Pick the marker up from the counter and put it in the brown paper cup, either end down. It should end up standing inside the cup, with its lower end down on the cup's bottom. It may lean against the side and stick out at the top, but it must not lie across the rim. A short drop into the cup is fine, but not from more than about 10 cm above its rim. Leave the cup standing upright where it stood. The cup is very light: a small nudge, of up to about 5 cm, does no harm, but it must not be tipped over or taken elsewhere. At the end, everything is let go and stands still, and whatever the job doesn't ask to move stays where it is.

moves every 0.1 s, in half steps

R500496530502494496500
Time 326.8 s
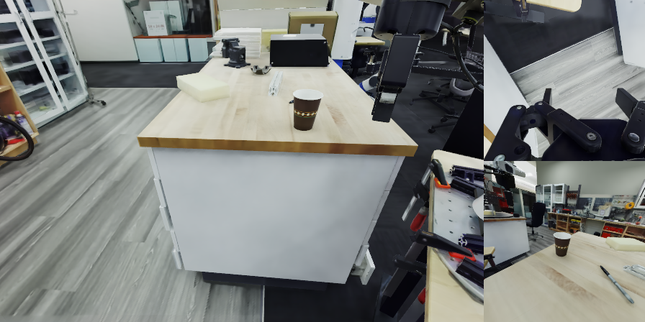C534 R553541330488596473456471415088e673440327

R499492561503486495500
R499490570504484493500
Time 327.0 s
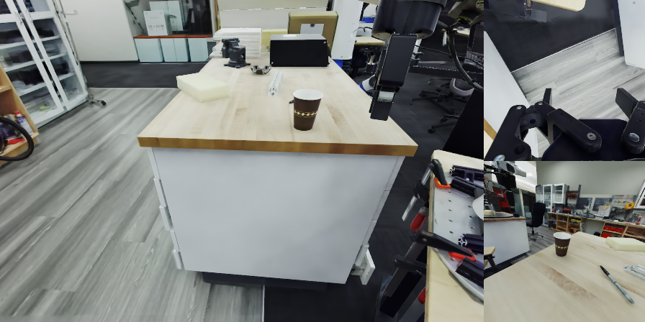C534 R553541334489596474458472414088e672440328

R498488585505482491500
R497488591506478489500
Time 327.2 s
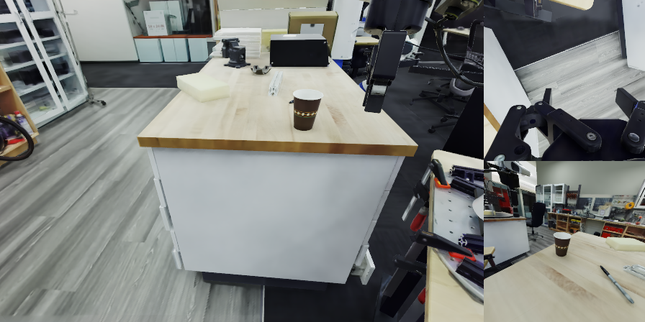C534 R553540340491596475461474412088e670439328

R497488598507476488500
R497490578504480488500
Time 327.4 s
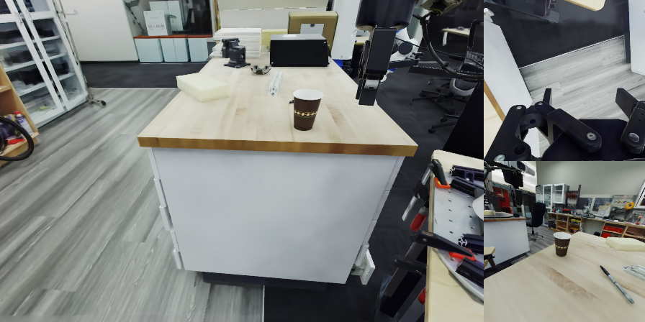C534 R553539346494597477465476409088e667438330

R498492580505480487500
R497492587505478487500
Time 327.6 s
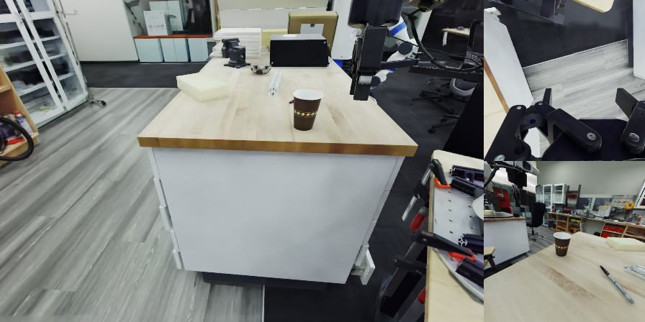C534 R553539352497597478469478408088e664437331

R497492598506476485500
R497492582504480488500
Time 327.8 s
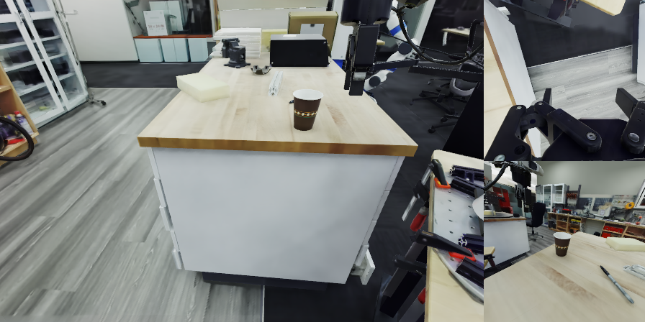C534 R553539358500598479473480406088e660437332

R498494585504480488500
R498496589505478487500
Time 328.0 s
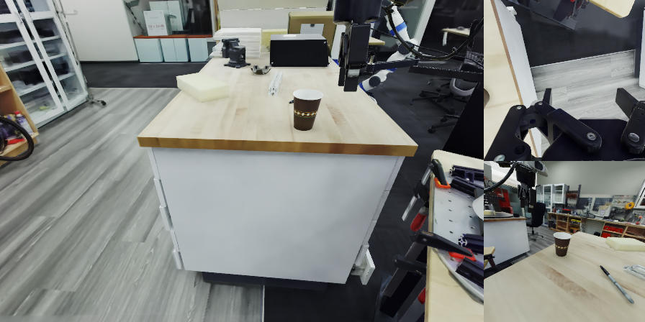C534 R552539364503598481477482404088e657436334

R499494599505476487500
R499494583504480488500
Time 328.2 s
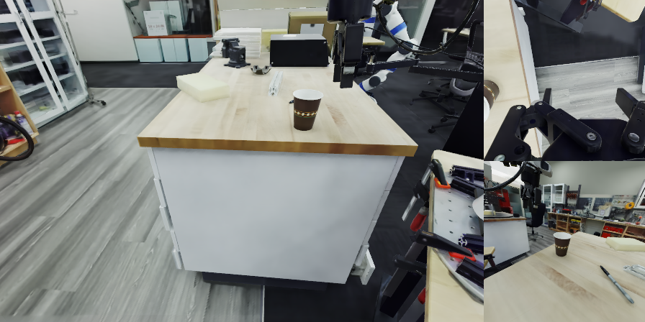C534 R552539370506598482482484403088e653436336

R498496585504480488500
R499498590505478487500
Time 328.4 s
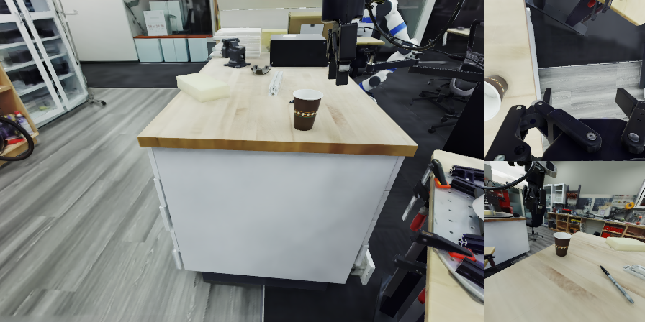C534 R552539376508598484486485402088e650436338

R499498599506476485500
R500498584505482487500
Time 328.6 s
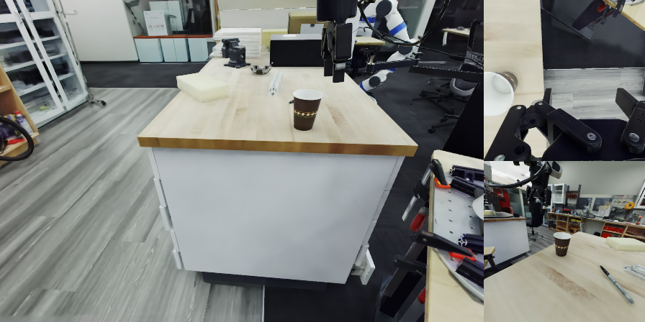C534 R552540382511598486491487401088e646436340

R498500588505480487500
R498500592505478487500
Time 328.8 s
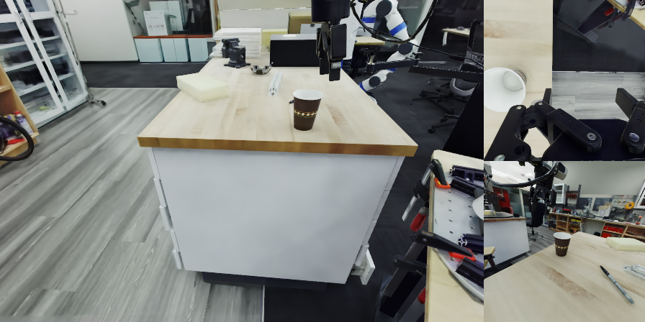C534 R551540388514598488495489401088e643436342

R498500601505476487500
R499498583504482488500
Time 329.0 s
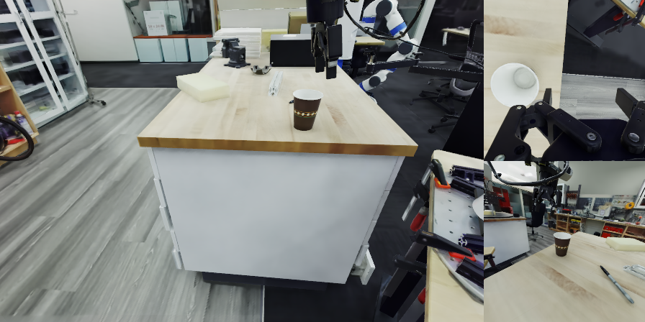C534 R551541394517598490500490400088e639436344

R499500586505482487500
R499502590507480488500
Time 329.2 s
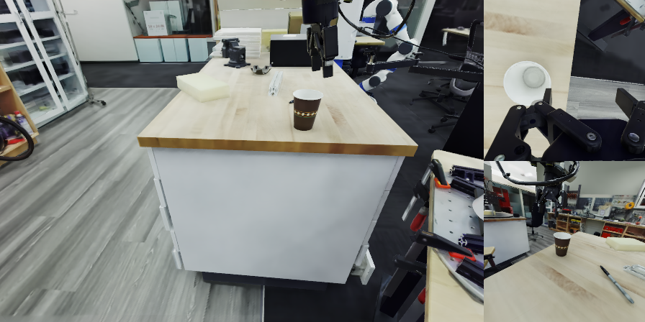C534 R551541400519598492504492400088e636437346

R498504601508476486500
R500502584504480488500
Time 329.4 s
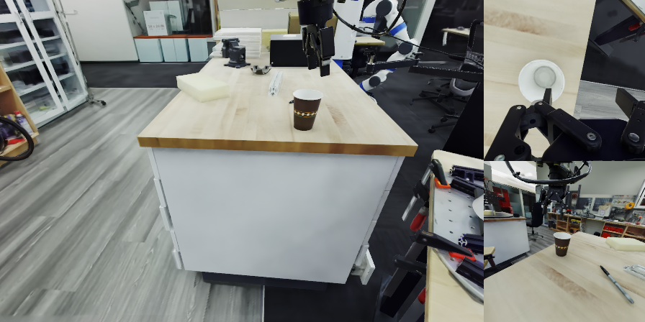C534 R551542406521598495509494401088e633438348

R499504586505480487500
R501504591505480487500
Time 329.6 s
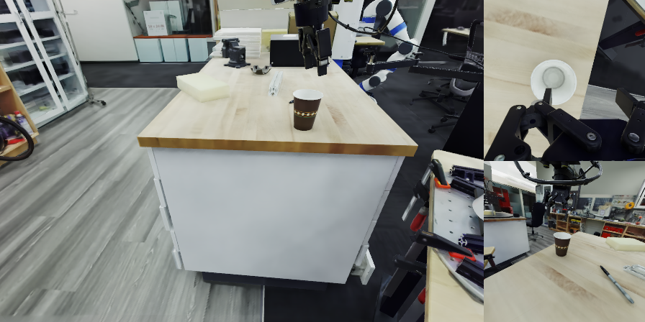C534 R550543412523597498513494401088e630439350

R500506602506478485500
R500504584504482488500
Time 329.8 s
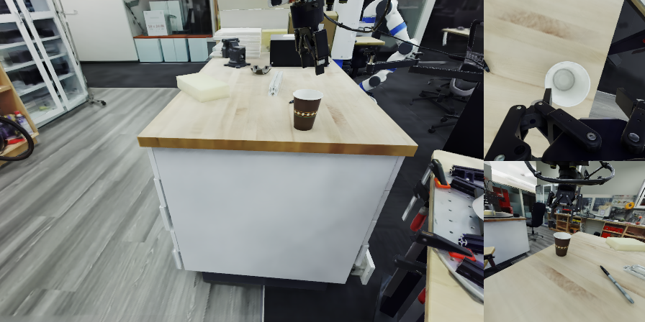C534 R550544418525597500518496402088e627440352

R499506586505480487500
R499508590505480487500
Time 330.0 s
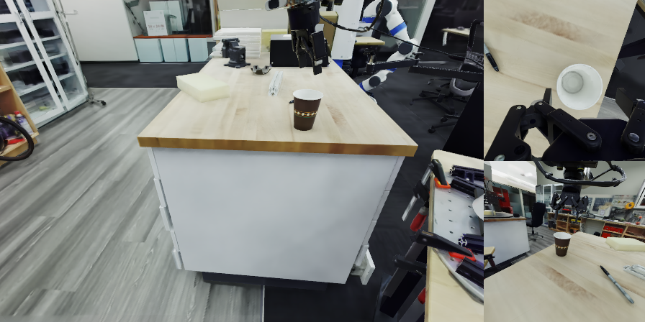C534 R550545424527596503522496403088e624441354

R498510601508478486500
R500508584506482489500
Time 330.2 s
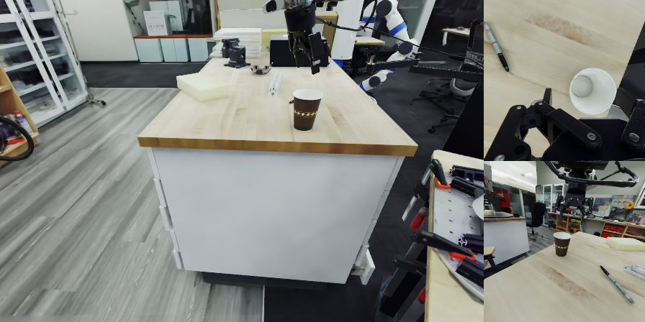C534 R550546430529595505527497404088e621443357

R498510588506480489500
R496514593506478489500
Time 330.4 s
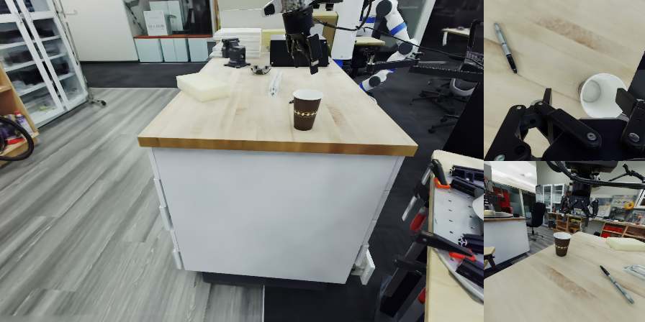C534 R550547435531595508531497405088e618445359

R494516604508476489500
R494514588507482490500
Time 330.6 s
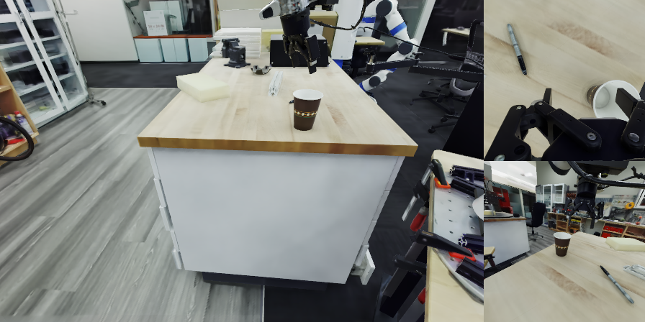C534 R550548441533594511536498407088e616446361

R495518590507482490500
R493522594507478490500
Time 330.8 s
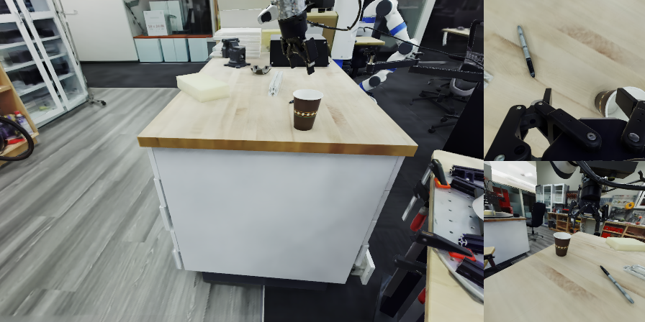C534 R550550447534593513540498408088e613448363

R493524605507476490500
R494520588506480492500
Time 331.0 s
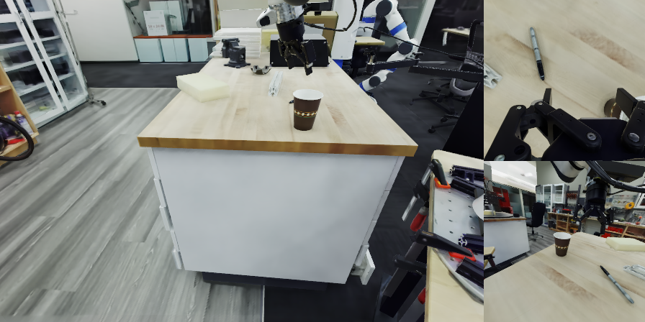C534 R550552453535592516545499411088e611451366

R496526588507480490500
R495530590507478490500
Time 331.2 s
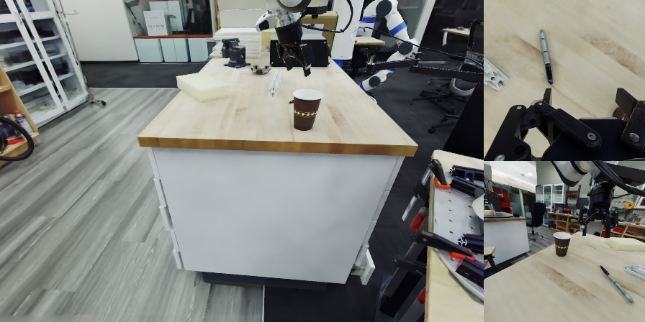C534 R550555458536591519549499413088e609453368

R496532593507478490500
R497528582507482490500
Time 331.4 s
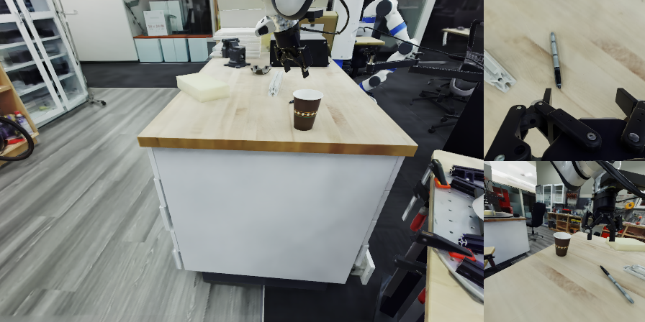C534 R550557464537590522553499415088e606456370

R498530572506484492500
R499530561506484492500
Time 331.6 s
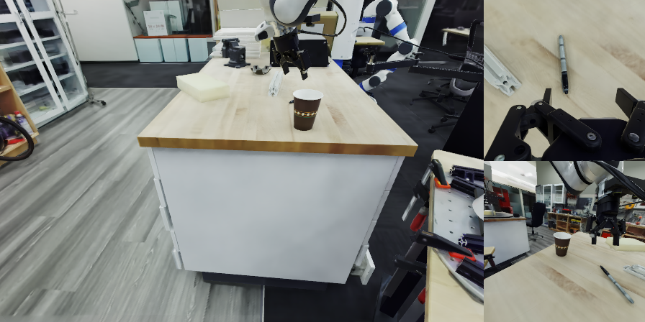C534 R550560468538589524556499417088e605458372

R500530550506484494500
R501526544506486494500
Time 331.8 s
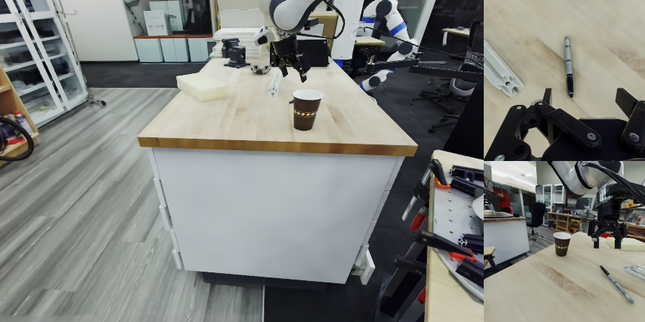C534 R550563471538589526559499419088e604460374

R503520538506488494500
R502512535505490496500
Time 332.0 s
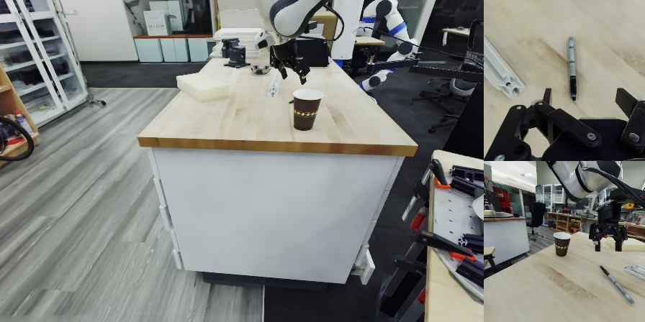C534 R550565472538588528560499420088e603461375

R501510532505492496500
R502508530504492497500
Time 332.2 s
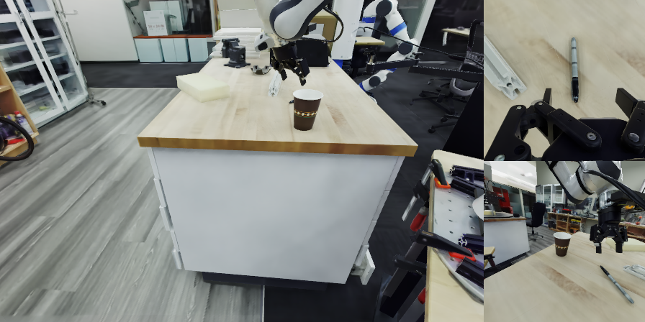C534 R550566473538588529561499421088e602461375

R502508530505492498500
R503508529505492496500
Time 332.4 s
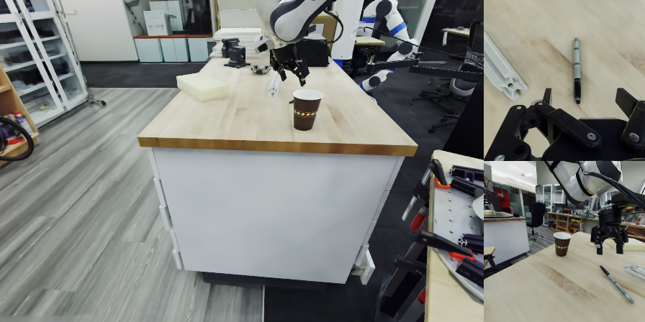C534 R550567474538588530562499422088e602462376

R503506524504494497500
R502502522504494497500
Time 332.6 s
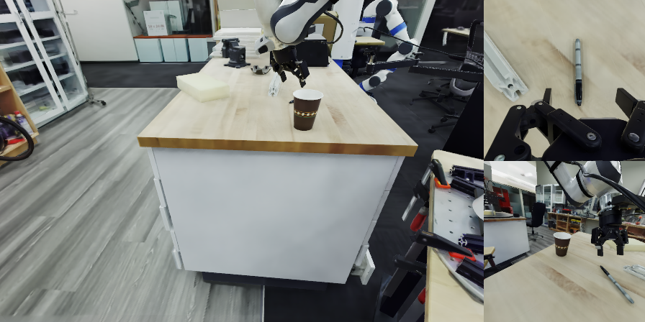C534 R550568475538587530563499422088e602462376

R501498519
R501494519
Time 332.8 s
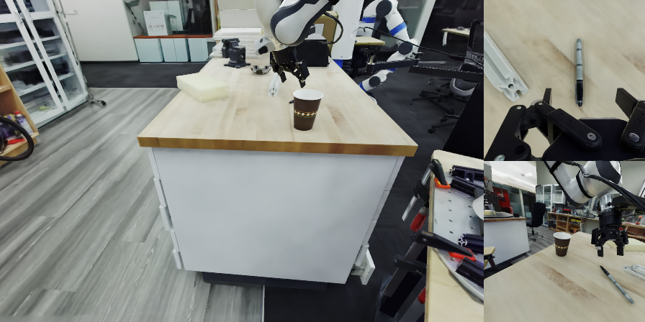C534 R550569475538587530563499423088e602463376

R500494516
R500494516
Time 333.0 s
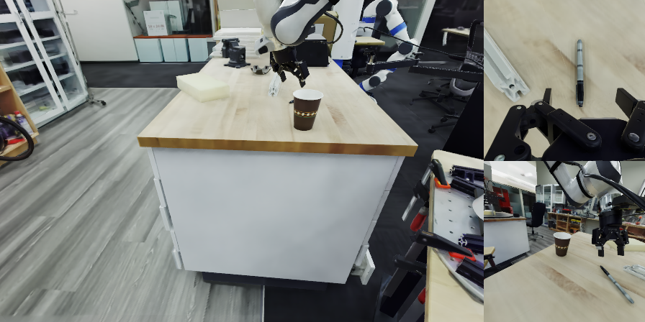C534 R550568476538587531564499423088e602463376

R502496513
R500498509
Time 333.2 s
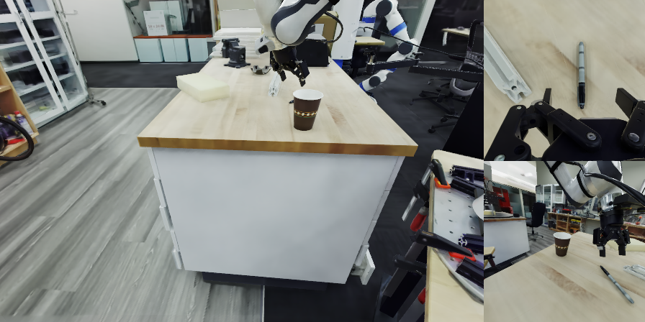C534 R551568477538587532565500424088e602463376

R500500504
hold
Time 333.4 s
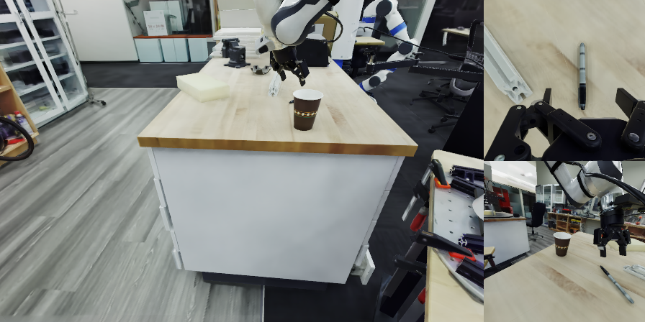C534 R551568477538587532565500424088e601463376

hold
hold
hold
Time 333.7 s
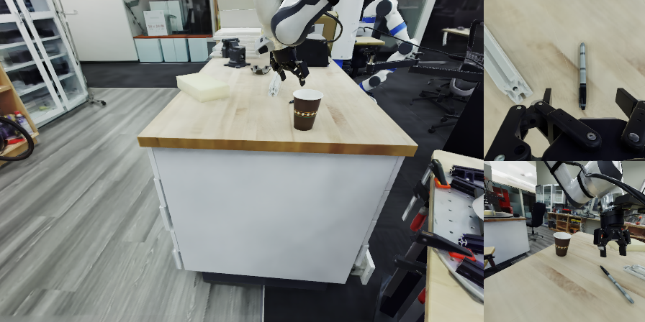C534 R550568477538587532565500424088e601463376

R515524501500502500480
R532550504500502500480
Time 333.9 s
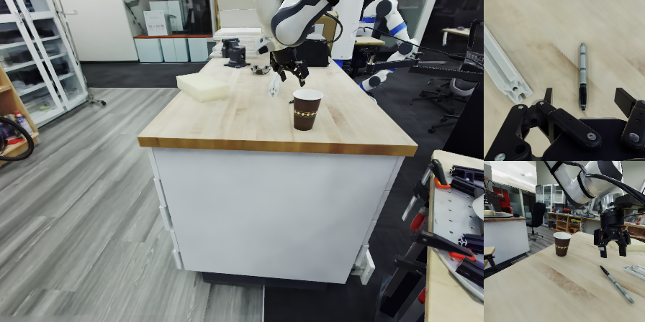C534 R551569478538587532565500424081e601463377

R533550502500502500483
R538560505500504500471
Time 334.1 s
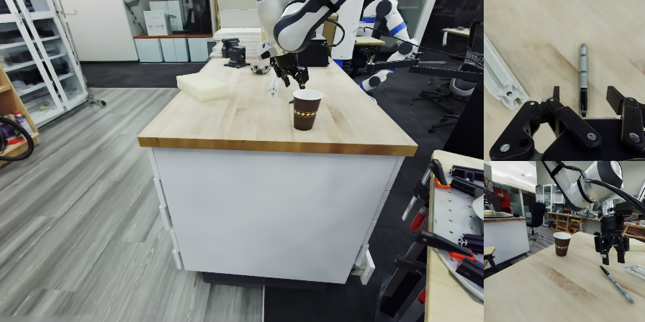C534 R553573479539586532565499424067e601465378

R538562505500504500480
R531556505502504501479
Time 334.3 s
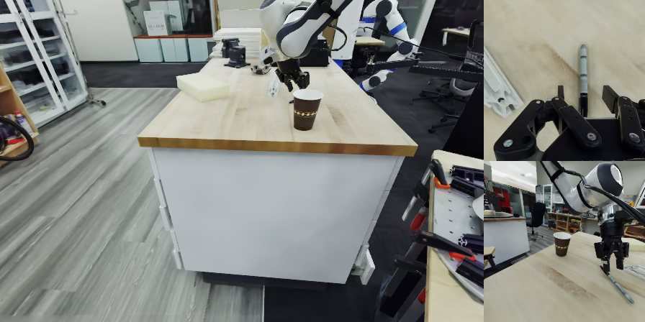C534 R556578480539586532565499424053e601466379

R526548503502504501488
R519536499
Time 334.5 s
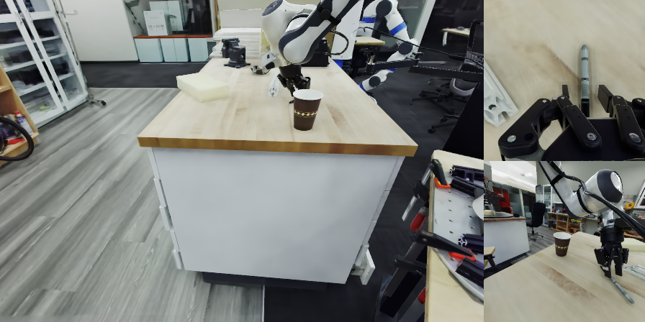C534 R558582481539586532565498424046e600467380

R512524495
R508514493
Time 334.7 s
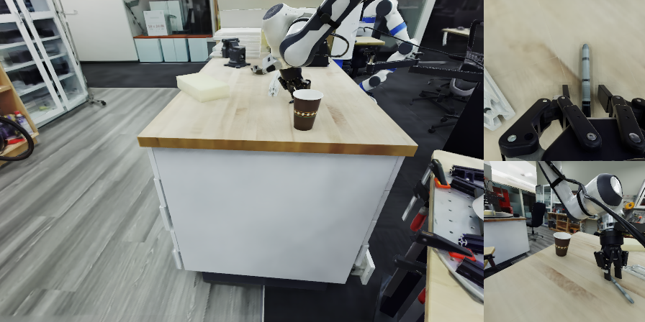C534 R558584481539586532565498424045e600468381

R506506492
R505502491501504503460
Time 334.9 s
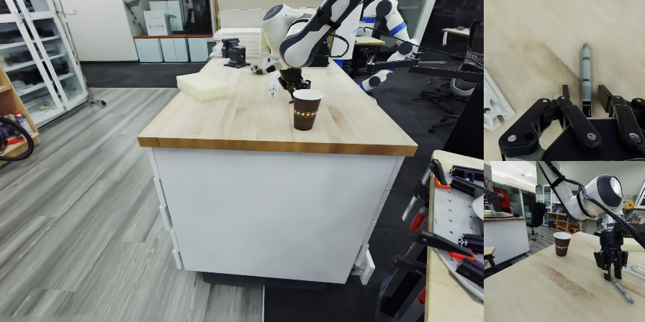C534 R558584482539586532565498424044e600468381

R506502492501504503460
R507502490501506503460
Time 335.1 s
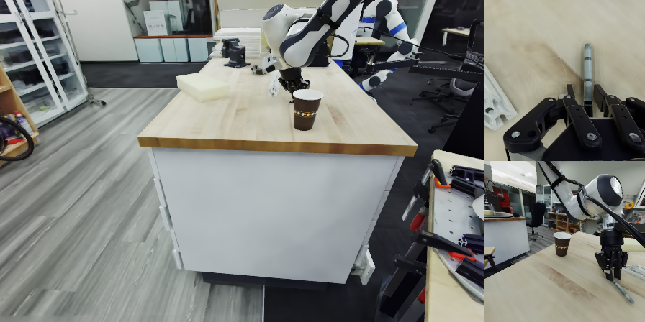C534 R558584482538586532565500424029e600468381

R508504489500506500466
R509504487500504500475
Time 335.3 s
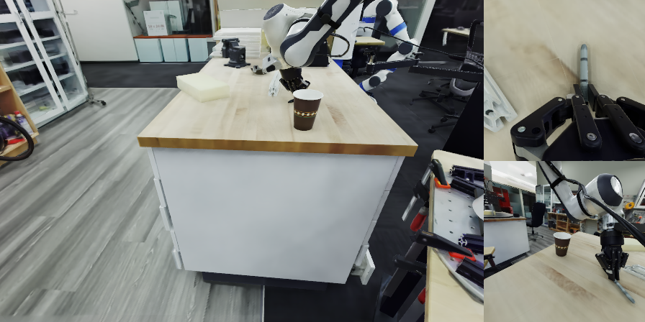C534 R558583482539586532564500423013e600468381

R507506488500502500484
R507506488497502501489
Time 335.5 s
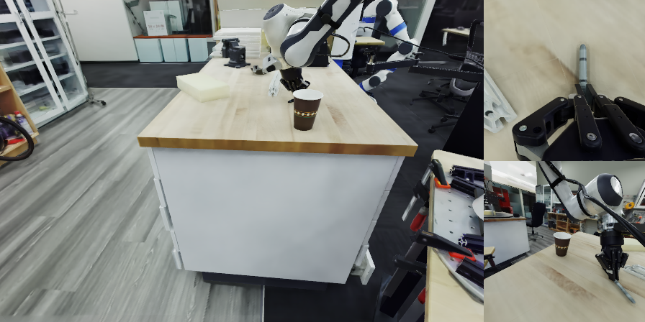C534 R558583482539586532564500423011e600468381

R504506488497500501489
R504506488497500501489
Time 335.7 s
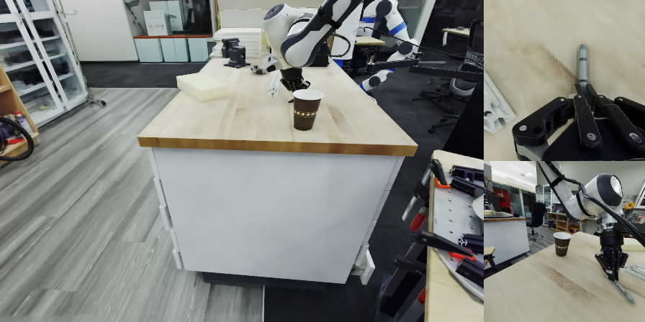C534 R559583482539586532564500423011e600468381

R503506490
R502506492
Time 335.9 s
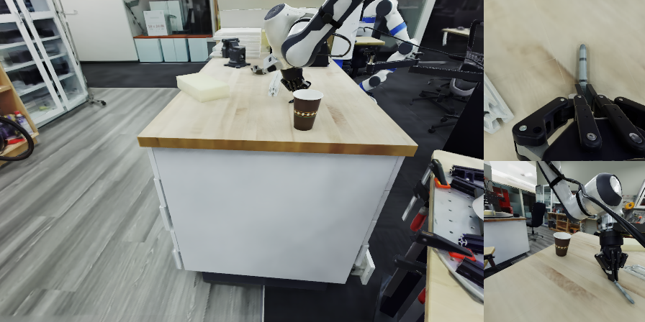C534 R559584481539586532564500423011e600467380

R499504493
R498504495
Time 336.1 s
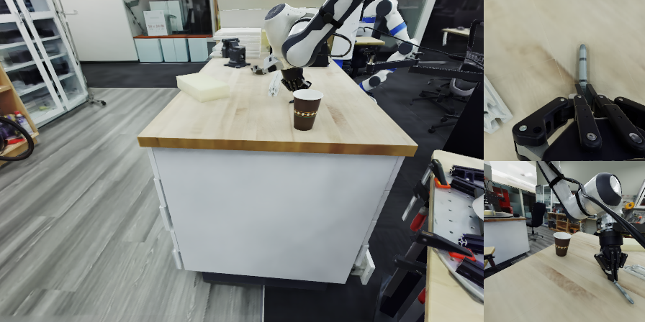C534 R559584481539586532564500423011e601467380

R497476494496502507490
R496446491492504516490
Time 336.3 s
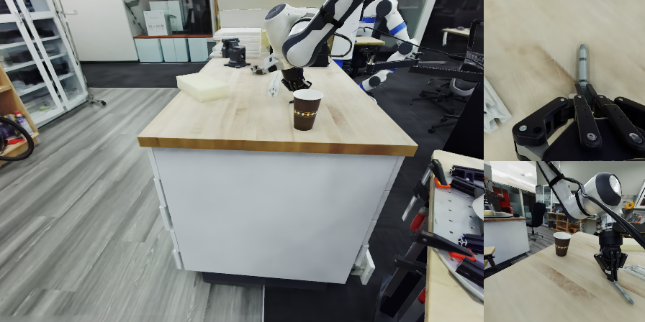C534 R560583480539587531563500423011e601466380

R492414482485508528490
R487384477478510541490
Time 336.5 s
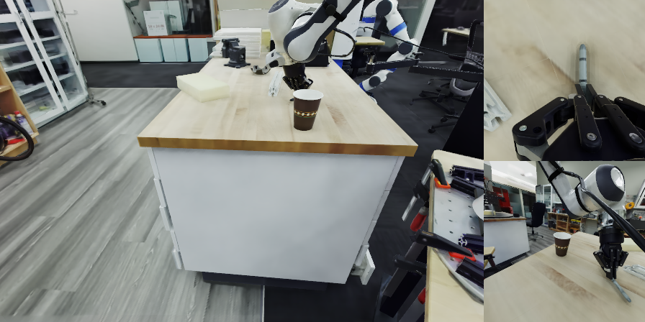C534 R559580479534590527561501420011e604463380

R486368467475508548490
R487362457474508549490
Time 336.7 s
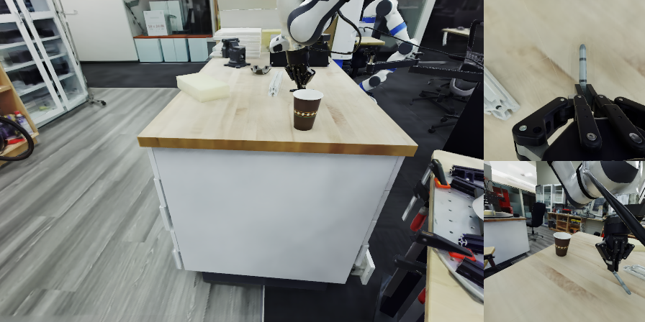C534 R559572477524595521557503418011e610458378

R488370442472506548490
R488378430472506548490
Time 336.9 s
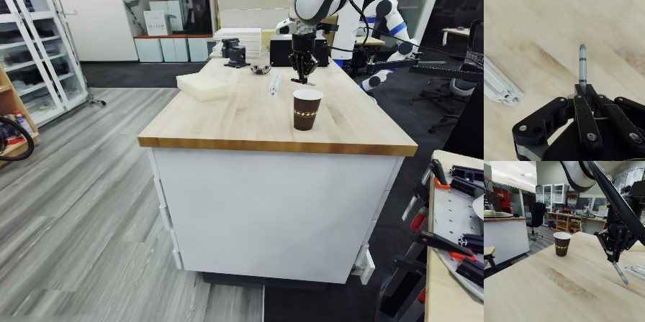C534 R558563473513598514554505416011e616453375

R486388420472506548490
R486392416472506548490
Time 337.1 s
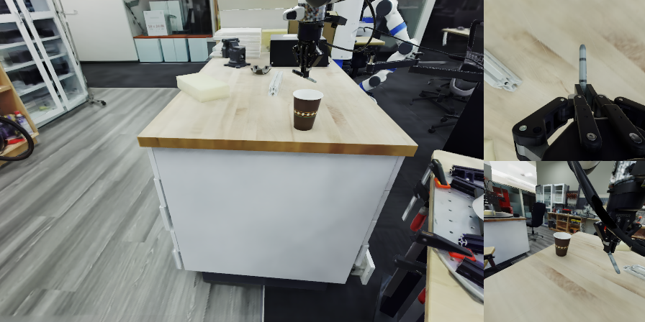C534 R557557468501600507550505414011e621449372

R487398409474504549490
R486400407474504549490
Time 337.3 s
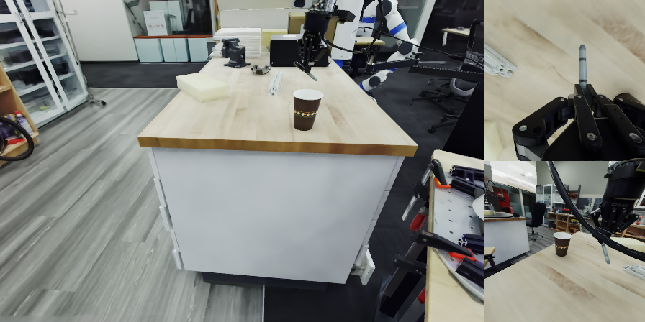C534 R556551461489599500547505412011e626445368

R487408405476504549490
R486414407477504547490
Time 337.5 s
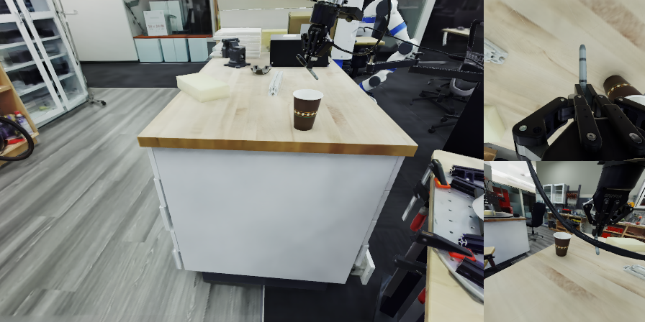C534 R555547454478597493543504410011e631442363

R490428426485502537490
R487434427485500537490
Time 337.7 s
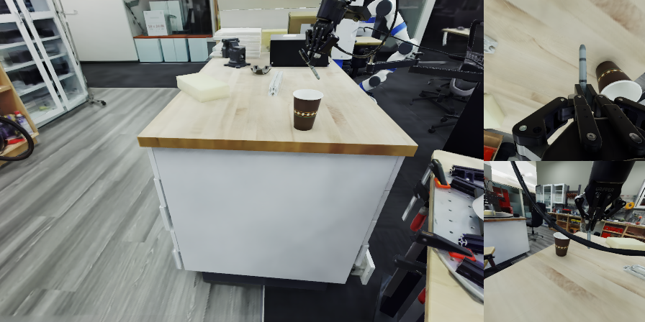C534 R555543448470595489541503409011e634440359

R482436423484502539490
R483442434487500536490
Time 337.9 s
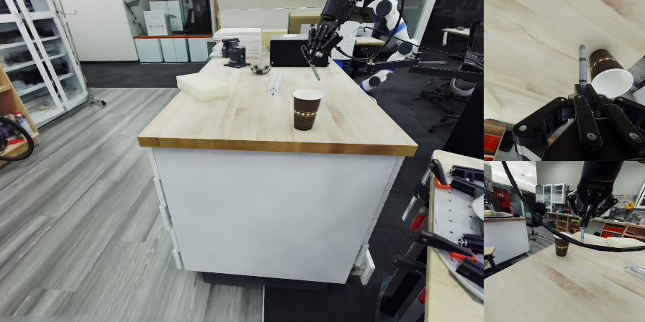C534 R555541442462591486538501408011e637438355

R486442433487500536490
R485444435489500537490
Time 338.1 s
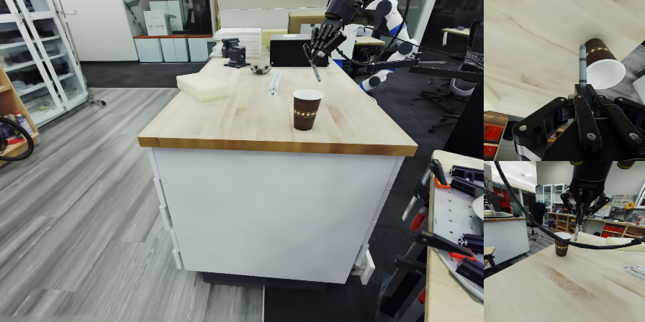C534 R554540437455588483537500407011e639437352

R484444437489500537490
R489450458494498528490
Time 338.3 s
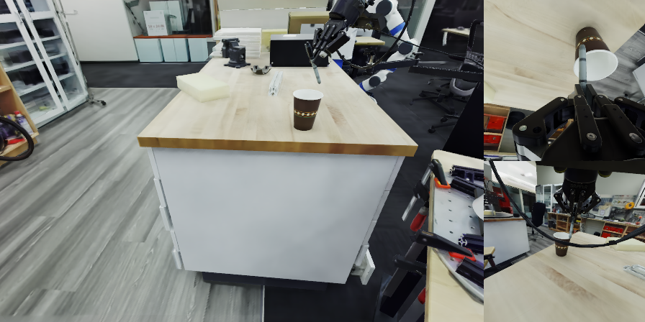C534 R553539431449584480535499406011e641437349

R488452467495498527490
R487454473497498526490
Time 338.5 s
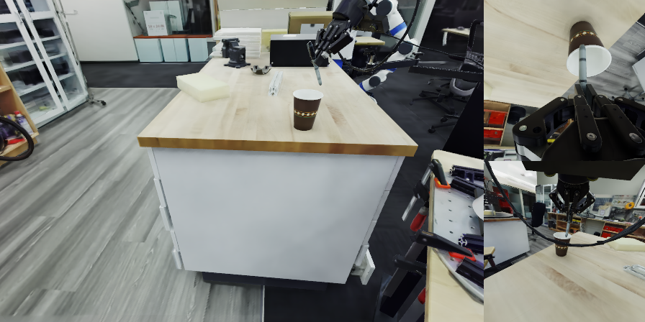C534 R554539428446582479534498406011e643436347

R485456476497498526490
R485456481498498524490
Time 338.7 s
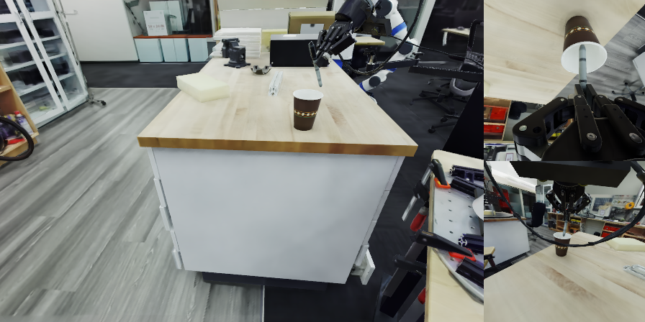C534 R554539425443579478533497406011e644436345

R485454485499498522490
R483454489499496522490
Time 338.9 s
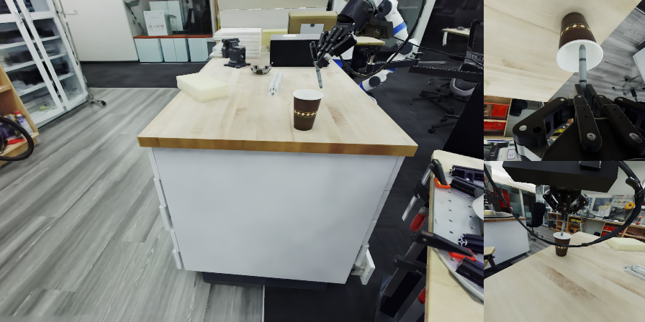C534 R554539423441578477532497405011e645436344

R482454491500496521490
R481454492502496522490
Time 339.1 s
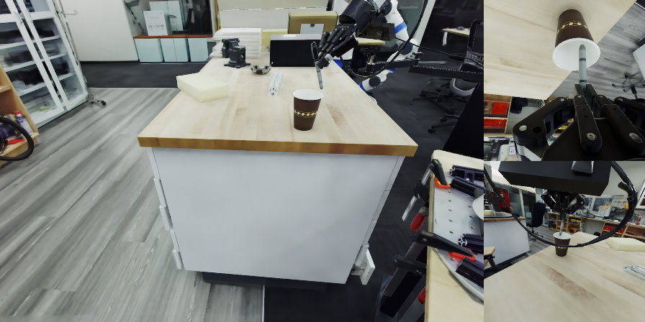C534 R554539422439576477531496405011e645436343

R480454494502496522490
R482452500503496520490
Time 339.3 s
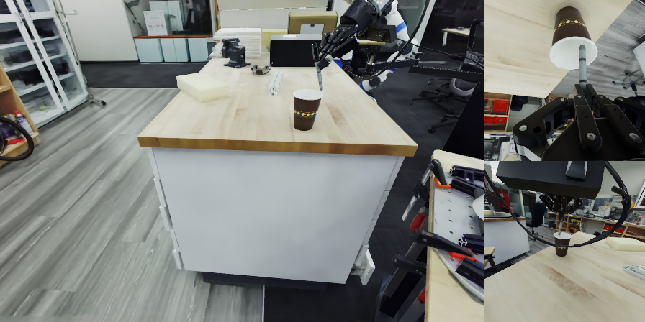C534 R554539420438575477531496405011e646436342

R481452506505494516490
R481452510506494514490
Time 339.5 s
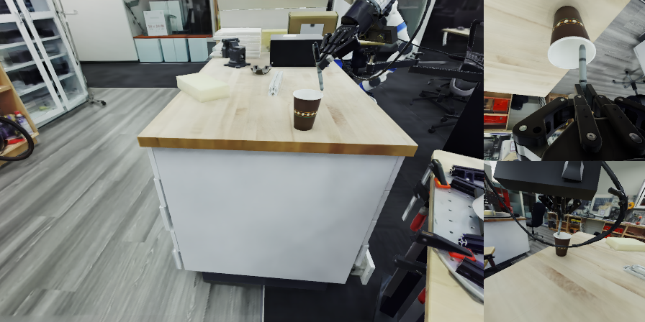C534 R554539420437574477531496405011e646436342

R480452512506494514490
R480454512504494514490
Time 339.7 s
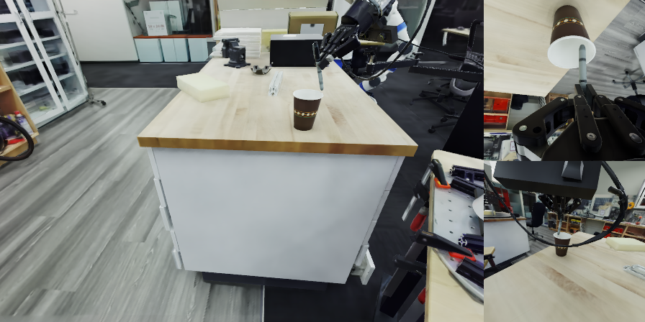C534 R554539420437574477531496405011e647436342

R480454512504494514490
R482458513503496511490
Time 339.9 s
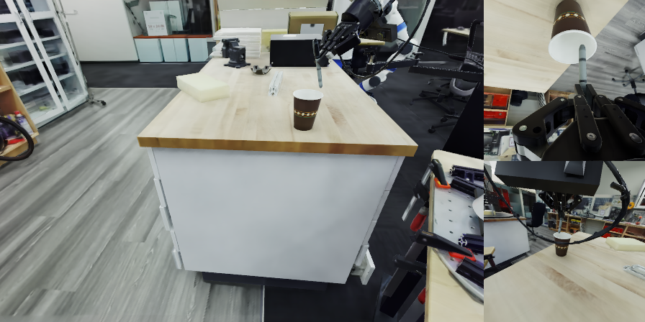C534 R553536420435572476532498405011e647436341

R486470513502496508490
R491484509
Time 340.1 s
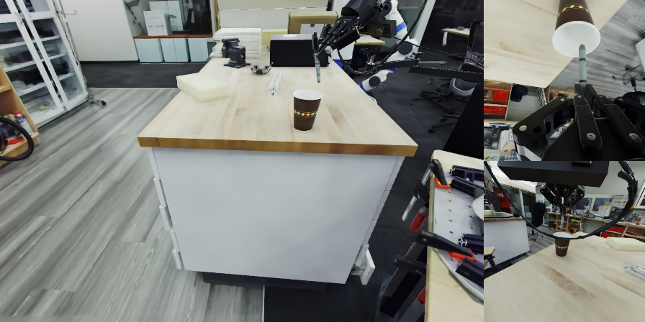C534 R552533421434571477533500406011e648436341

R494498506
R496506503
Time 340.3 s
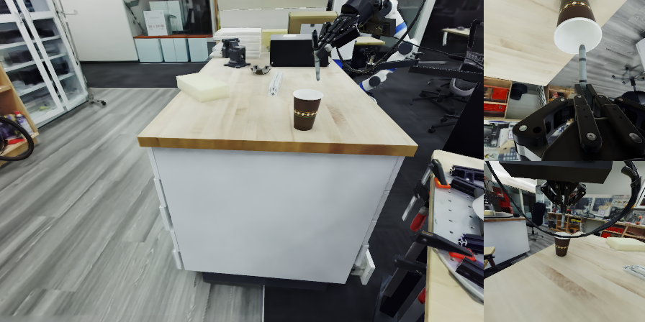C534 R551532421433571476534500406011e648436341

R499508502
R499508502
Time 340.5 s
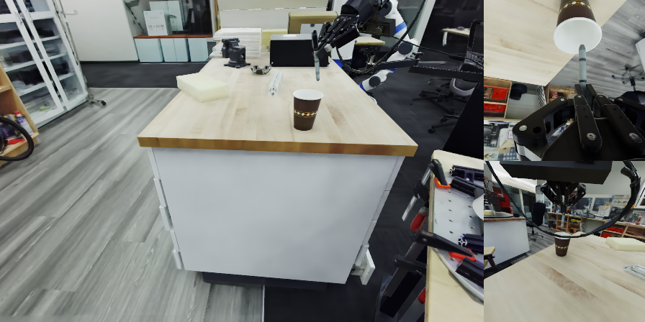C534 R551532421433571476534500406011e647436341

R498508504
R498506504
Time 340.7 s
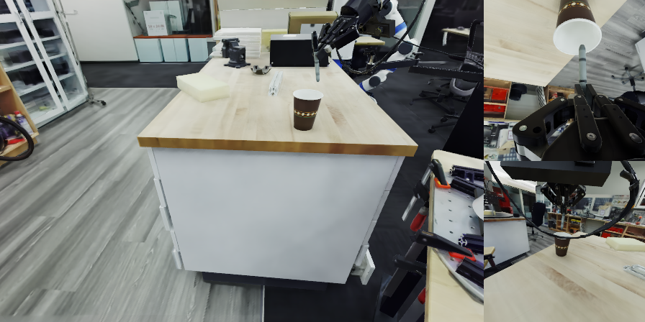C534 R551533421433571476534500406011e647436342

R498502504
hold
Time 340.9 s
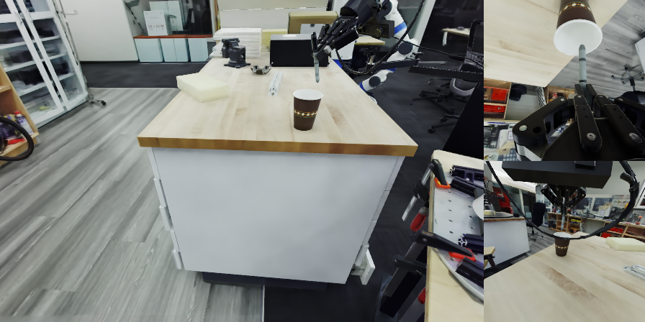C534 R551533421434571476534500406011e647436342

hold
hold
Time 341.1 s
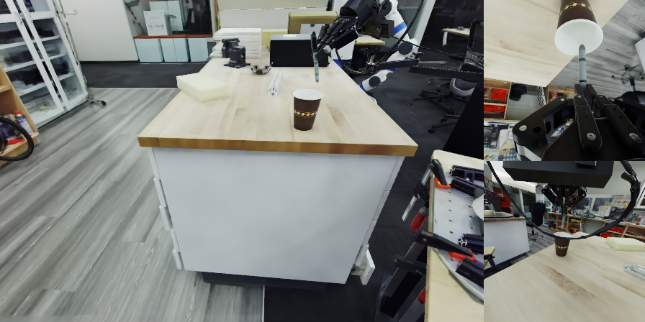C534 R551533421434571476534500406011e647436342

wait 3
R488524493
R473550490
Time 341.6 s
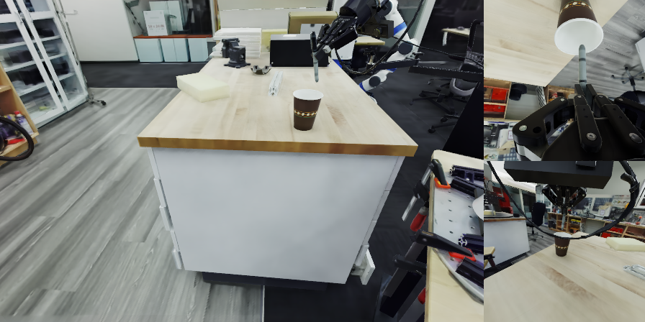C534 R550534421433570476534499406011e646436343

R475578491
R480602494
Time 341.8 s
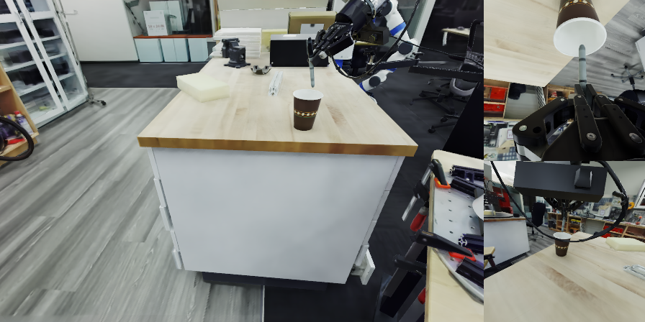C534 R548538420433570475534499406011e644436345

R492606498
R497600501
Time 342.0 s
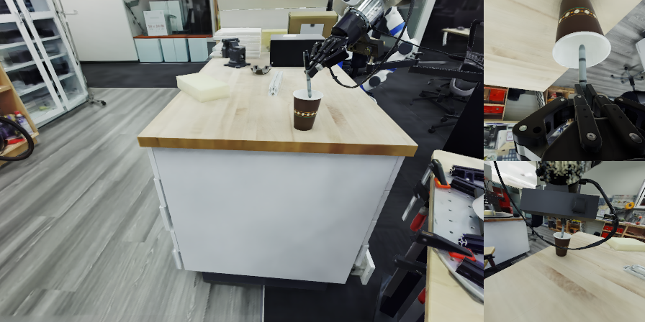C534 R547546420433570474534499406011e641437349

R501584503
R502568501
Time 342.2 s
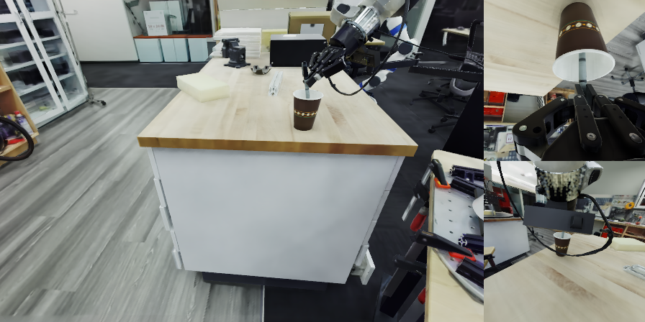C534 R547552420433570474534498406011e639438352

R502544501504502497523
R503526499505502498523
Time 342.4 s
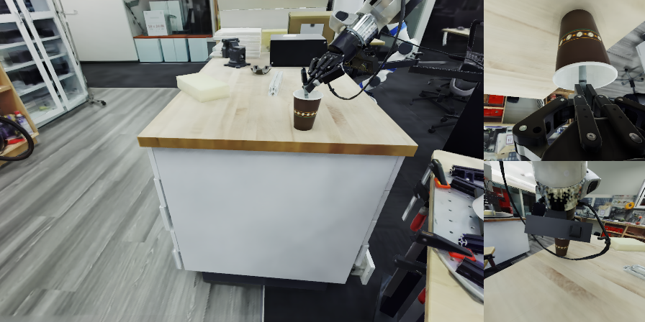C534 R547555420433570474534498406015e637438354

R503512499505502498523
R503506499505502498515
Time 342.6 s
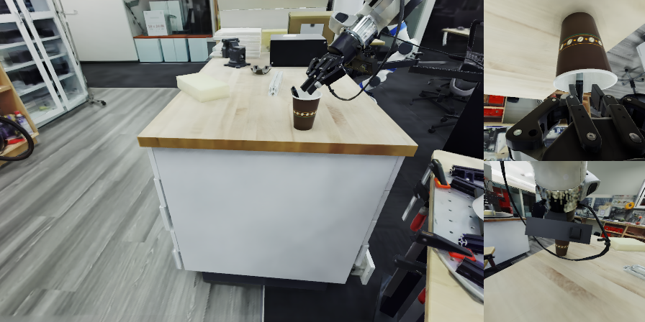C534 R547556420433570474534499406031e637438354

R503504499504502497506
R503504499
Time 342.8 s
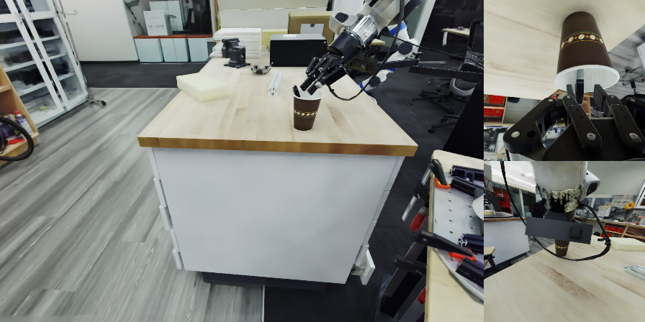C534 R547556421433570475534499406034e637438354

R502504496
R503504495
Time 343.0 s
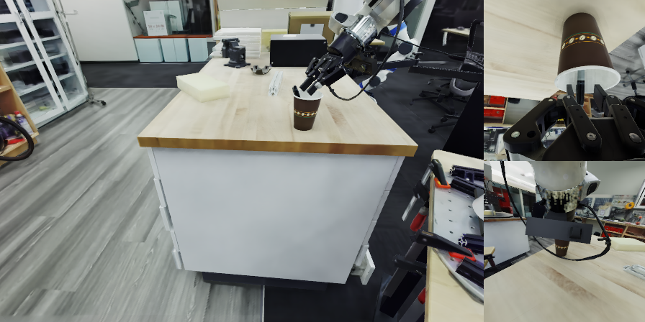C534 R547557421433570476534500406034e637438354

R503502495
R502498496
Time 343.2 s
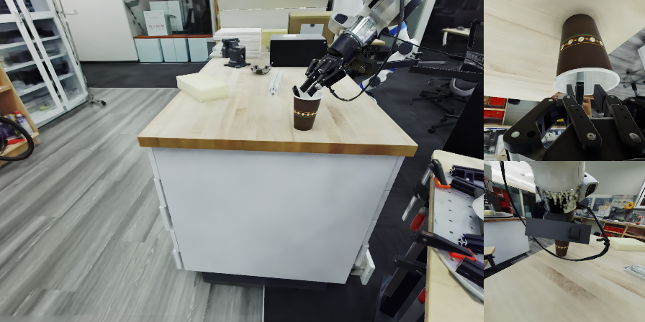C534 R547557420434571476534500406034e637438354

R504496497
R503494499
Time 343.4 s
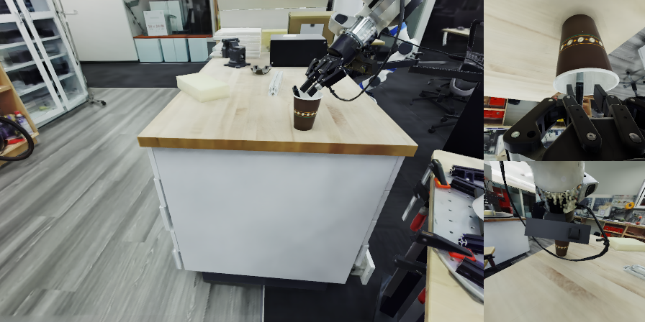C534 R547557420434571476534500406034e637438354

R511474501500502500516
R518456505500502500516
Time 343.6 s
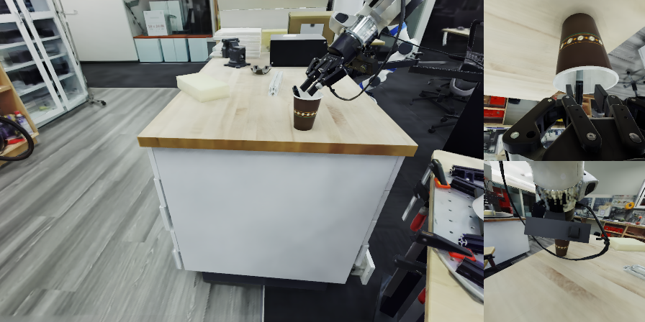C534 R547556420433571477533500406040e637438353

R533428511500502500540
R548410512498500499540
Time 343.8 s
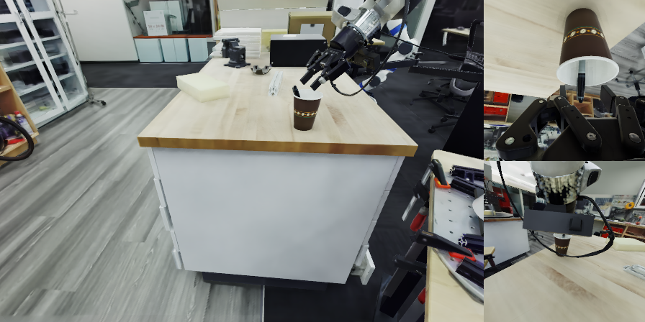C534 R548551422432570478532502405057e640437351

R562396511496498498536
R570392510495498497527
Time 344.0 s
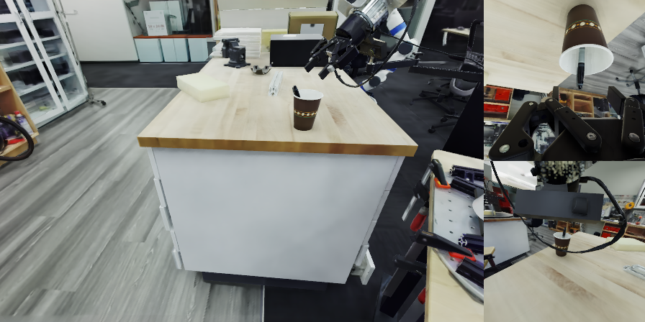C534 R552543423432570479532503405074e644436347

R554424504496498495518
R537458499496498495510
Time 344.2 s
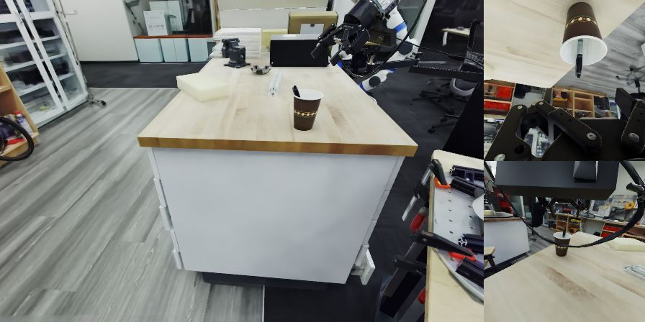C534 R555536424431569480532503405087e647436343

R522488493494496494500
R515506492492496494500
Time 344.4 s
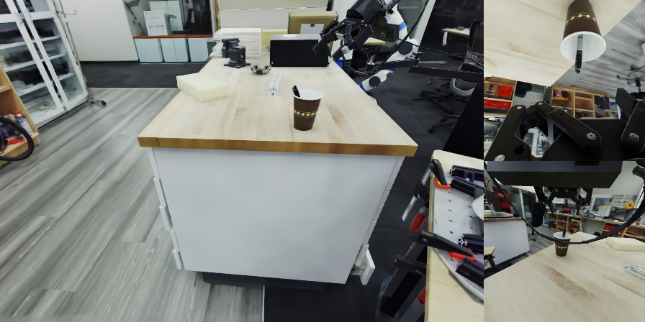C534 R555535424431569480532504405088e648436342

R514510494493496492500
R515510497493496492500
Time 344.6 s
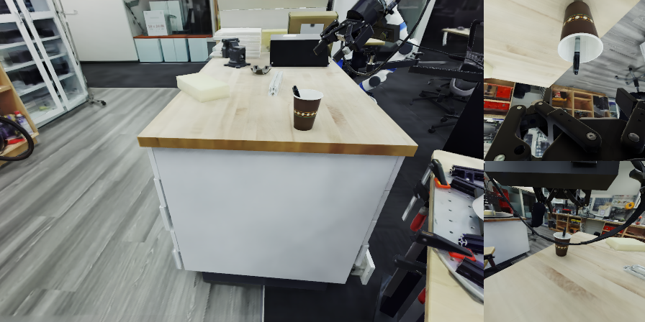C534 R556535423432570478532502405088e648436342

R512506499496498495500
R507502504
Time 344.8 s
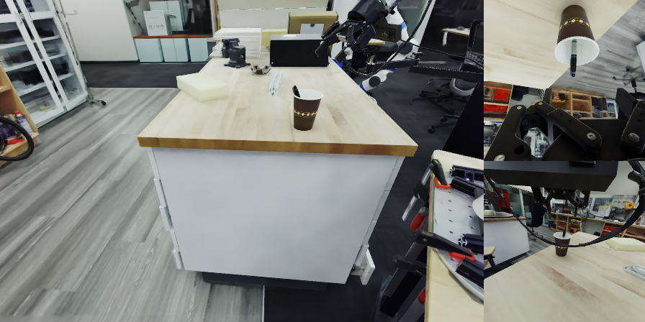C534 R557536423433571477533501406088e648436342

R502500505
R497500505
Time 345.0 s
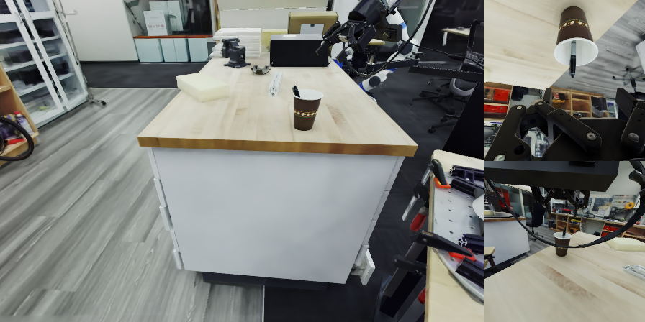C534 R558536423433571477533500406088e648436342

R495500504
R495500504
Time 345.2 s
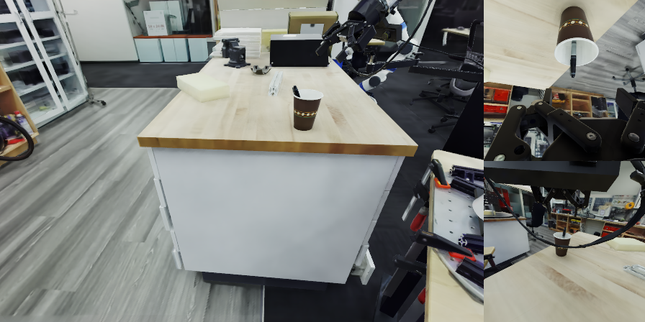C534 R558536423433571477533500406088e648436342

R496500503
hold
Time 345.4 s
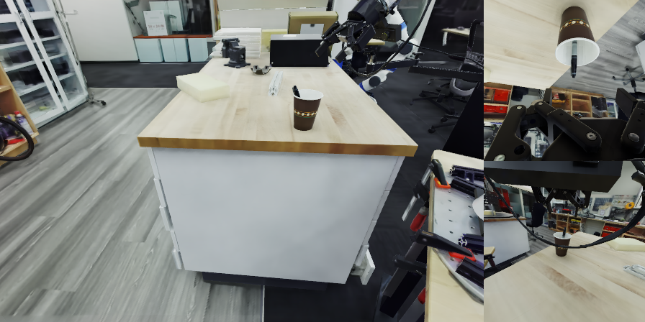C534 R558536424433571477533500406088e648436342

hold
hold
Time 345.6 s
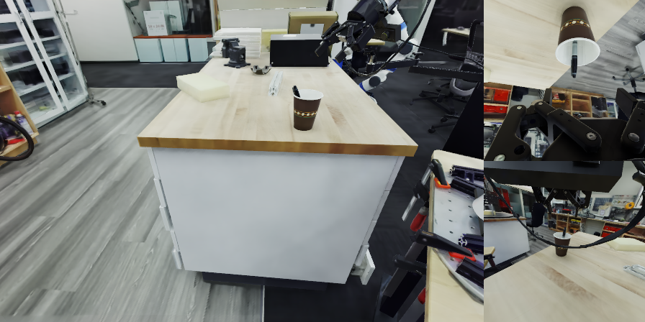C534 R557536424433571477533500406088e648436342

hold
hold
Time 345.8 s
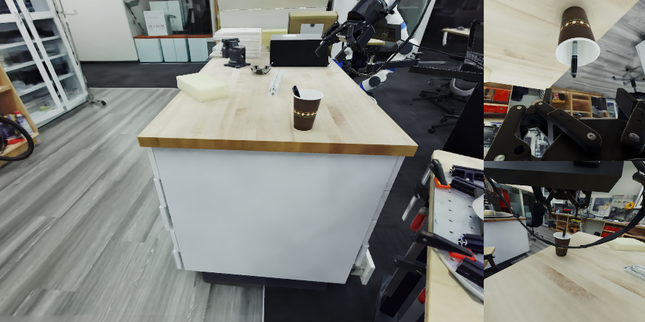C534 R557536424433571477533500406088e648436342

hold
hold
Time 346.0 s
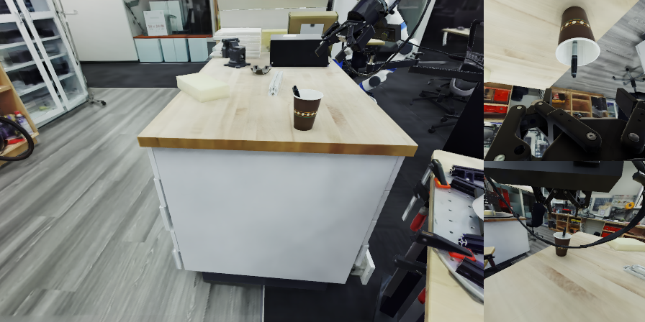C534 R557536424433571477533500406088e648436342

hold
hold
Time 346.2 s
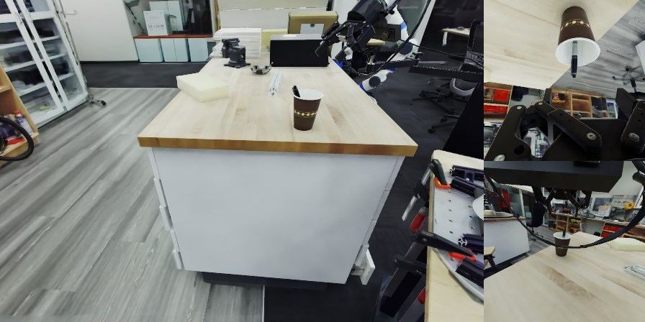C534 R557536424433571477533500406088e648436342

hold
hold
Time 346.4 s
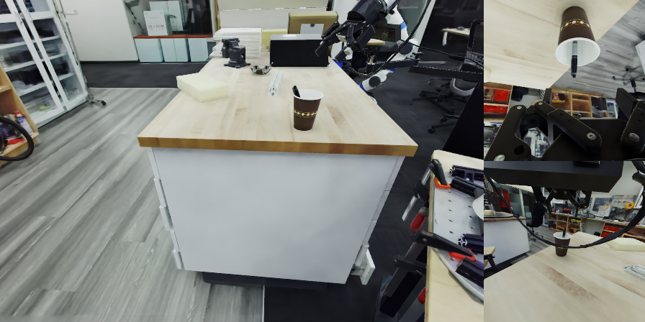C534 R557536424433571477533500406088e648436342

hold
hold
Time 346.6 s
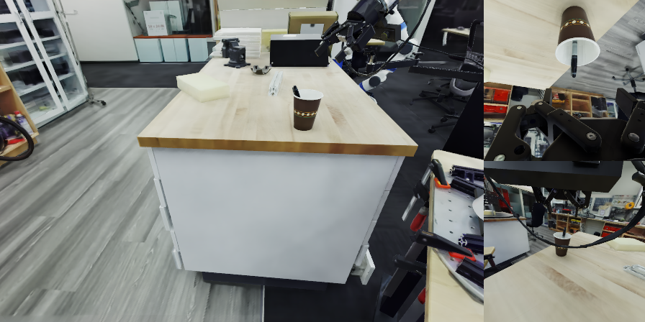C534 R557536424433571477533500406088e648436342

done
